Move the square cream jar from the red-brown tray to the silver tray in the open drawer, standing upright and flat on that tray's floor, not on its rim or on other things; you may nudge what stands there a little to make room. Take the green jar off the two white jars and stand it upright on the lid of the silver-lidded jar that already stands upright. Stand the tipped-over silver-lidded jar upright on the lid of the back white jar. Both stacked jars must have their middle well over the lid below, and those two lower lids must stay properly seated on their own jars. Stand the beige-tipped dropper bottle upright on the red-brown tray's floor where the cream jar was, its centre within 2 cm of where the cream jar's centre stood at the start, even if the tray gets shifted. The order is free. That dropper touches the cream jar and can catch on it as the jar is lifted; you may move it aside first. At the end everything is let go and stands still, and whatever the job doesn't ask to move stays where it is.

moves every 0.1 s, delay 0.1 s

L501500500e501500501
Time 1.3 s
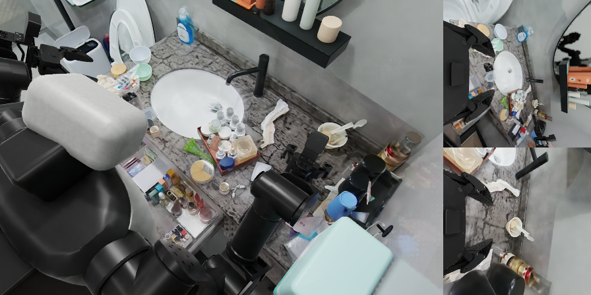C560 R575700360545561565583499444093e500686265 L400663418575558531538500408093e341674340

L506501500500501499500e503502502
L513502500499503497500e506504505
L520504500498505496500e509506508
L526505501498507495500e513508511
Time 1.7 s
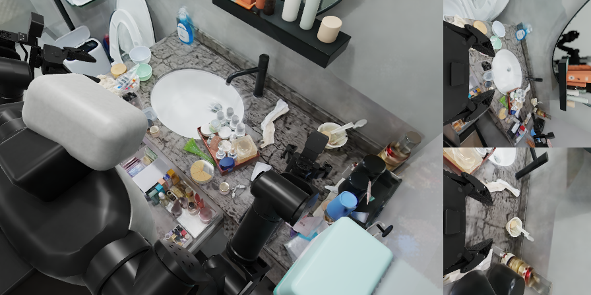C560 R575700360545561565583499444093e500686265 L403664418577557528536498407093e343675342

L532505500498508494500e516509514
L538504499497509494500e518509516
L545504497497511493500e521509519
L550502495498513493500e524509520
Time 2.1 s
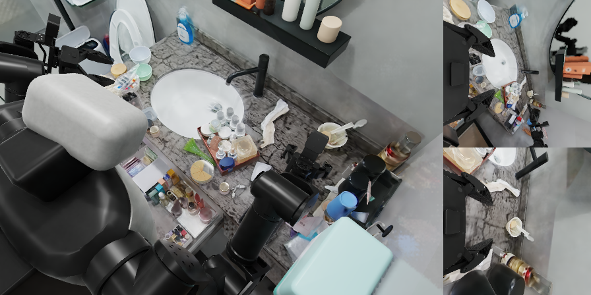C560 R575700360545561565583499444093e500686265 L417666418584551517524493403093e349679347

L555501492497515493500e527509522
L559499489498516493500e530507524
L563497485499517494500e532506525
L566494480499518495500e534503526
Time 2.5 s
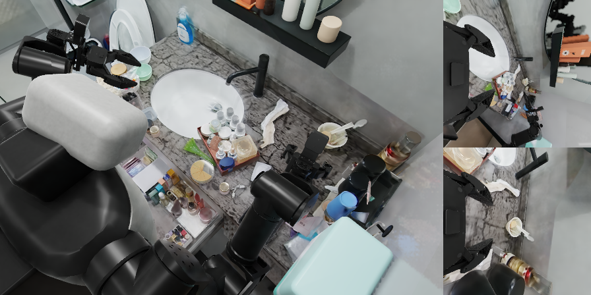C560 R575700360545561565583499444093e500686265 L439666414590543497502489401093e360682356

L567493476500519496500e536501527
L567492472502520497500e537498527
L566491467502521498500e537495527
L564491462503521499500e538492526
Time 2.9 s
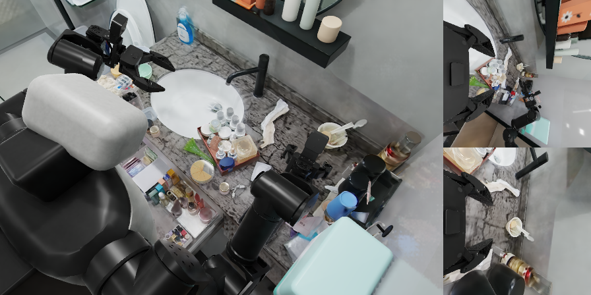C560 R575700360545561565583499444093e500686265 L466663404588538473475490404093e374682367

L560492458505521500500e537489525
L556495454507522501500e537486524
L551498453508521503500e537483524
L546502453509520505500e536480523
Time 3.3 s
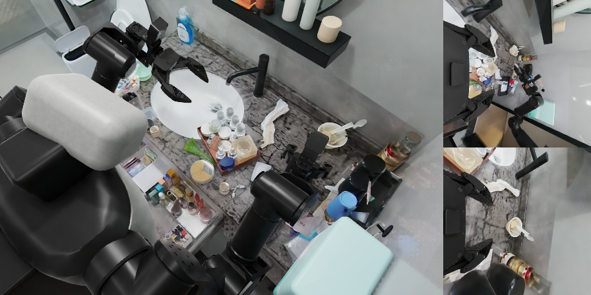C560 R575700360545561565583499444093e500686265 L490661387576542451448496415093e389677377

L540506454510519506500e534477522
L534510457512518507500e532475520
L527515461513517508500e530474518
L522520467514516508500e527473517
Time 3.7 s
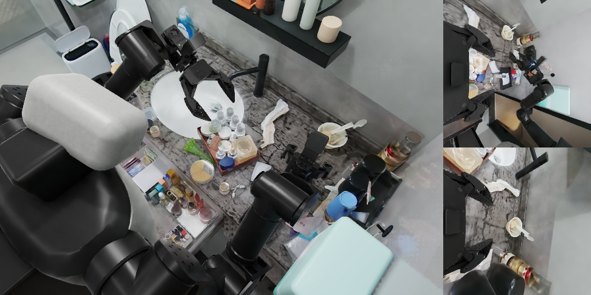C560 R575700360545561565583499444093e500686265 L505664369557556440427502432093e402668385

L517524474515514509500e525472515
L512527481515512510500e523471514
L508528489516511509500e520471512
L504529495516509509500e517472511
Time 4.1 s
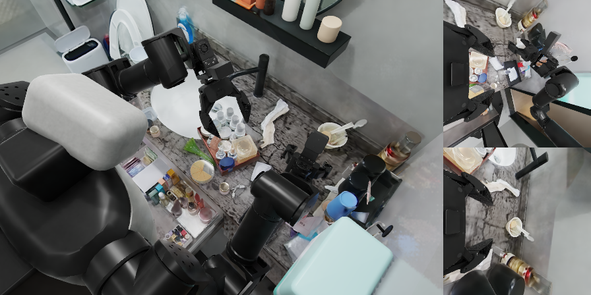C560 R575700360545561565583499444093e500686265 L512673359538574445415505448093e412657391

L501529503516507510500e515472509
L498528510515506510500e514473508
L497526515515505509500e511474507
L496523518514504508500e509476506
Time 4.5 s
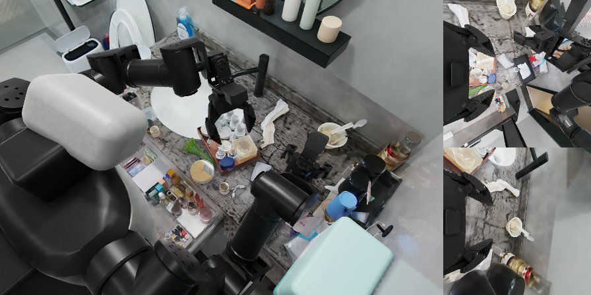C560 R575700360545561565583499444093e500686265 L512685361522589459410503457093e418646395

L495520521513503507500e508478505
L494517522512502507500e506480504
L494514522510502506500e505482503
L495511520509501505500e503485503
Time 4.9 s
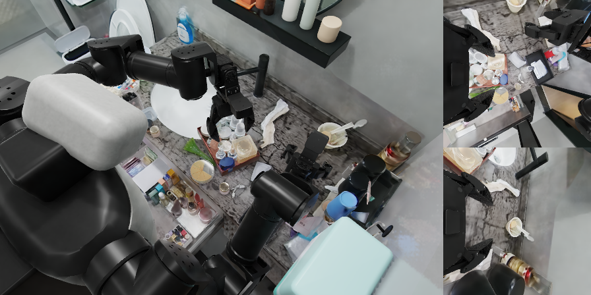C560 R575700360545561565583499444093e500686265 L510692369511596475408501462093e421638397

L496508517507501504500e503489502
L497505513505501502500e501492501
L498503508503500501500e501495501
L499501504e501497500
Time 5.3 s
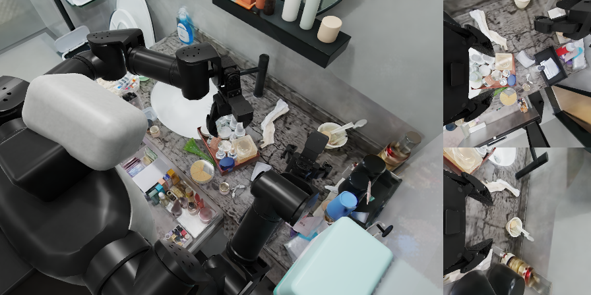C560 R575700360545561565583499444093e500686265 L508695375507598483407500463093e422634398

hold
hold
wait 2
L501505498500500500494
L502511495500500500494
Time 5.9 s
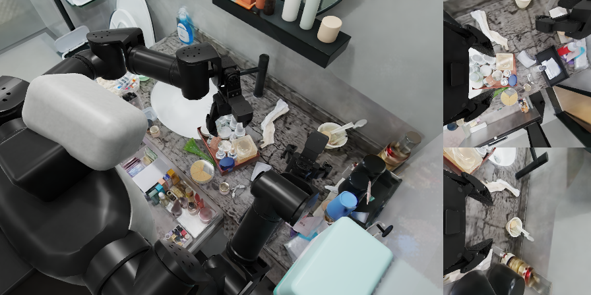C560 R575700360545561565583499444093e500686265 L508696375507598484407500463092e422633398

L502514492500500501488
L501510493500500501488
L502509494500500500488
L503512494500500499488e503500498
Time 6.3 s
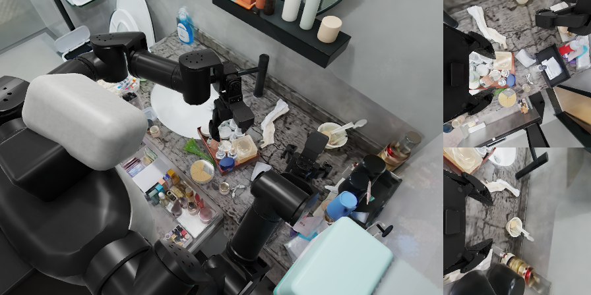C560 R575700360545561565583499444093e500686265 L509700374506598484407500462080e423635397

L502514492500501500488e504501498
L501509495500501501488
L502509495500500500488
L502512494500500500488
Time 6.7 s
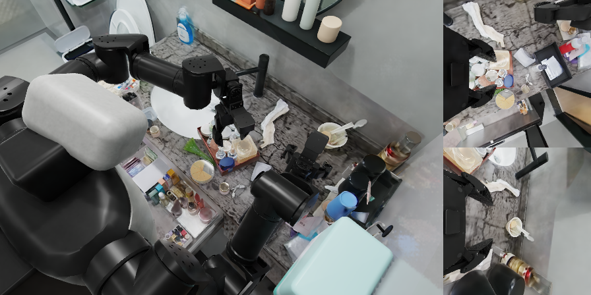C560 R575700360545561565583499444093e500686265 L509704372506598484407500462065e424636396

L501513493500500500488
L501513496500500500488
L501513497500501500488
L501514498500501500488
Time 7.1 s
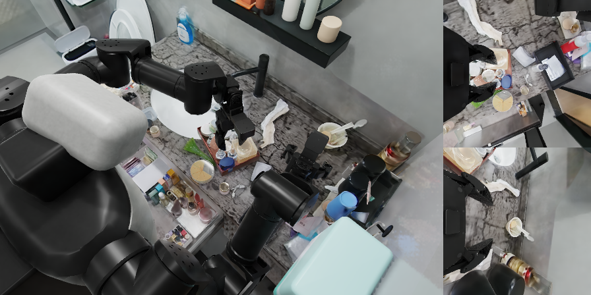C560 R575700360545561565583499444093e500686265 L510709370507598484408500462050e425638395

L500514498500500500488
L500508499500500500488
L500503498500501500488
L501500498500501500488
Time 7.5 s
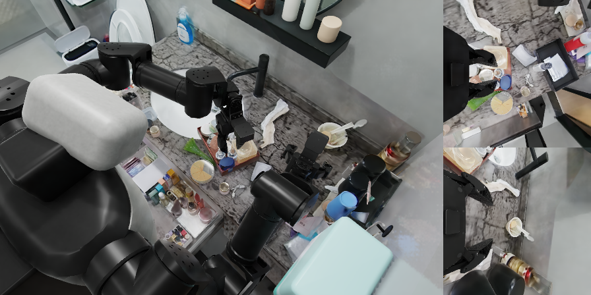C560 R575700360545561565583499444093e500686265 L510713370506598483408500462035e425640394

L501500499500500500488
L501500499500500500488
L501500499500500500488
L500500499500500500488
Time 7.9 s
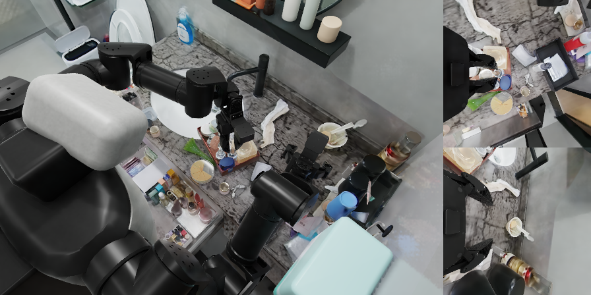C560 R575700360545561565583499444093e500686265 L510713370506598483408500462020e425640394

L500500499500500500490
L500500499500500500492
L500501499500500500493
L500501500500500500494
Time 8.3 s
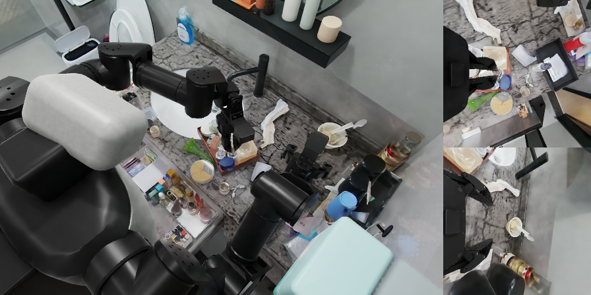C560 R575700360545561565583499444093e500686265 L510713370507598484408500462011e425640394

L500501500500500500495
L500500499500500500495
L500494499500500500504
L499489500
L500486500
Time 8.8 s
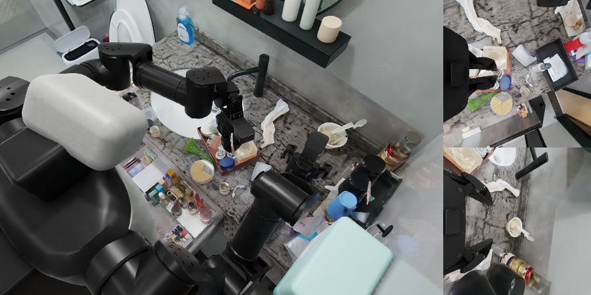C560 R575700360545561565583499444093e500686265 L510712370506598484408500462011e425640394

L500484500
L500483501
L500484501
L501484501
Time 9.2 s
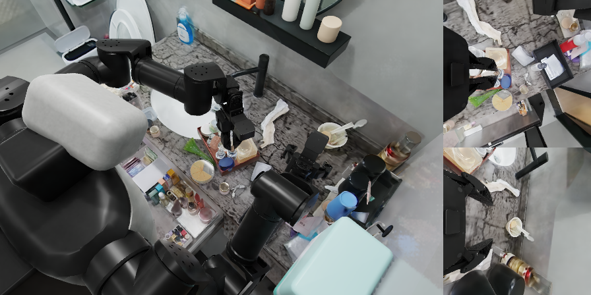C560 R575700360545561565583499444093e500686265 L509707369506598484407499462011e425638395

L500483501
L500483501
L501490502
L501495502
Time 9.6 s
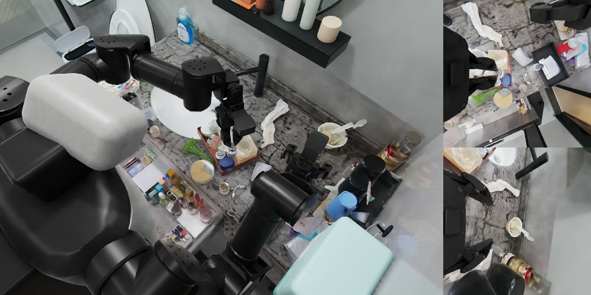C560 R575700360545561565583499444093e500686265 L509702369506598484407500462011e425635396

L500497501
L500497501
L500497501
L500497501
L500498501
hold
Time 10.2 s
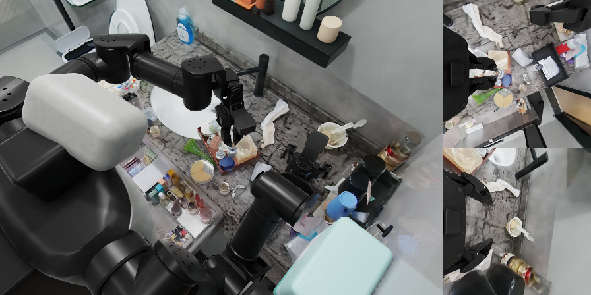C560 R575700360545561565583499444093e500686265 L510701369506598484407500462011e425635396

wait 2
L497500505
L493500510
L492500513
L494500509
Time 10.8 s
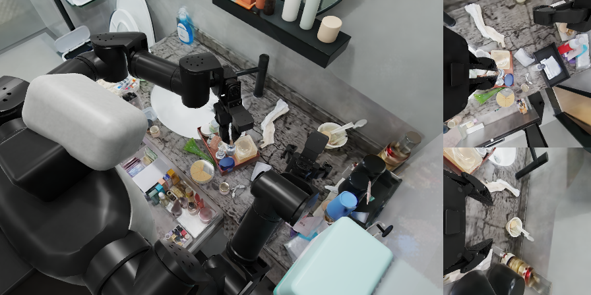C560 R575700360545561565583499444093e500686265 L508701372506598484408500462011e423635397

L494500509
L494500509
L494501510
L494501509
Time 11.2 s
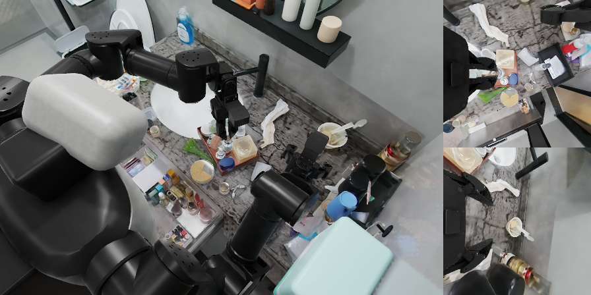C560 R575700360545561565583499444093e500686265 L505701376507598484408500462011e420634399

L496500505
L496502504e496495503
L496503504e496496503
L496503507
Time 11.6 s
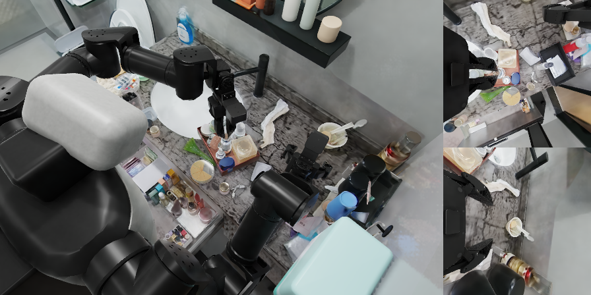C560 R575700360545561565583499444093e500686265 L504701378507598483408500462011e418633400

L498505504
L499507502
L500506501501501500520
L500504501501500500520
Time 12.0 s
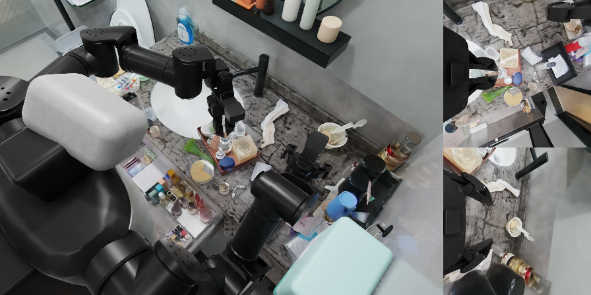C560 R575700360545561565583499444093e500686265 L503702379507598483407500462012e417633400

L500502501500500500515
L500502500500500500506
L500502500
L500502500
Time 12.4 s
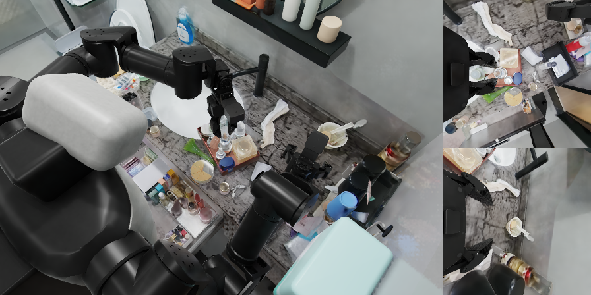C560 R575700360545561565583499444093e500686265 L503702379507598484407500462029e416633400

hold
hold
L501498498500500500519
L502495496500500500519
L502492494500500500533
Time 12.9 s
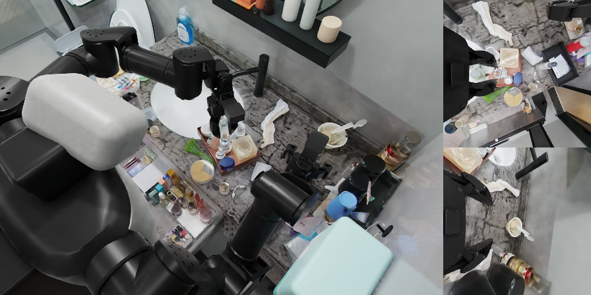C560 R575700360545561565583499444093e500686265 L503702379507598484408500462038e417633400

L503491493500501500524
L503491492500501500534
L503491492500500500524
L502493494500501500516
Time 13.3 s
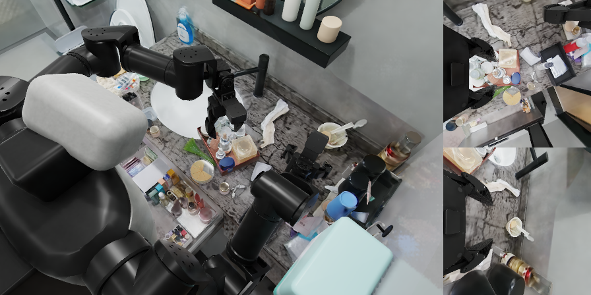C560 R575700360545561565583499444093e500686265 L504700377506599484408500462075e418632400

L501496497500501500506
L501498498
L500499498
L500499498
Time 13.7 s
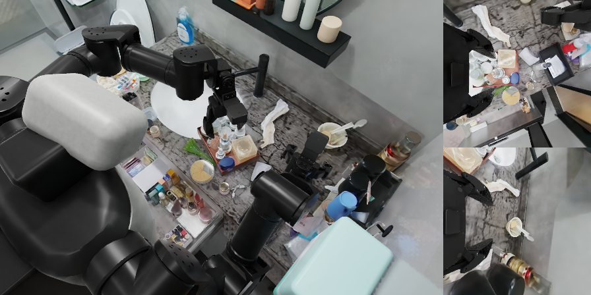C560 R575700360545561565583499444093e500686265 L504699376506599484407500462086e419632399

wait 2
L505503499e505501498
L516513499502500502500e519503490
L528524498505499503500e534505481
L534531497508500504500e543506473
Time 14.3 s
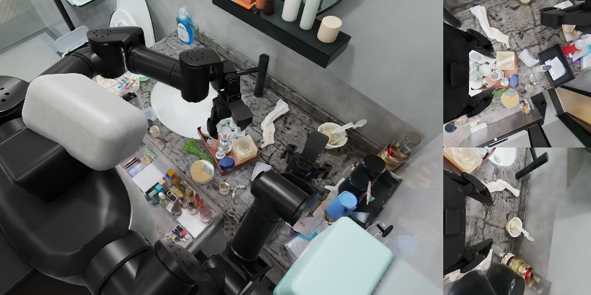C560 R575700360545561565583499444093e500686265 L509702376505599486408499462086e424632397

L533530497510500504500e543505469
L528525497510500503500e536504470
L518516498507500502500e523503479
L507507500e509501491
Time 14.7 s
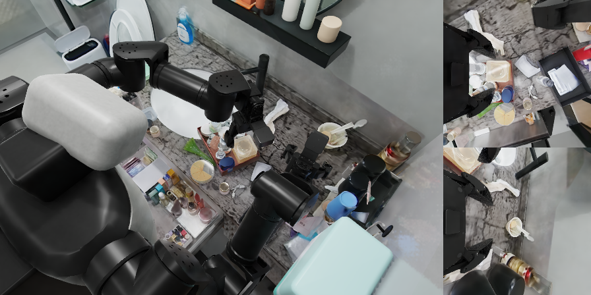C560 R575700360545561565583499444093e500686265 L521712375500600498408500462086e439634386

L501502502
L500501502
L500501502
L500501502
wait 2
L500506501
L500511501
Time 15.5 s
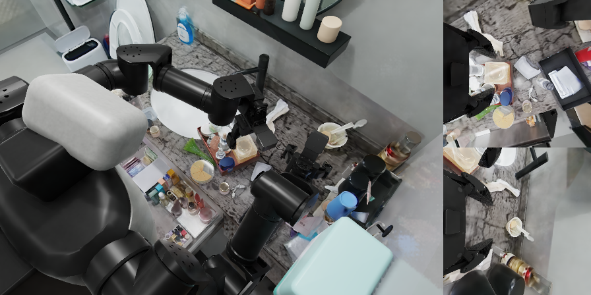C560 R575700360545561565583499444093e500686265 L522713375500600500408500461086e441634384

L499515500
L500515499500501500500
L500515499
L499514500
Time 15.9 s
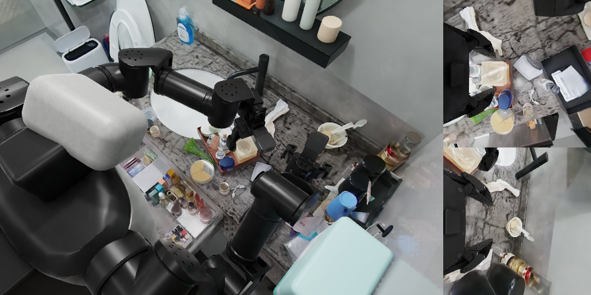C560 R575700360545561565583499444093e500686265 L522718376500600500408500462086e441637384

L499509499499501500460
L500503499500501500460
L500500500500500500460
L500500500500500500460
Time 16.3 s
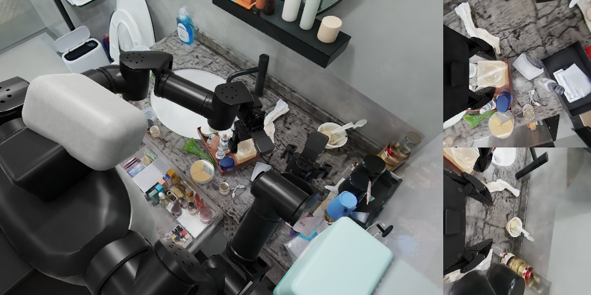C560 R575700360545561565583499444093e500686265 L522721375500600500407500463071e441638383

L500500500500500500460
L500500500500500500460
L500494500
L500488500
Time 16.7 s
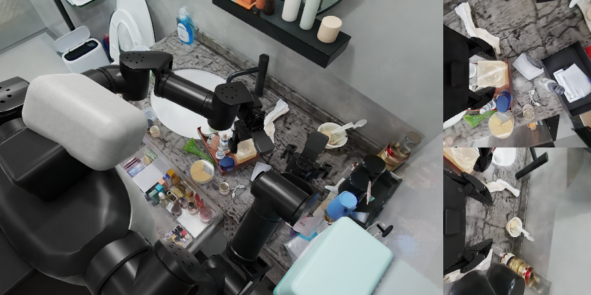C560 R575700360545561565583499444093e500686265 L522721375500600500407500463071e441638383

L501484500
L502487500
L501487499
L500485498
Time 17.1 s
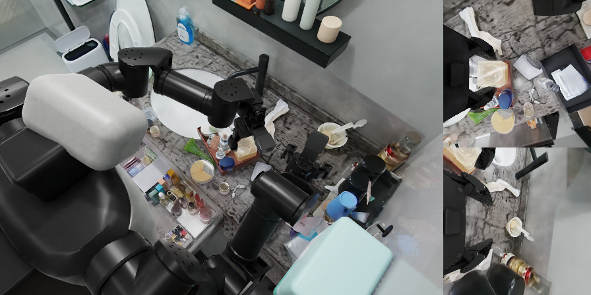C560 R575700360545561565583499444093e500686265 L522717375500600500407500463071e441636384

L502483499
L502487499
L501487499
L501485498
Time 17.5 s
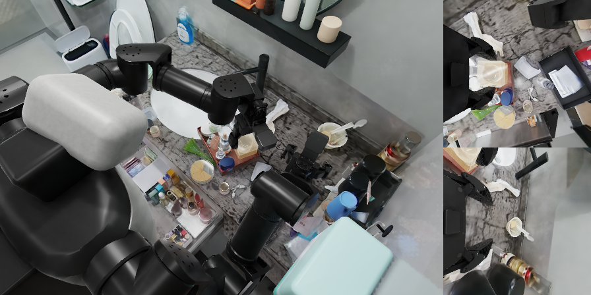C560 R575700360545561565583499444093e500686265 L522712375500600500407500463071e441634385

L502483498
L502487498
L502487497
L502485496
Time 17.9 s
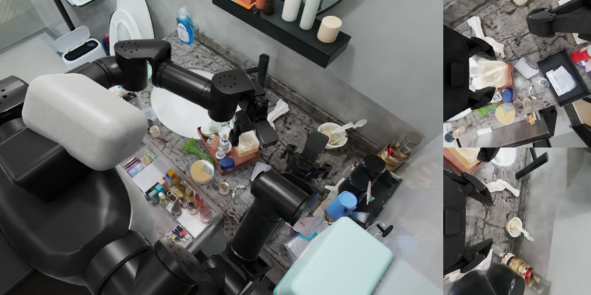C560 R575700360545561565583499444093e500686265 L522707374500600500407500463071e441631385

L503483496
L502488496
L502488496
L502485495
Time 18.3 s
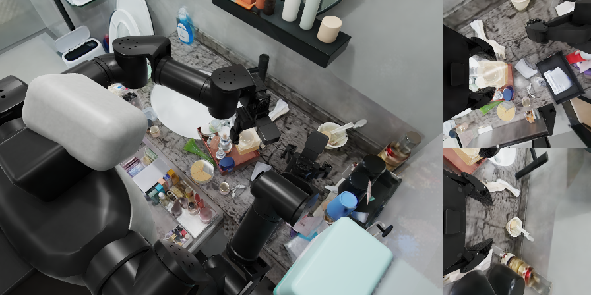C560 R575700360545561565583499444093e500686265 L523703374500600500407500462071e442629385

L503482495
L502487495
L502494496e502490499
L501497497e502492499
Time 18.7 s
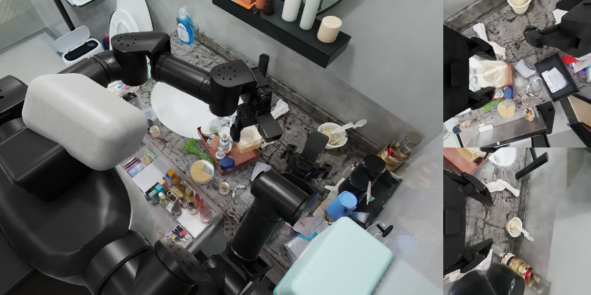C560 R575700360545561565583499444093e500686265 L523698373500600500407500462071e442626385

L501497501
hold
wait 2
L499499498e500499501
L497498494500504499490e497496504
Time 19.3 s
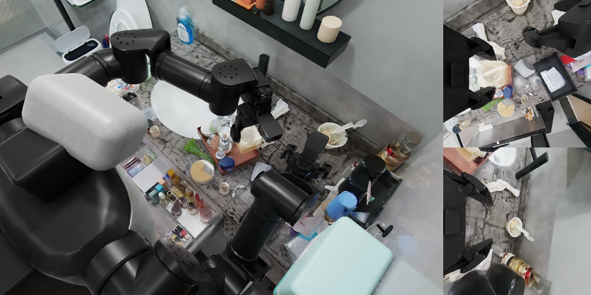C560 R575700360545561565583499444093e500686265 L523697372500600500407500463071e442624386

L492496487499509499490e492493508
L486495482498513499490e488490512
L480495475498516498490e484487515
L471496470497518498490e480485517
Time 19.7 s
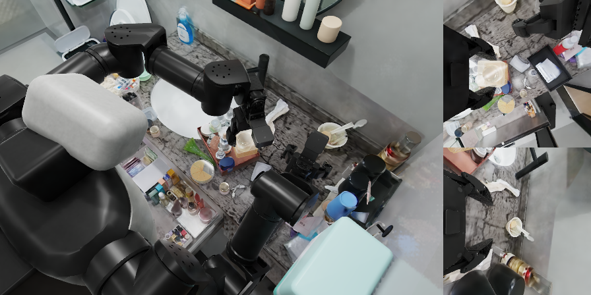C560 R575700360545561565583499444093e500686265 L519696366502600498403501476071e439621389

L461497465496520499490e477483517
L453497462495520500490e475482517
L445498459494520501490e474483516
L438499459493519502490e473484514
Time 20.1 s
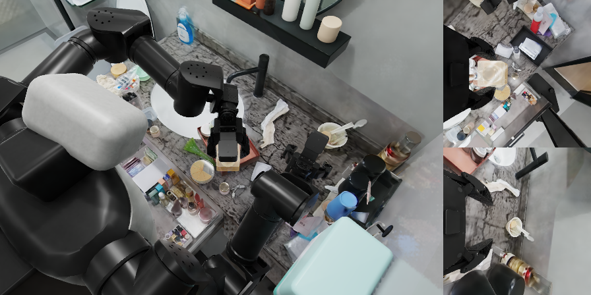C560 R575700360545561565583499444093e500686265 L503695350502599490400502504071e430615395

L434499460493518503490e473484513
L434498462493516503490e475486511
L438497466493513503490e476488509
L445497472494511503490e479490507
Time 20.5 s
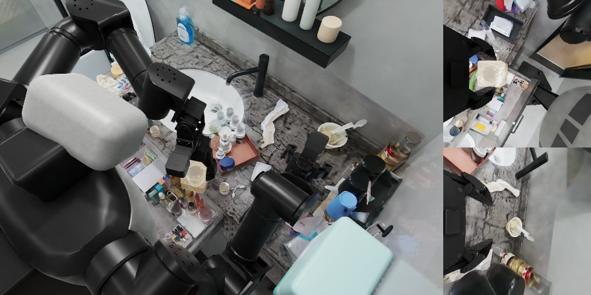C560 R575700360545561565583499444093e500686265 L477694333494598480404500528071e420609400

L458497480495508502490e484493505
L474498488497504501490e489496503
L490499496e495498501
L497500499
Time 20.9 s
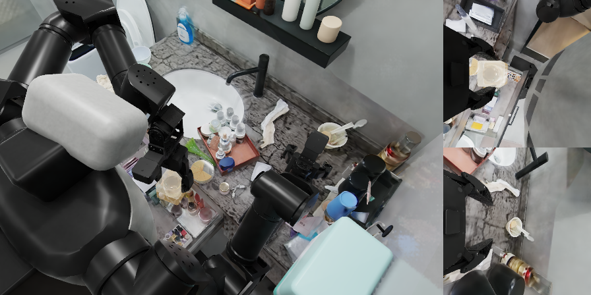C560 R575700360545561565583499444093e500686265 L463693326490596475407500537071e414606402

hold
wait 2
L503512499e505507499
L511546498e519523496
L512589497501500501490e533544489
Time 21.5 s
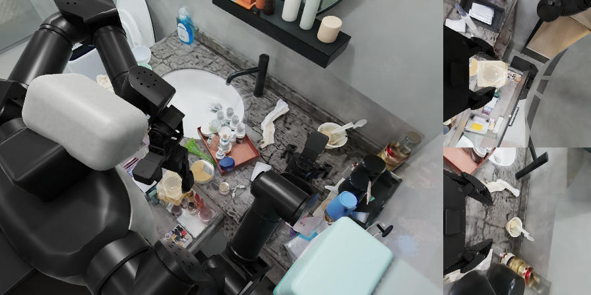C560 R575700360545561565583499444093e500686265 L465698326492596475407501537071e416609401

L497620495503503503490e539559482
L479627492505508502490e536563475
L469610491505511501490e528556474
L471571492504509501490e516538480
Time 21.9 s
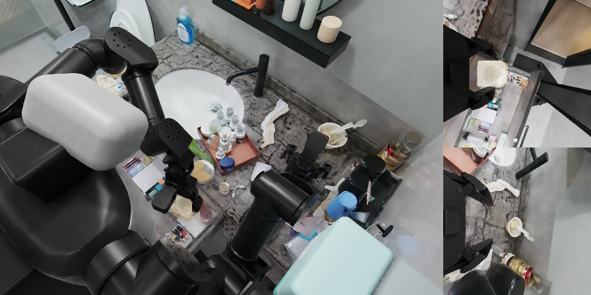C560 R575700360545561565583499444093e500686265 L465742324492598481410502543071e429628395

L484530496502504501490e507517491
L496507498
hold
hold
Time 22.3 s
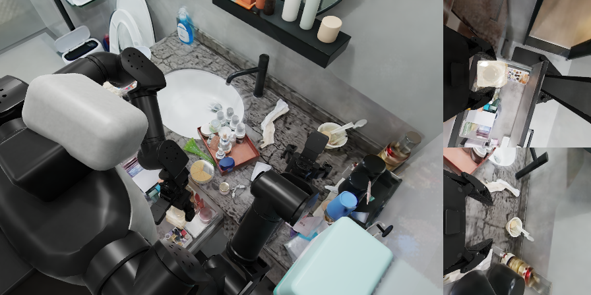C560 R575700360545561565583499444093e500686265 L459755323491598484412500548071e432637391

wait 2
L503503500e500503499
L509513501500502498490e499512497
L515527502502505495490e497524493
L515539505503506495490e495534489
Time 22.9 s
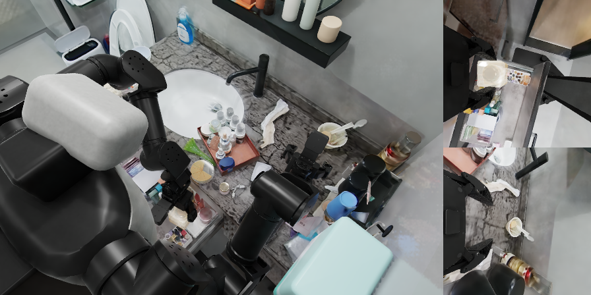C560 R575700360545561565583499444093e500686265 L463758323493599485414502551071e432640390

L510546506504508496490e492539486
L505551511506509496490e489540484
L497550511507509497490e488538482
L490546511507508499490e488534482
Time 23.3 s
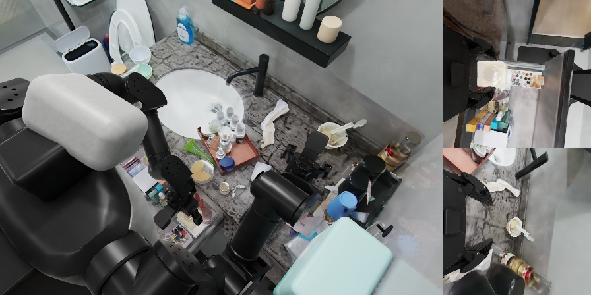C560 R575700360545561565583499444093e500686265 L467777327500600493422504562071e429654384

L489536509506507500490e490526485
L492522506504504501490e494516490
L497509501e498507495
hold
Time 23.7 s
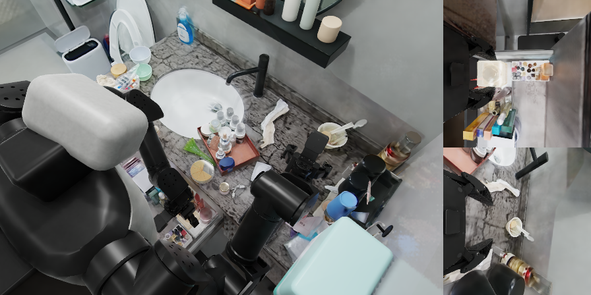C560 R575700360545561565583499444093e500686265 L464790331499600500428500569071e425664379

hold
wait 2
L502505499
L503511499
L503514498
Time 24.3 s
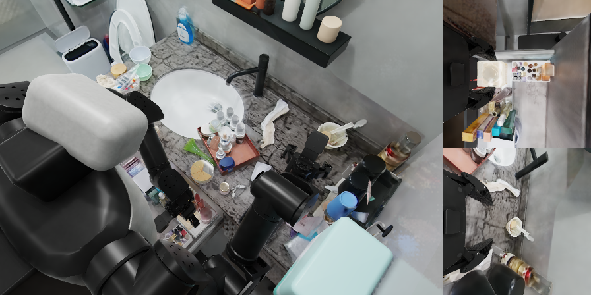C560 R575700360545561565583499444093e500686265 L464791331499600500428499569071e425665378

L501509498e493510494
L501509498e491512494
L501512499
L502515501
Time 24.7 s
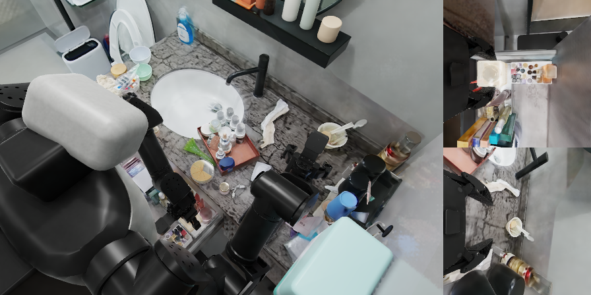C560 R575700360545561565583499444093e500686265 L465795330499600500428500569071e424669375

L502509499
L500509498
L500512499e493511491
L500515499e491513489
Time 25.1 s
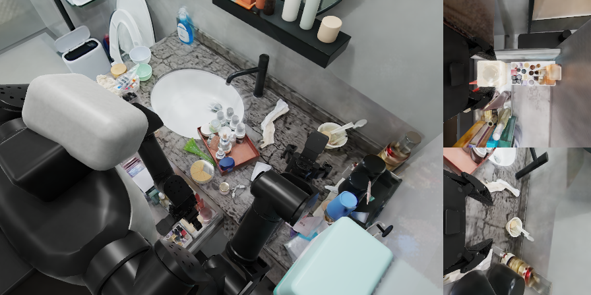C560 R575700360545561565583499444093e500686265 L466800330500600500428500570071e424671371

L499509499
L500509501
L501511500
L499513500
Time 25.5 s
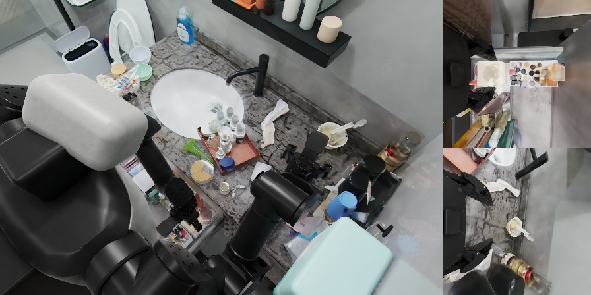C560 R575700360545561565583499444093e500686265 L466804330500600500428500569071e423675368

L499510499e494509491
L499509500e493509491
L498509500
L499510502
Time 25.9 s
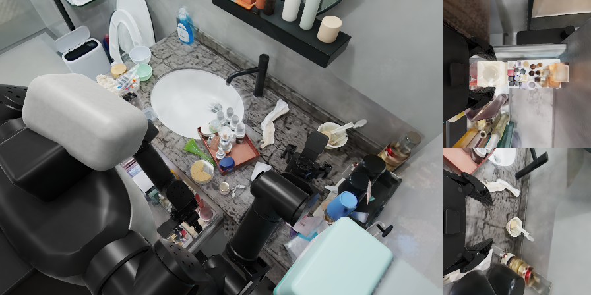C560 R575700360545561565583499444093e500686265 L466809329499600500428499569071e422678364

L501508499
L500507499
L499505500
L500503502e494505496
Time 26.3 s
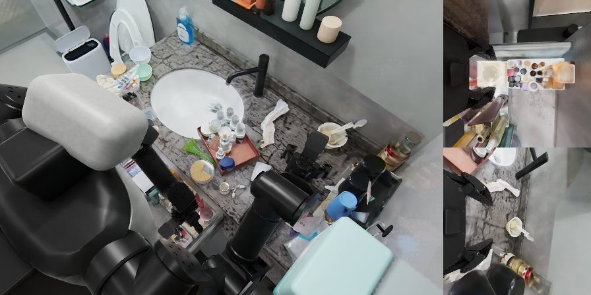C560 R575700360545561565583499444093e500686265 L467811330500600500428500569071e422679361

L502502502e494504497
L501501502
L502500504
L502500504
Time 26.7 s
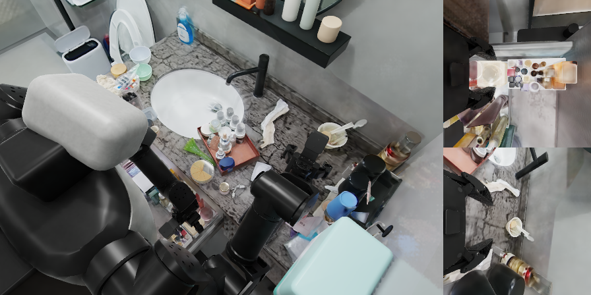C560 R575700360545561565583499444093e500686265 L467812330499600500428500569071e421680360

L503500504
L503501503
L502502502
L501503501e495504495
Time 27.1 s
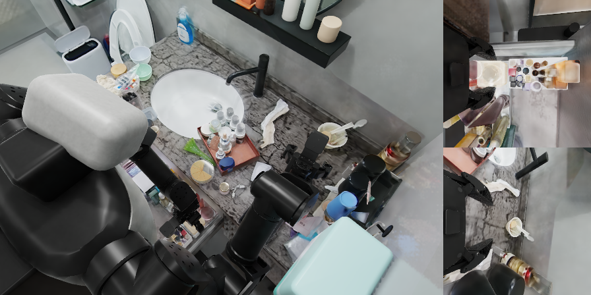C560 R575700360545561565583499444093e500686265 L468812331499600500428499569071e421680359

L500503500e494505495
L498503499
L498503502
L499503502
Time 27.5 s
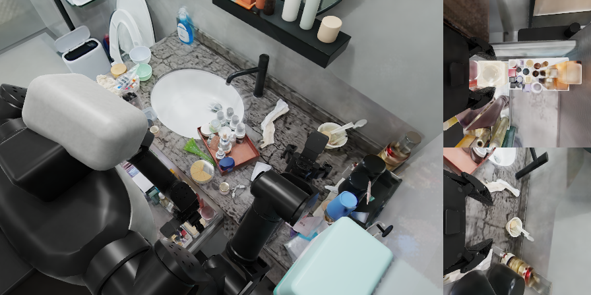C560 R575700360545561565583499444093e500686265 L468814331499600500428500569071e420682357

L500502500
L500502499
L500503499
L500503499
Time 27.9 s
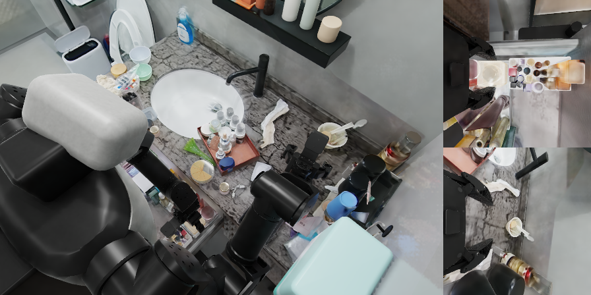C560 R575700360545561565583499444093e500686265 L468814331499600500428499569071e420682356

L500503499
L499503500e496504496
L499503500e495504496
L498502499
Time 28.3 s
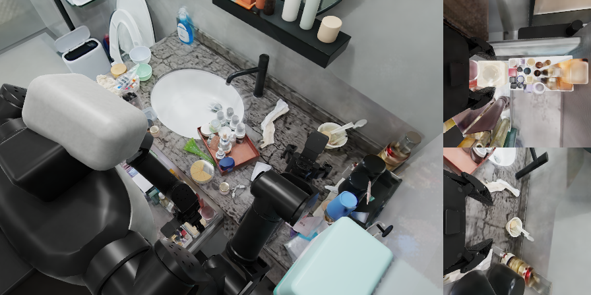C560 R575700360545561565583499444093e500686265 L468815331500600500428500570071e420682355

hold
hold
hold
hold
L500500501500500500514
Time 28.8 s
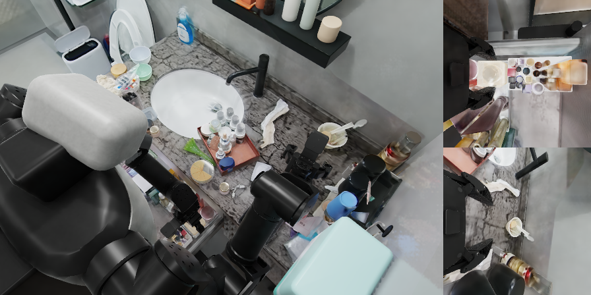C560 R575700360545561565583499444093e500686265 L468816331499600500428500569071e420683354

L500500500500500500507
L500500500500500500505
hold
hold
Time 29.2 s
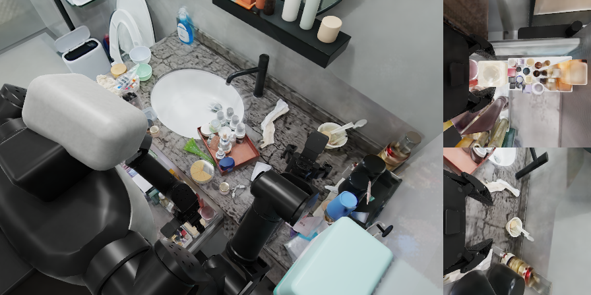C560 R575700360545561565583499444093e500686265 L468816331499600500428500569077e420683354

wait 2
L499494500
L499488500
L501488501
L501488500
L500487500
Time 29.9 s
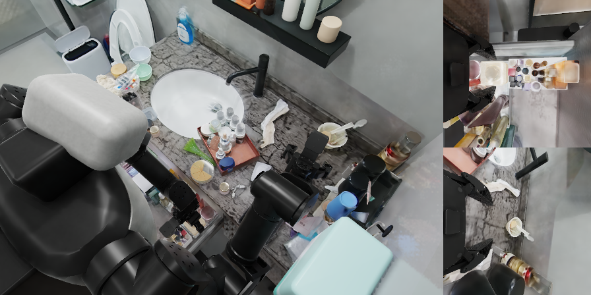C560 R575700360545561565583499444093e500686265 L467812331499600500428499569077e418682358

L500488500
L501488501500500499463
L500486500500500499463
L499487500500500500470
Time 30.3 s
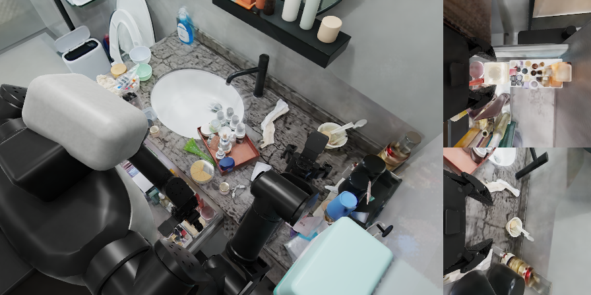C560 R575700360545561565583499444093e500686265 L467807330500600500428500569061e415681363

L500493500500500500487
L501498501e496502500
hold
hold
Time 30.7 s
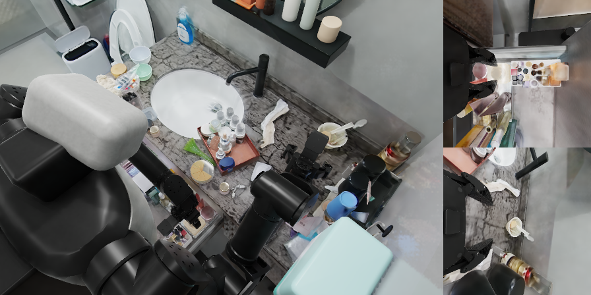C560 R575700360545561565583499444093e500686265 L467804331500600500428500570040e413681365

hold
hold
hold
hold
hold
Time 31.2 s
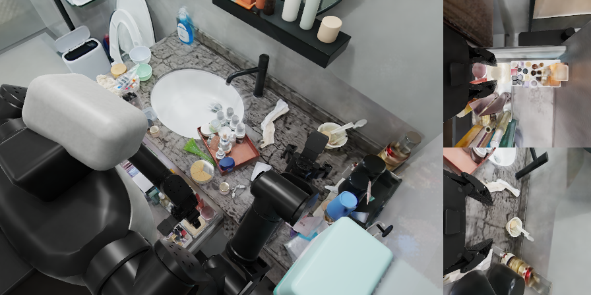C560 R575700360545561565583499444093e500686265 L467804331500600500428500569040e413681365

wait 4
L500496499e500499502
L498484498500500503500e501496508
L496469495500501506500e502491514
L495457494500503508500e503487519
L491449493500505509500e503485522
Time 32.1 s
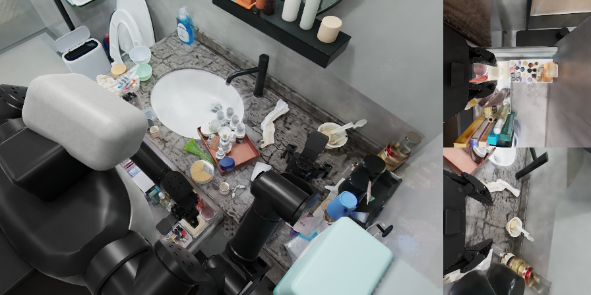C560 R575700360545561565583499444093e500686265 L464796330492600501429494570040e413679369

L488445495500506508500e502483523
L485447497500506508500e500484521
L485456499501506507500e500487516
L492472499501504503500e501491510
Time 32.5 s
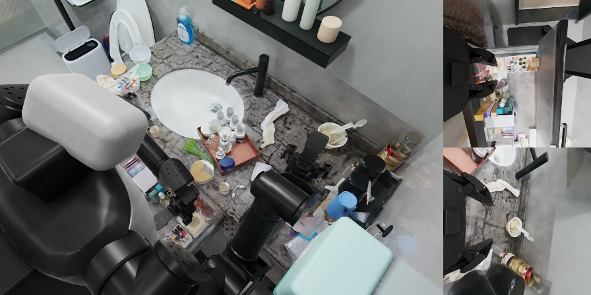C560 R575700360545561565583499444093e500686265 L457775329478598503436483575040e413673377

L498488499e501496505
L499498500
hold
hold
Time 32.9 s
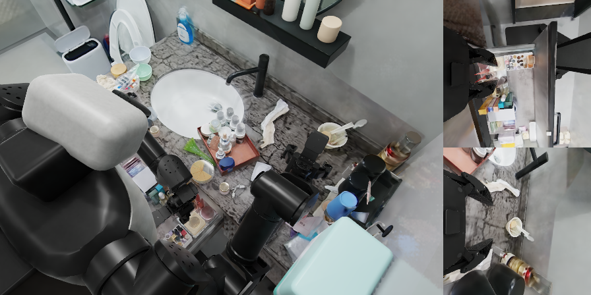C560 R575700360545561565583499444093e500686265 L456770328477597504438482576040e414671379

hold
L504495499499499500500e503497502
L515481499497496498500e506489509
L531463499496492494500e511478517
L540446500495489492500e514467523
L540432500494488492500e515457527
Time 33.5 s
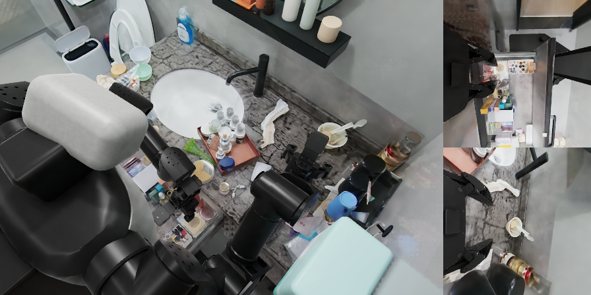C560 R575700360545561565583499444093e500686265 L463760327480598497430488571040e416664384

L534424500494488493500e514449528
L525421500495489494500e512444526
L512423501497490495500e508441523
L500431502500491497500e504442519
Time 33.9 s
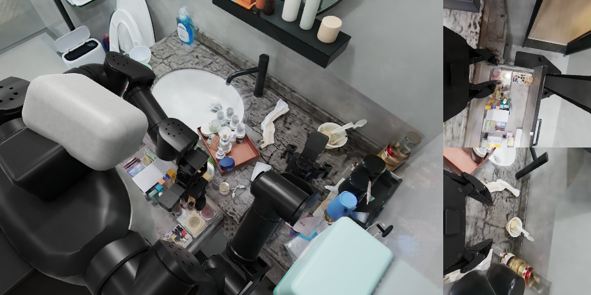C560 R575700360545561565583499444093e500686265 L474730326489598486418499557040e421645394

L491442504502493498500e501446513
L486454505503495499500e498453509
L485468507503496500500e497464506
L490482505502498500500e498478503
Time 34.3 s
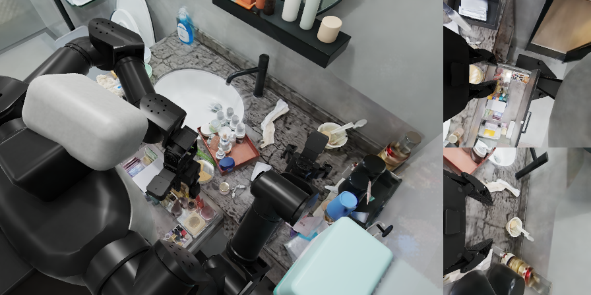C560 R575700360545561565583499444093e500686265 L470709328491599486412498547040e422625399

L496493502e499491501
hold
hold
hold
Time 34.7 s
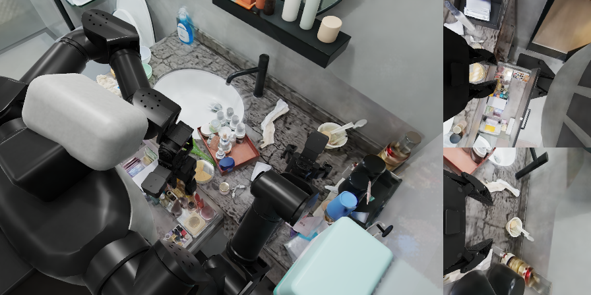C560 R575700360545561565583499444093e500686265 L468705329491599488411498546040e421621400

hold
L507498504501498499500e501501500
L527495516501491498500e500505500
L550489534502482496500e498510500
L564484551502473495500e496514501
L564481564500467495500e494517501
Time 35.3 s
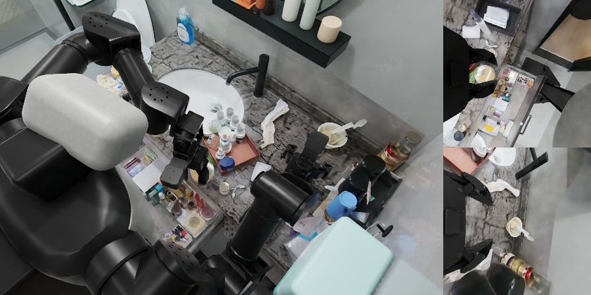C560 R575700360545561565583499444093e500686265 L481703338496599489405499530040e421623400

L555480573498465497500e492519501
L541483576496465499500e492518501
L527488569495467500500e492516500
L514493556495474501500e494513500
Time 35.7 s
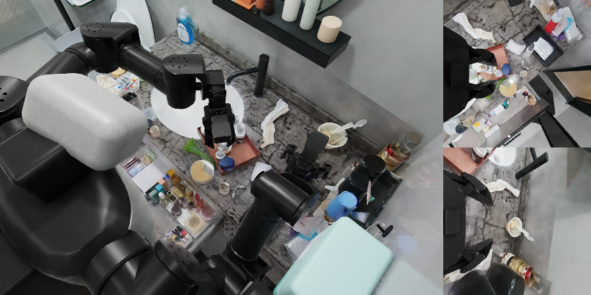C560 R575700360545561565583499444093e500686265 L501696367505599487402502482040e418629400

L506496534496484501500e496508500
L502498514498493500500e498503500
L500499503
hold
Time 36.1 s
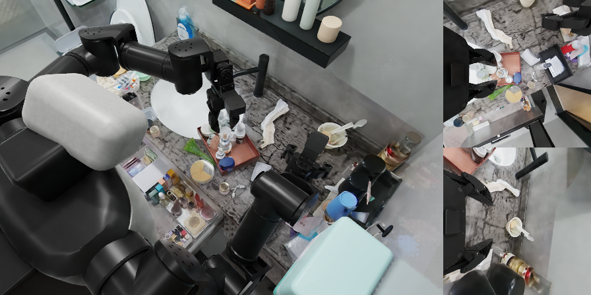C560 R575700360545561565583499444093e500686265 L503694379506599484407500463040e417632400

hold
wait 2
L500505500500500500494
L500509499500500500494
L499511499500500501491
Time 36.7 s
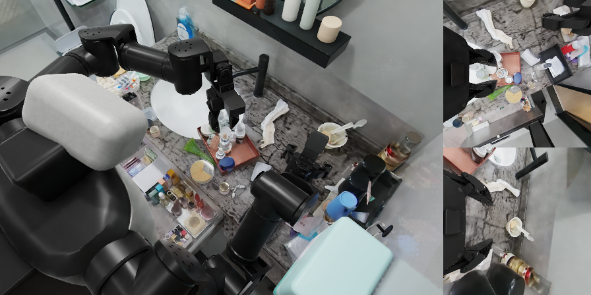C560 R575700360545561565583499444093e500686265 L503695379507598484407500463037e417633400

L499511500500500501494
L500507500e500496501
L500507500500500500495e500495501
L500506502
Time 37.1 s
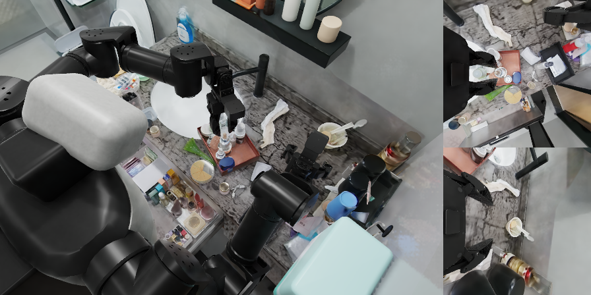C560 R575700360545561565583499444093e500686265 L503699379506598483407500462030e417634400

L499507502
L499506501
L499506501
L500506501
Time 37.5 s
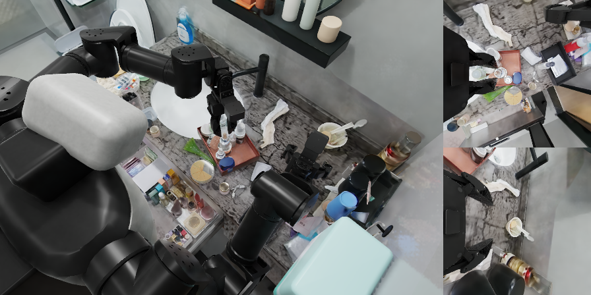C560 R575700360545561565583499444093e500686265 L503700379507598483407500462027e416634400

L500506501
L499505500
L500505500
L500505500
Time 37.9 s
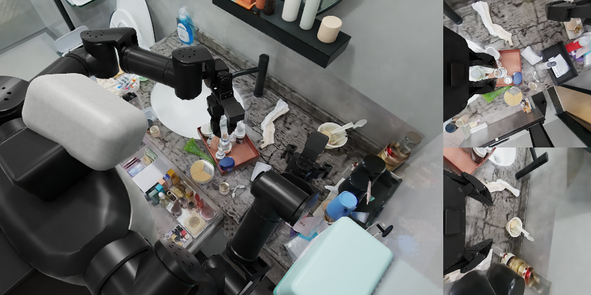C560 R575700360545561565583499444093e500686265 L503702379506598483407500462027e416634400

L500503501501501500494
L500501500501501500494
L500501500500500500488
L500501500500500500488
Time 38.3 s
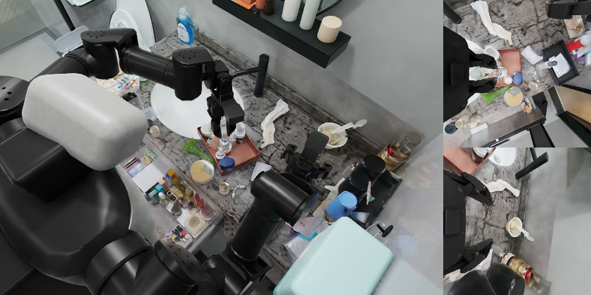C560 R575700360545561565583499444093e500686265 L503703379506598484407500463021e416635400

L500500501500500500489
L500500500500500500491
L500501500500500500493
L500501500500500500494
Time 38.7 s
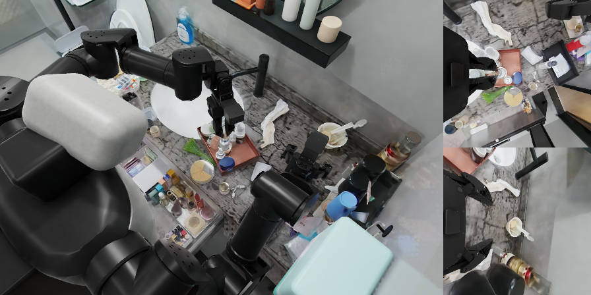C560 R575700360545561565583499444093e500686265 L503703379507598484407500463011e416635400

L500501500500500500495
L500500500500500500495
L500495500500500500504
L500490500
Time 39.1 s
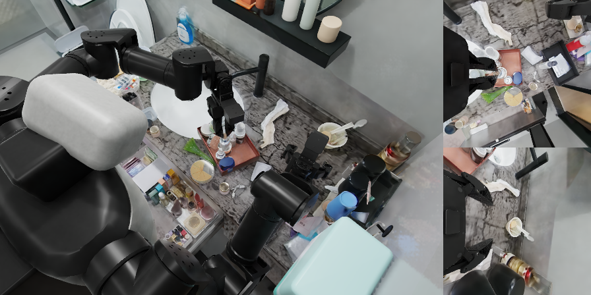C560 R575700360545561565583499444093e500686265 L503703379507598484407500463011e416635400

L500491500
L501494500e501493501
L500497500
L500497502
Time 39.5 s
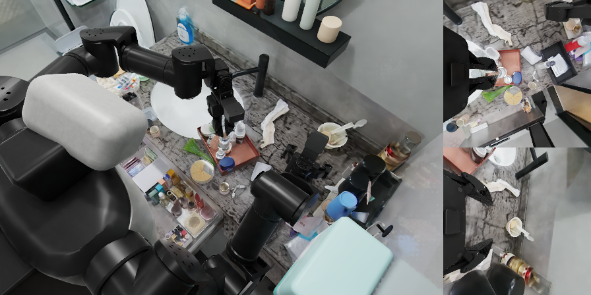C560 R575700360545561565583499444093e500686265 L503701379506598483407500463011e416633400

L500498501
L501498500
hold
hold
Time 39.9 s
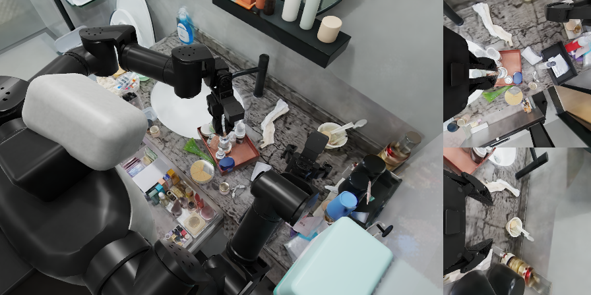C560 R575700360545561565583499444093e500686265 L503701379506598484407500463011e417633400

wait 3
L505500496
L509500492
L512500490
L509500494
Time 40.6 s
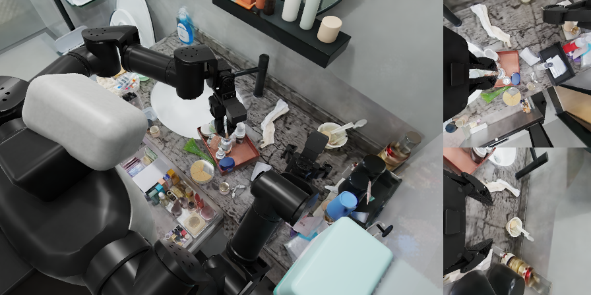C560 R575700360545561565583499444093e500686265 L505700377506598484407500463011e419633399

L509500496
L512501496
L514501495
L509501497
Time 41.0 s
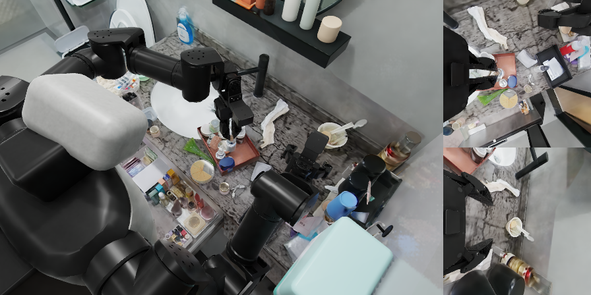C560 R575700360545561565583499444093e500686265 L509701375506598483407500463011e423633397

L510501500
L513503502
L515503502
L510502502
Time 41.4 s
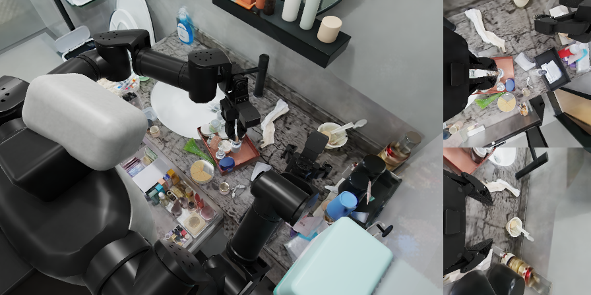C560 R575700360545561565583499444093e500686265 L514701375506598483407500463011e427633395

L509505502
L510509503
L510511503
L506509502
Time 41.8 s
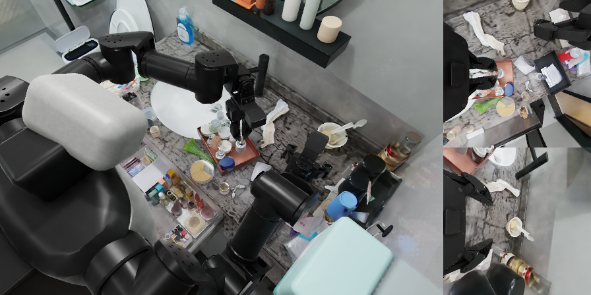C560 R575700360545561565583499444093e500686265 L518703376507598483407500463011e430633393

L505509502
L506512502
L507515502
L504511501
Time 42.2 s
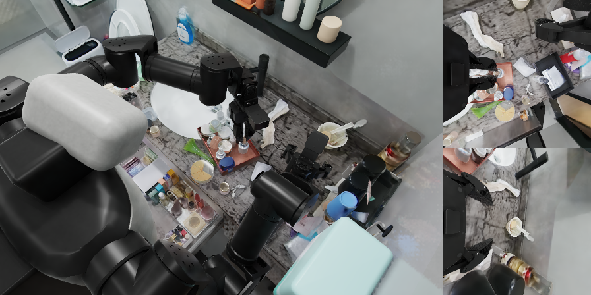C560 R575700360545561565583499444093e500686265 L520707376507598483407500463011e432635391

L502510501
L502512501
L500509500
L499506500
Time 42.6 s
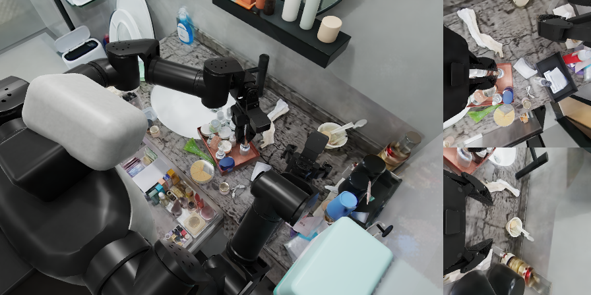C560 R575700360545561565583499444093e500686265 L521711377507598483407500463011e433636390

L500505501
L500504500500500500520
L500503500500500501520
L500502500501500500515
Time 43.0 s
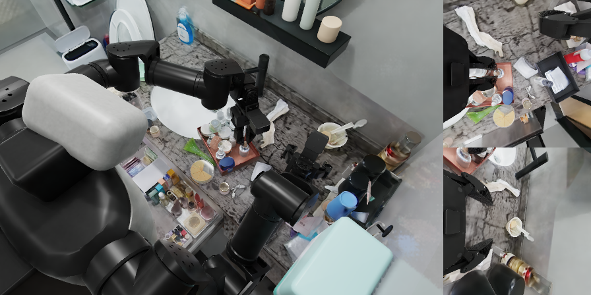C560 R575700360545561565583499444093e500686265 L521712377507598483407500463019e433637390

L500501500501500500506
hold
hold
hold
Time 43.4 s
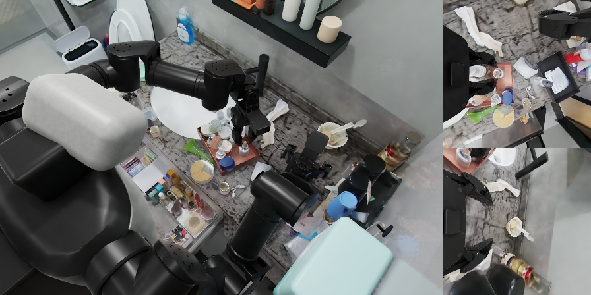C560 R575700360545561565583499444093e500686265 L522712377507598484407500463029e434637390

hold
L500495500
L500489500
L501487500
L501486500499500500506
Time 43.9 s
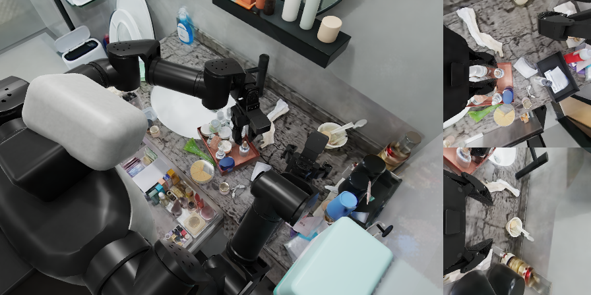C560 R575700360545561565583499444093e500686265 L521710377506599484407500463029e434636390

L500485500499500500506
L501486501500500499505
L500486501500500499524
L500485500500499500523
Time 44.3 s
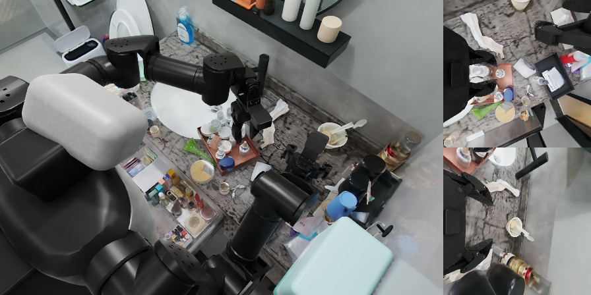C560 R575700360545561565583499444093e500686265 L521705377506599484407500463038e434634391

L501490500500499500517
L501495499499500500506
L500499498
hold
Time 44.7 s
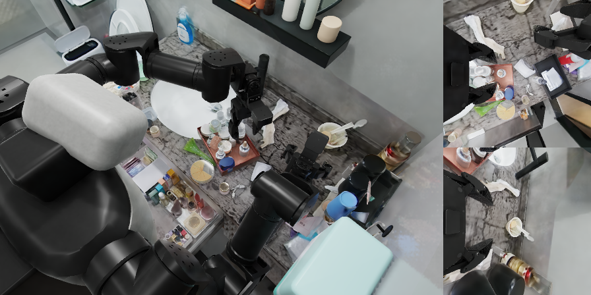C560 R575700360545561565583499444093e500686265 L521702377506599484407499463057e434632391

hold
L501499499
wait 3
L498499503501502499500e497499503
L493499512504507499500e490496508
L485500525507513499500e482491514
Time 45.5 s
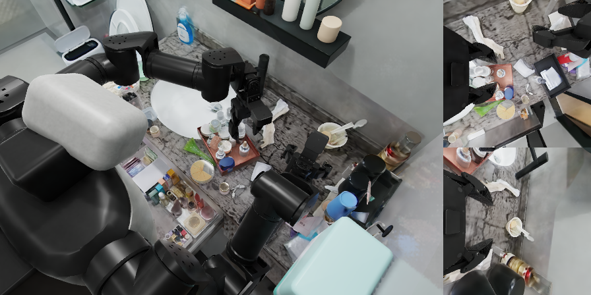C560 R575700360545561565583499444093e500686265 L521702377506599484406500466057e432632392

L476500534509517499500e474487519
L467501537509519500500e467485521
L460502535509521501500e464484520
L457503531508521502500e463485518
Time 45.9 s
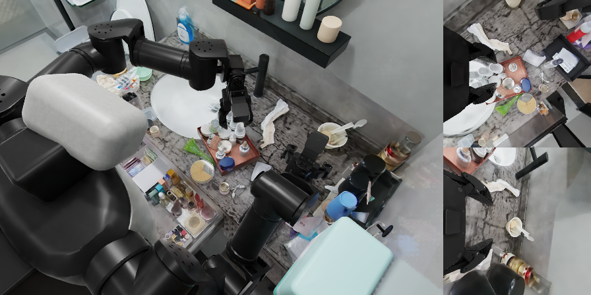C560 R575700360545561565583499444093e500686265 L511702389504600494400504492057e423627399

L457503524505518503500e467487514
L464503518503513503500e473490510
L477503512502508502500e482494506
L490502505501503500500e492497502
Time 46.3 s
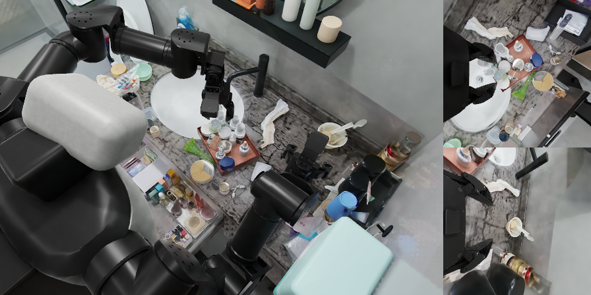C560 R575700360545561565583499444093e500686265 L496703397500600499401500516057e411622404

L497501502
hold
hold
hold
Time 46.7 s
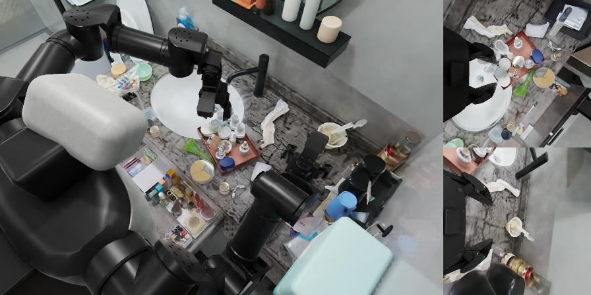C560 R575700360545561565583499444093e500686265 L494703397500600499402500518057e409622404

L500506502
L500511501
L499514501
L499510499
L500509500
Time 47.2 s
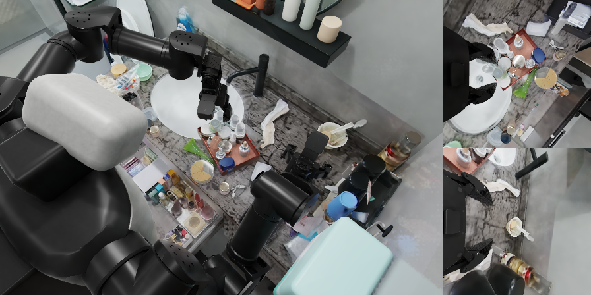C560 R575700360545561565583499444093e500686265 L494707398500600500402500517057e409623404

L501510500
L499511500
L499509500
L500508500
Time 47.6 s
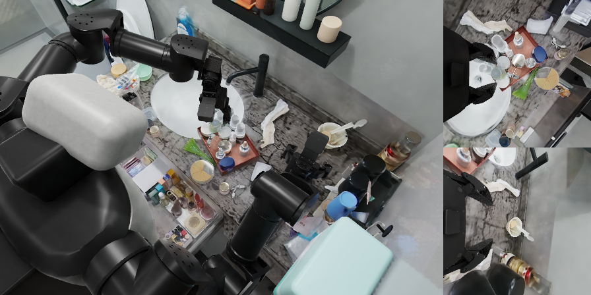C560 R575700360545561565583499444093e500686265 L494710398500600500401500517057e410624404

L500508499
L500508499
L500506500
L500505500
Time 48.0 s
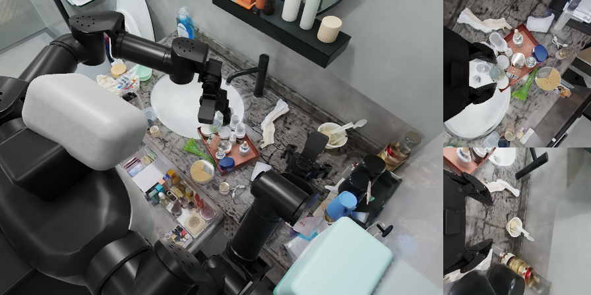C560 R575700360545561565583499444093e500686265 L494712398500600500401500517057e410626404

L500505500
L500506499
L500506499
L500505499
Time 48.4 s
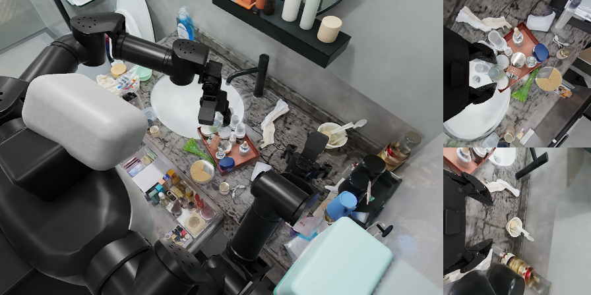C560 R575700360545561565583499444093e500686265 L494714398500600500402500517057e410626404

L500504500
L500503500500500500494
L500502500500500501494
L500501500500501501488
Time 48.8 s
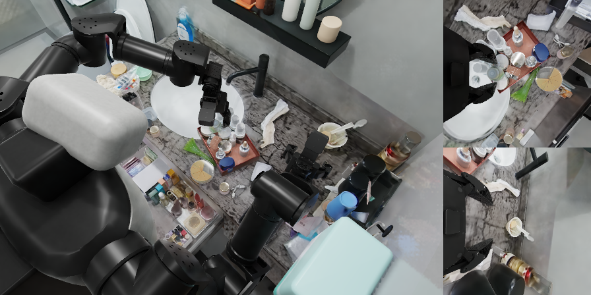C560 R575700360545561565583499444093e500686265 L494715398500600500401500517055e411627403

L500501499500501500488
L499501500500500500488
L499500500500500500488
L499500501500500500488
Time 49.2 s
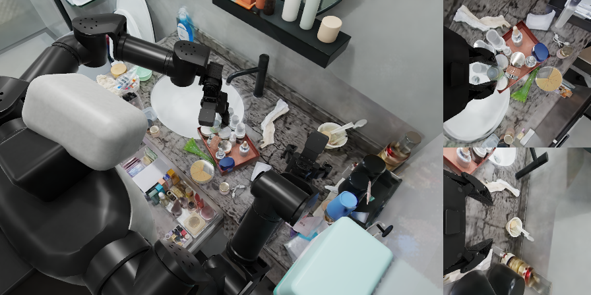C560 R575700360545561565583499444093e500686265 L494715398500600500402500518043e411627403

L500500500500500500494
L500500500500500500494
L500494500500500500494
L500488500500500500504
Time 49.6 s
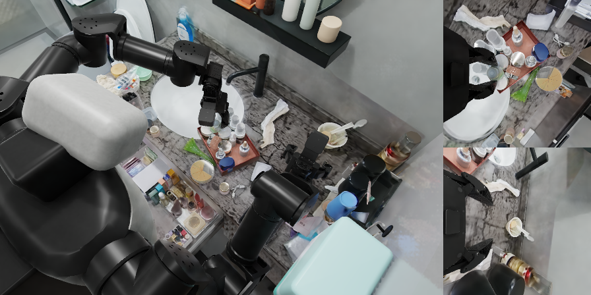C560 R575700360545561565583499444093e500686265 L494715398500600500402500518043e411627403

L501490500
L502494500
L501498500
L501498500
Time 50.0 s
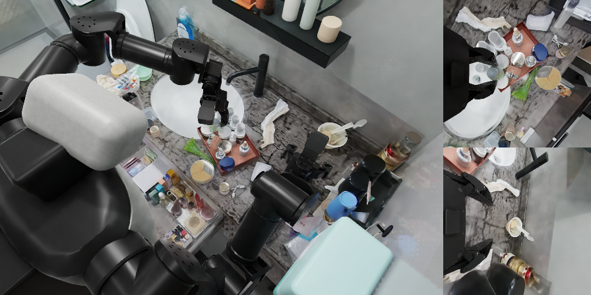C560 R575700360545561565583499444093e500686265 L494713398500600500402500518043e410626404

L501498500
L501498500
L501498500
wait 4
L503500494
L505500489
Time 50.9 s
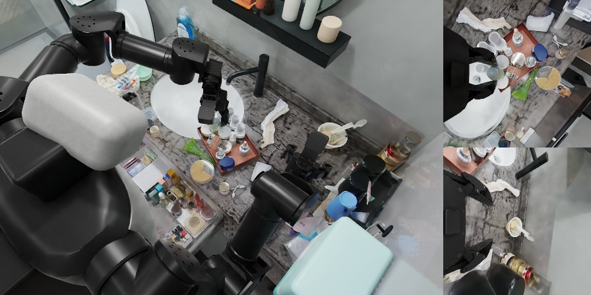C560 R575700360545561565583499444093e500686265 L494713398500600500402500517043e411626404

L507500484
L506501486
L505501486
L505502485
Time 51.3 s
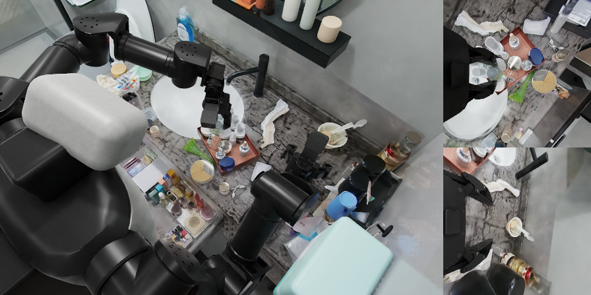C560 R575700360545561565583499444093e500686265 L496712394500600500401500517043e413626403

L507502483
L506501486
L505501487
L506502486
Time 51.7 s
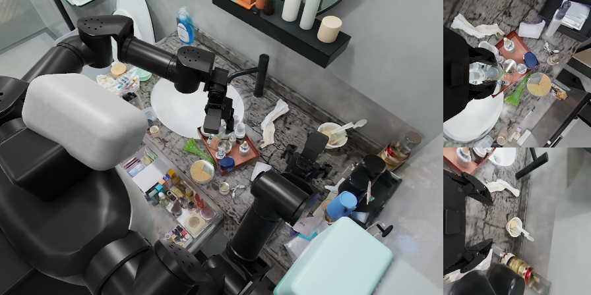C560 R575700360545561565583499444093e500686265 L499712389500600500401500517043e415626402

L507502484
L505501486
L505502486
L506503485
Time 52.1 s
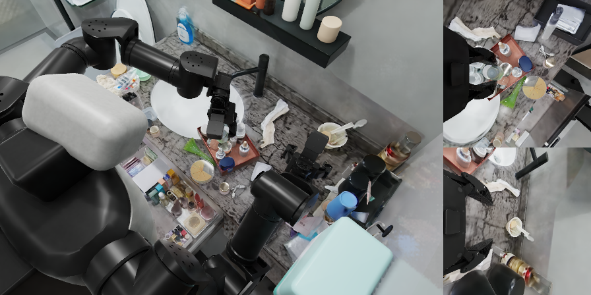C560 R575700360545561565583499444093e500686265 L501713384500600500401500517043e418627401

L507503483
L505502487
L504506490
L503511493
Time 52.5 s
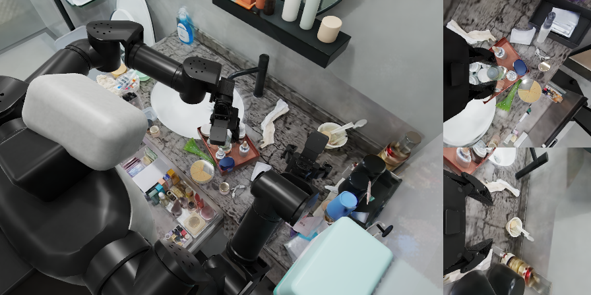C560 R575700360545561565583499444093e500686265 L503713380500600500402500517043e421628399

L502509495
L500507498
L501506499
L501505500501500500514
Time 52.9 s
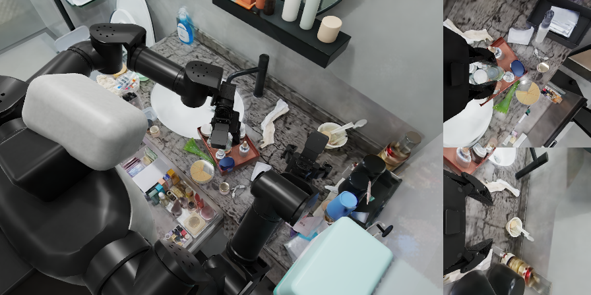C560 R575700360545561565583499444093e500686265 L504716378500600499402500518043e422629399

L500503499501500500508
L500502499500501500505
L500502499
L500502500
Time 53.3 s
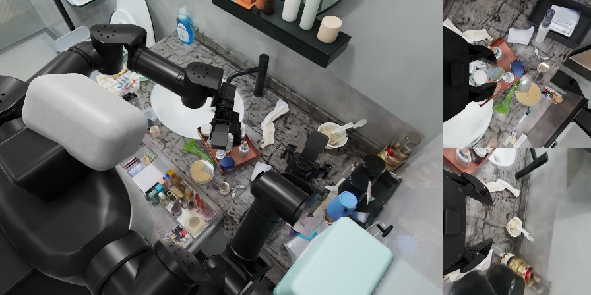C560 R575700360545561565583499444093e500686265 L504716378500600500402500518051e423629398

L499502499
L500495499
L500489499
L500484500
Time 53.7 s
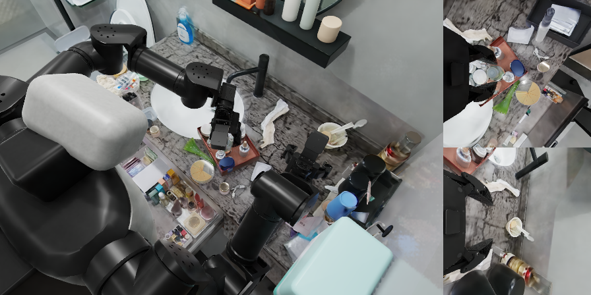C560 R575700360545561565583499444093e500686265 L504716378500600500402500518051e422629399

L501485501
L501485501
L500485500
L500483501
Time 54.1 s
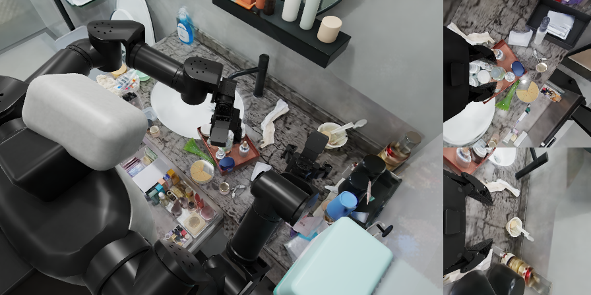C560 R575700360545561565583499444093e500686265 L504711378500600500402500518051e422627399

L500485501
L501491501
L500496500
hold
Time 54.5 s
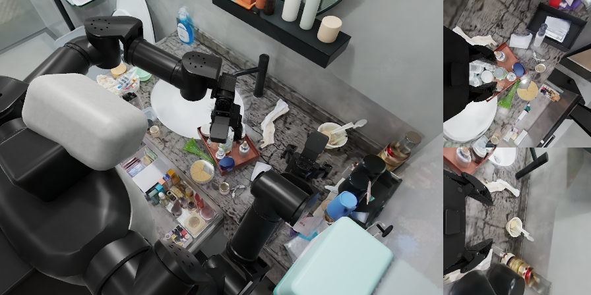C560 R575700360545561565583499444093e500686265 L504706378500600500402500518051e422625399

hold
hold
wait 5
L497501502497493499500
L495502504493486497500
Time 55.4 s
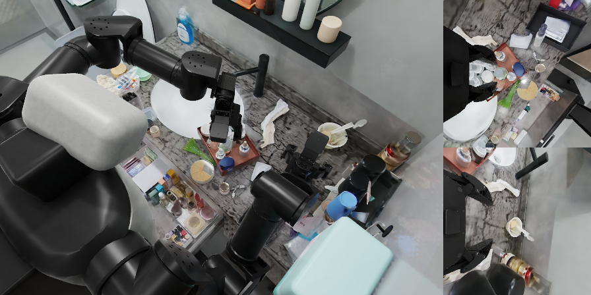C560 R575700360545561565583499444093e500686265 L504706378500600499401500516051e421625400

L493503505492483496500
L493503504492484496500
L493503503491485496500
L493503504491484496500
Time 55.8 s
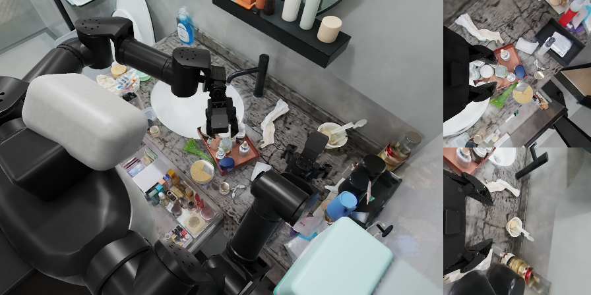C560 R575700360545561565583499444093e500686265 L501706380507599488400506493051e413628402

L493503505492483497500
L493502504492484497500
L493502504492484496500
L493503505492484496500
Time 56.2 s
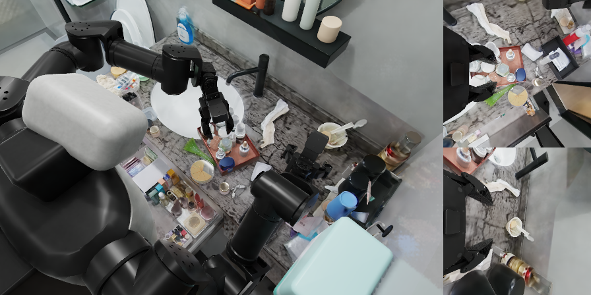C560 R575700360545561565583499444093e500686265 L499707382516597479406509468051e405632404

L493503504492484496500
L493502504492484496500
L493502504492484496500
L494503505492484496500
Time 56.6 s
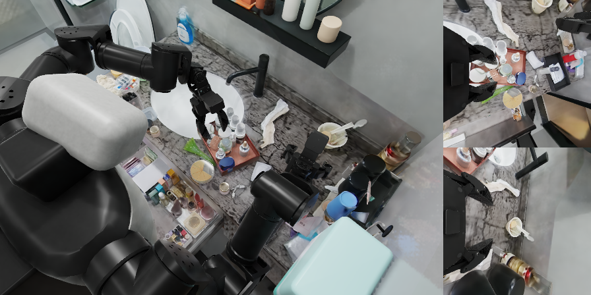C560 R575700360545561565583499444093e500686265 L496708383527592473416509446051e396636404

L493503505491484497500
L493502505491484497500
L494502505492483496500
L494503505492484496500
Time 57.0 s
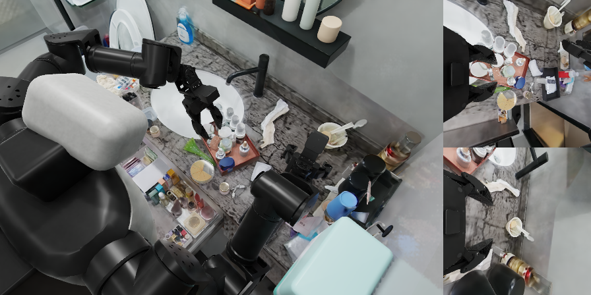C560 R575700360545561565583499444093e500686265 L494708385539587470432505427051e388640403

L494505504494487497500
L496506504496490498500
L497506501496493499500
L497505502497495499500
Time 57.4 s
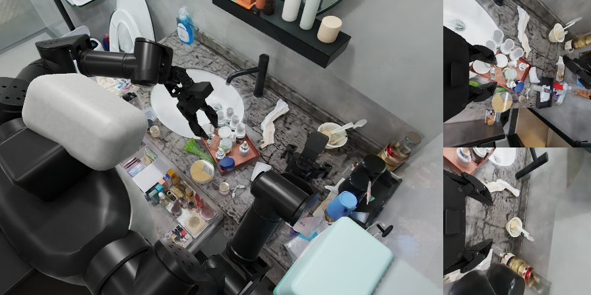C560 R575700360545561565583499444093e500686265 L492710386548583470446501416051e381643402

L498505502
L499505502
L500505501
L500506501
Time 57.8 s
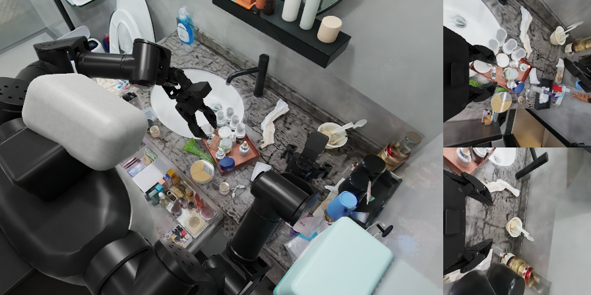C560 R575700360545561565583499444093e500686265 L491711387549582470449499414051e379644401

L500506501
L499506501
L500506500
L500506500
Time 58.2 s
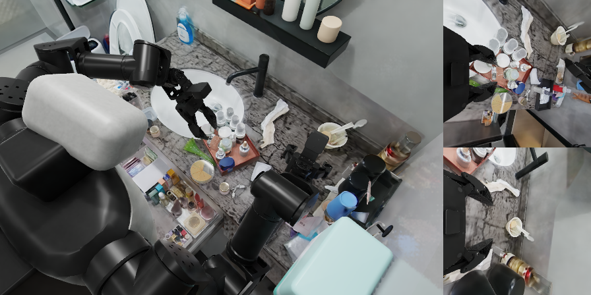C560 R575700360545561565583499444093e500686265 L491712387549582470449500414051e379645401

L500505500
L500505500
L500505500
L500505500
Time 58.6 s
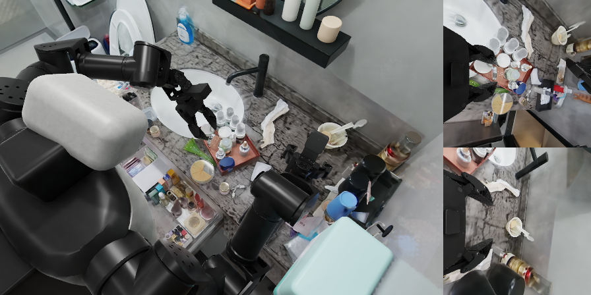C560 R575700360545561565583499444093e500686265 L491714387549582470449500414051e379645401

L500505500
L500505500
L500505499
L500505500
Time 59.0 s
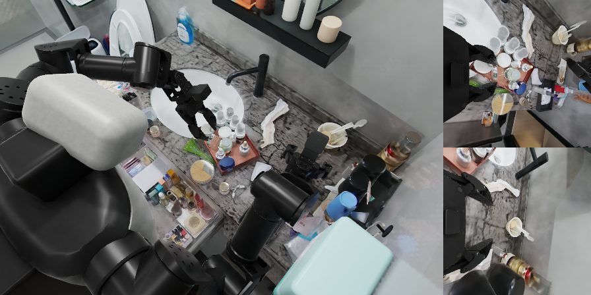C560 R575700360545561565583499444093e500686265 L491715387549582470449500414051e379645401

L501505500
L500504500
L500503499
L500503499
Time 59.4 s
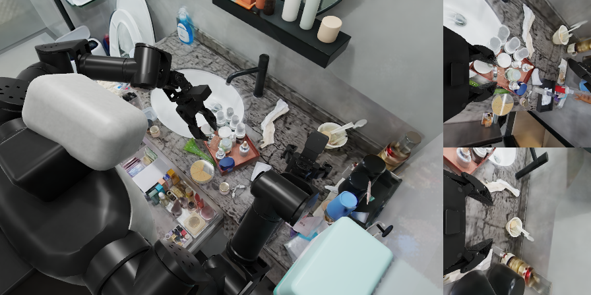C560 R575700360545561565583499444093e500686265 L491715387549582470449500414051e379646400

L500503499
L500502499
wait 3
L501503500
L502505499
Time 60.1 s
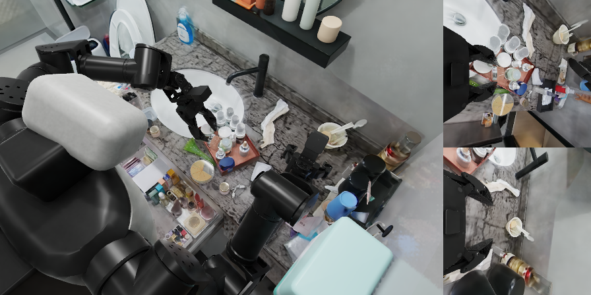C560 R575700360545561565583499444093e500686265 L491716387549582470449500414051e379646400

L502506499
L501504499
L501503499
L502502499
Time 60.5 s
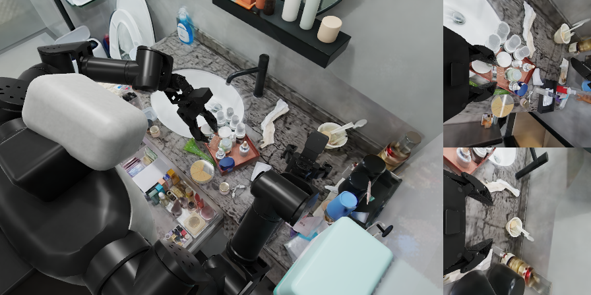C560 R575700360545561565583499444093e500686265 L492718387549582470449500414051e380647400

L503503499
L502503499
L501503498
L502502499
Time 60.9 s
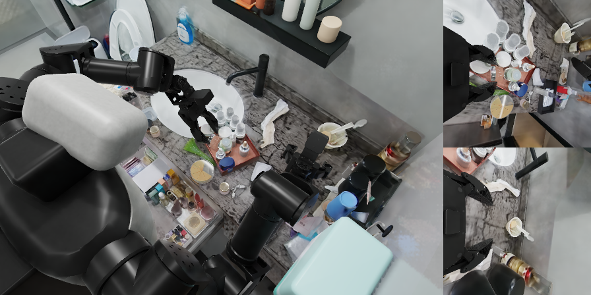C560 R575700360545561565583499444093e500686265 L493719386549582470449500414051e381648400

L502502499
L502501499
L501502499
L501502500
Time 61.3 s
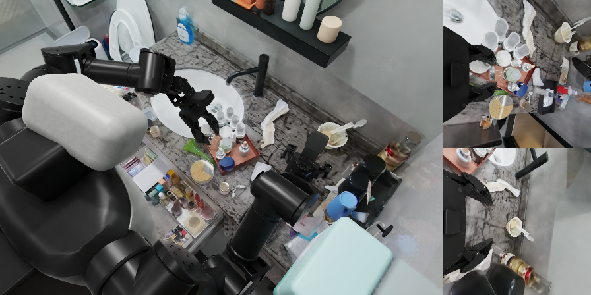C560 R575700360545561565583499444093e500686265 L493720386549582470449500414051e382648400

L501502500
L501502499
L501502499
L502502499
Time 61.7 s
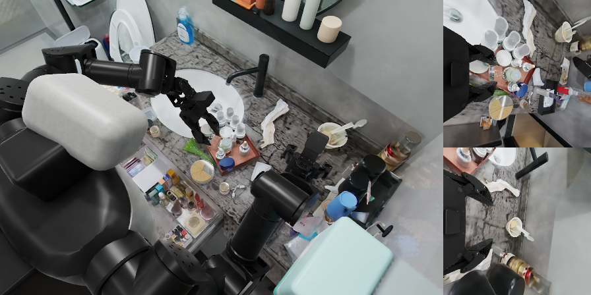C560 R575700360545561565583499444093e500686265 L494720385549582470449500414051e382648400

L502502500
L501502500
L500501500500500500494
L500501500500500500494
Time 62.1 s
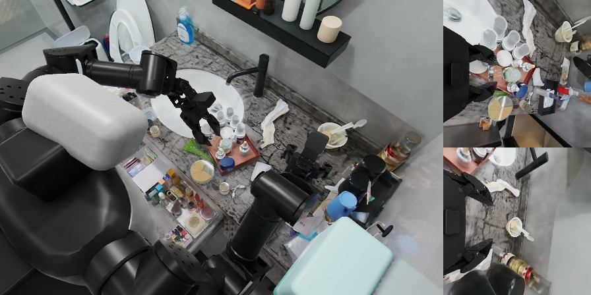C560 R575700360545561565583499444093e500686265 L494721385549582470449500414050e383649400

L500501500500500500488
L500500500500500500488
L500500500500500500488
L500500500500500500494
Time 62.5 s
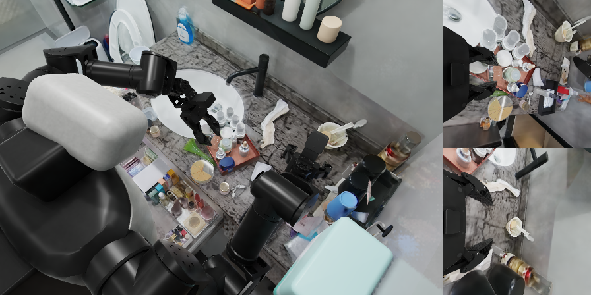C560 R575700360545561565583499444093e500686265 L494721385549582470449500414046e383649400

L500500500500500500494
L500500500500500500494
L500500500500500500504
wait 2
L501495501
L502489502
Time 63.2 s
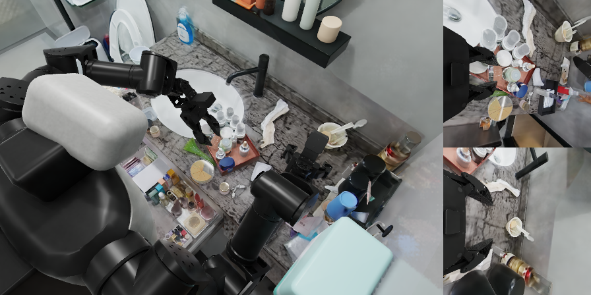C560 R575700360545561565583499444093e500686265 L494721385549582470449500414046e383649400

L502484502
L503481500
L502481500
L501483501
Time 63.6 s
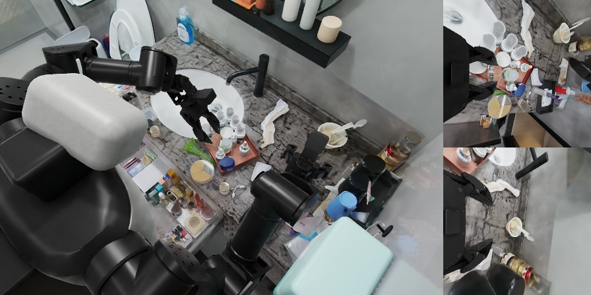C560 R575700360545561565583499444093e500686265 L494717385549582470449499414046e383647400

L502483501502501499500
L502482501503502499500
L502483500502503499500
L501488502507507498500
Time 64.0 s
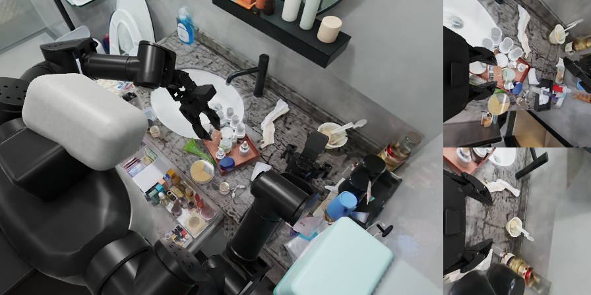C560 R575700360545561565583499444093e500686265 L495711385549582471447501415046e383645401

L500493502513511498500
L500495498514514498500
L500495497513514498500
L499496499514513498500
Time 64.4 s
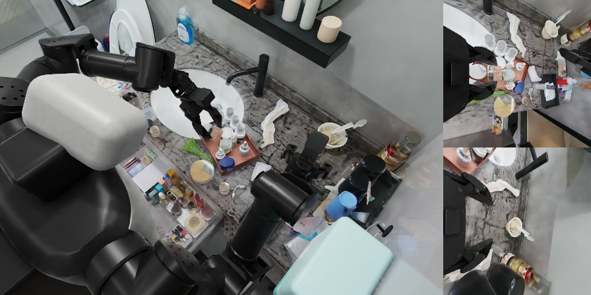C560 R575700360545561565583499444093e500686265 L495709386547586478435517426046e384641403

L499496499514513498500
L499496498513514498500
L499496500513514498500
L499497500514513498500
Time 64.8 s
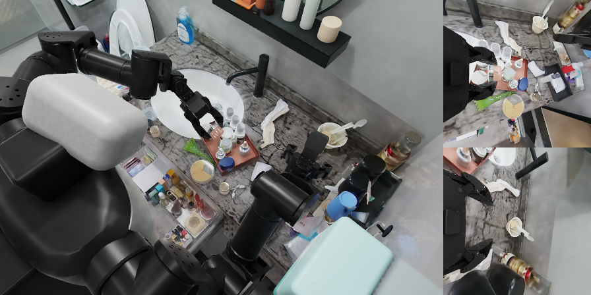C560 R575700360545561565583499444093e500686265 L495707386546588487423533445046e384638404

L499497500514513498500
L499497498513514498500
L500497500514513498500
L500498500514513499500
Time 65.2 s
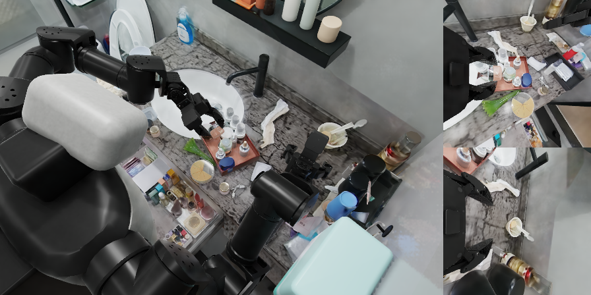C560 R575700360545561565583499444093e500686265 L496706387548588496416544469046e383635404

L499498499513513499500
L500498501514513498500
L500499501514513498500
L499499500513513498500
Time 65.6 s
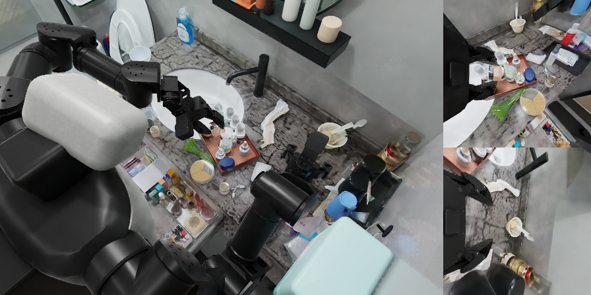C560 R575700360545561565583499444093e500686265 L496706387550586505414551495046e383633405

L499499501513513498500
L500499502514512499500
L500500502514512499500
L501500501513513498500
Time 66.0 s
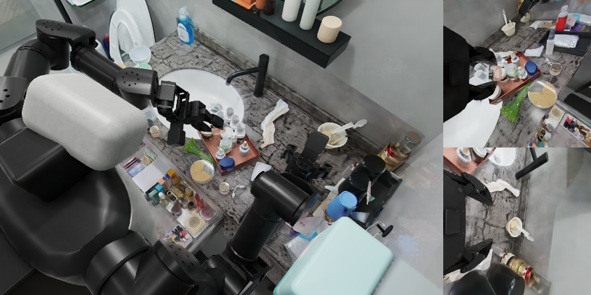C560 R575700360545561565583499444093e500686265 L497706388554583513417551522046e382631405

L501500501513513498500
L501500504514513498500
L501500504514513498500
L501500505514512498500
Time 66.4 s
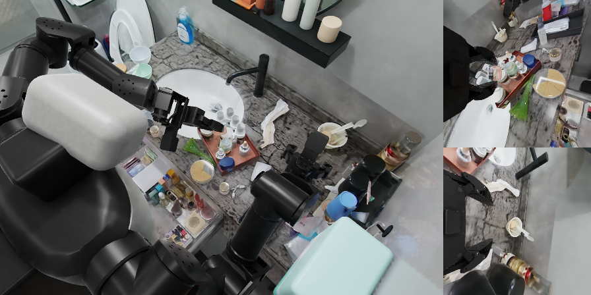C560 R575700360545561565583499444093e500686265 L498706388560578517426546548046e381630405

L501500505514512498500
L501501505513512498500
L502501505513512498500
L501501505508507499500
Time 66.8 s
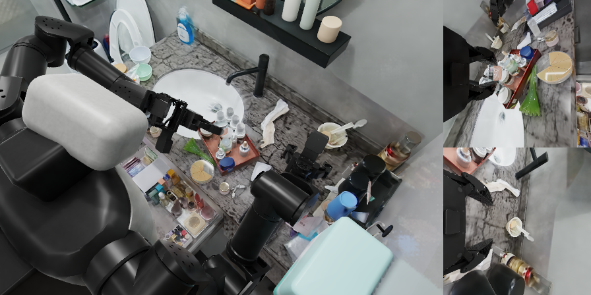C560 R575700360545561565583499444093e500686265 L498707389566572520438536570046e380628405

L500500504507506499500
L502499504510508498500
L501500504509507498500
L501500503507507499500
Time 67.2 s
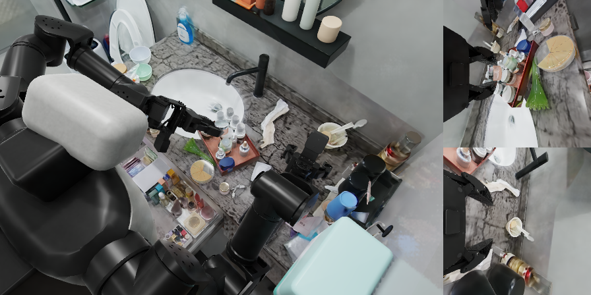C560 R575700360545561565583499444093e500686265 L499707390570568522448528581046e380628405

L501500504507507499500
L502499505508506498500
L501499504507505499500
L501500503507506499500
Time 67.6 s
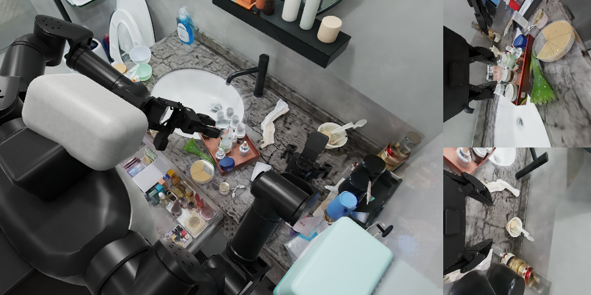C560 R575700360545561565583499444093e500686265 L499708390573565521457520588046e380628405

L502499504508507498500
L501500504508507499500
L500499504506505499500
L501498504506505499500
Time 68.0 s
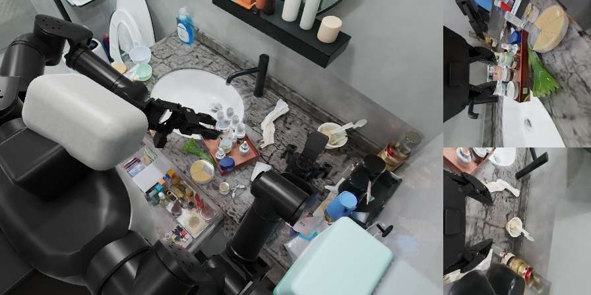C560 R575700360545561565583499444093e500686265 L500708391576561520466510594046e379627405

L502499504507506499500
L502499504508507498500
L501499503506505498500
L500500502503501500500
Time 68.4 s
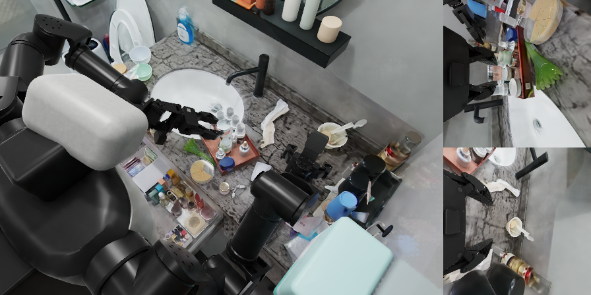C560 R575700360545561565583499444093e500686265 L500708391579558519476502597046e379627405

L501499502
L501497501
L501497501
L501497501
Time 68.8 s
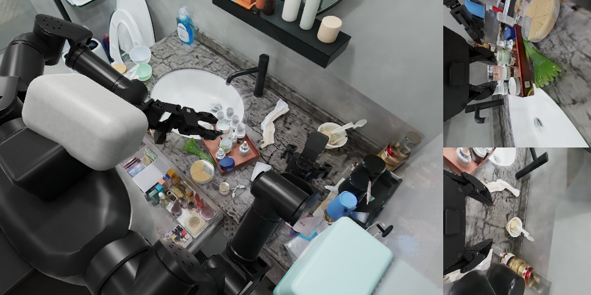C560 R575700360545561565583499444093e500686265 L500709392579558520476500597046e379627405

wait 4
L502502501
L504505502
L506508502
L506508501
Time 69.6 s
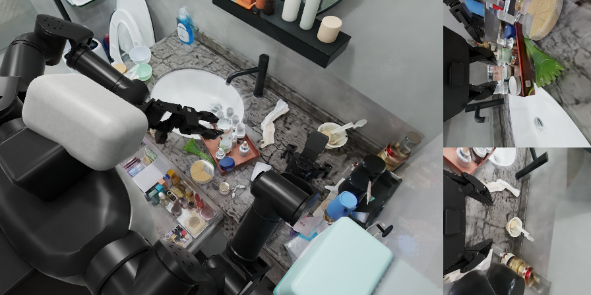C560 R575700360545561565583499444093e500686265 L501709393579558520475500597046e380627406

L504507500
L502506499
L501506498
L500506498
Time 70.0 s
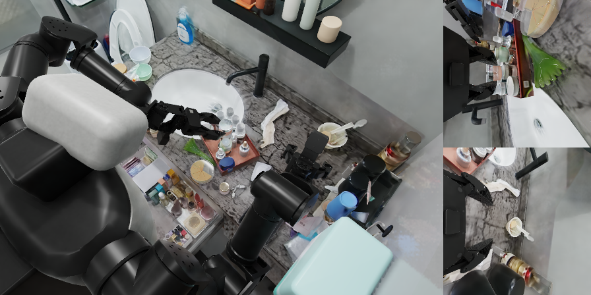C560 R575700360545561565583499444093e500686265 L502712393579558520475500597046e382628406

L500504499500501500514
L500503499500501500507
L500502499
L499503499
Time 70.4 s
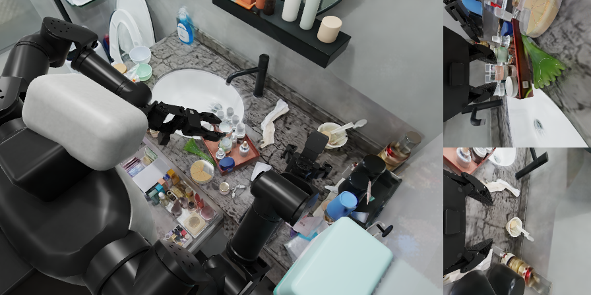C560 R575700360545561565583499444093e500686265 L503712393580557520476500597053e382629406

L499503499
L499503499
L494499498
L490495497
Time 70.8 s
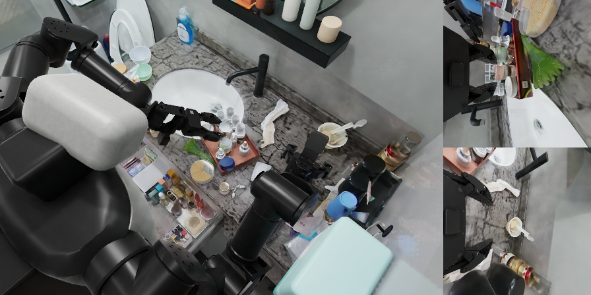C560 R575700360545561565583499444093e500686265 L502712393580557520476500597053e382629406

L492495498
L494492499
L493489499
L493489500
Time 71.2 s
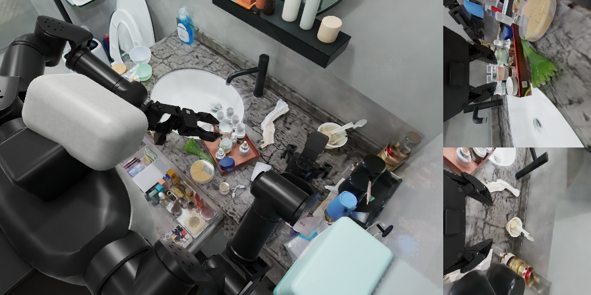C560 R575700360545561565583499444093e500686265 L499710391580557519477500597053e379628405

L494489500
L494487500
L495486500
L496486500500500500519
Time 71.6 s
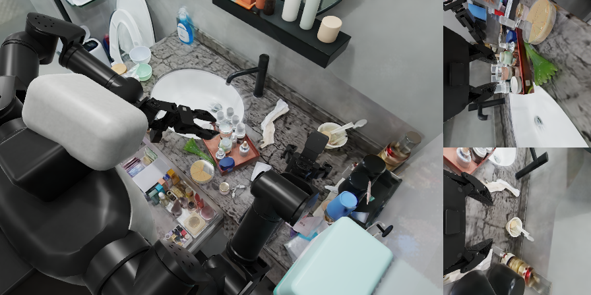C560 R575700360545561565583499444093e500686265 L497705391579558519477500597053e375625405

L497486500500500500519
L498485500500499499534
L497486500500499499526
L498491500500500500517
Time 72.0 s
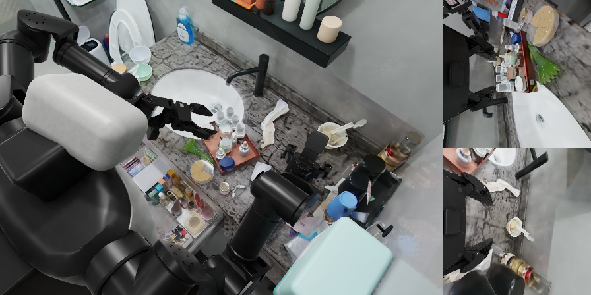C560 R575700360545561565583499444093e500686265 L496701391579558520476500597080e372623404

L500495501500500500507
L500498500
hold
hold
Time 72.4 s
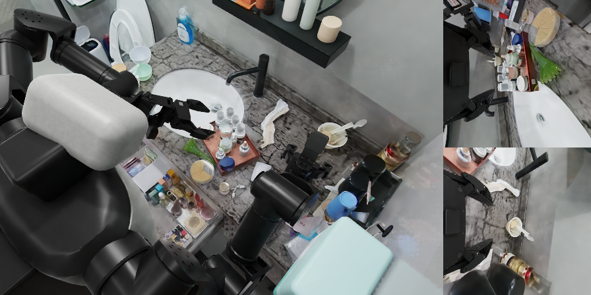C560 R575700360545561565583499444093e500686265 L495699391579558520476500597092e371623404

hold
hold
hold
hold
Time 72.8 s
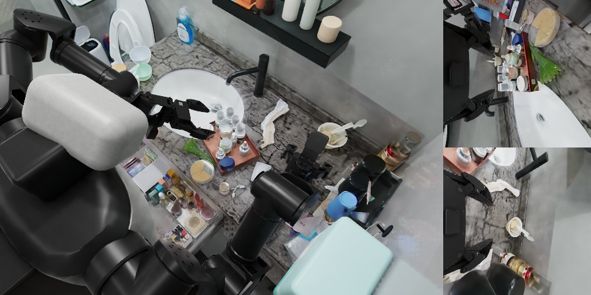C560 R575700360545561565583499444093e500686265 L495699391579558520476500597092e371623404

hold
hold
hold
hold
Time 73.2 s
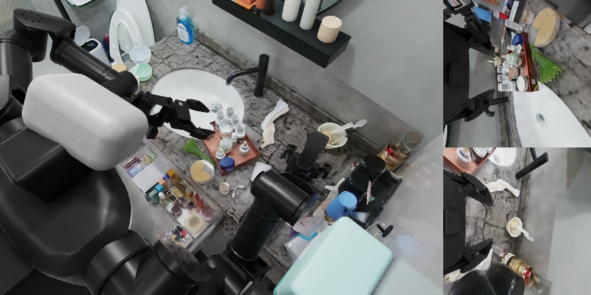C560 R575700360545561565583499444093e500686265 L495699391579558520476500597092e371623404

hold
hold
hold
hold
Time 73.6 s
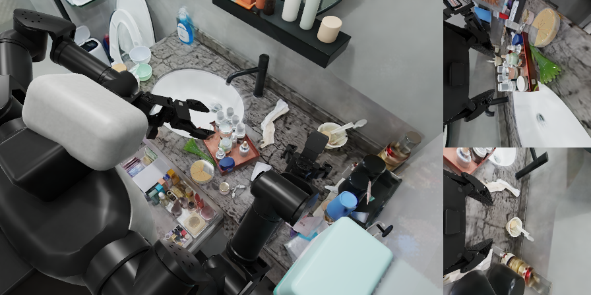C560 R575700360545561565583499444093e500686265 L495699391579558520476500597092e371623404

done
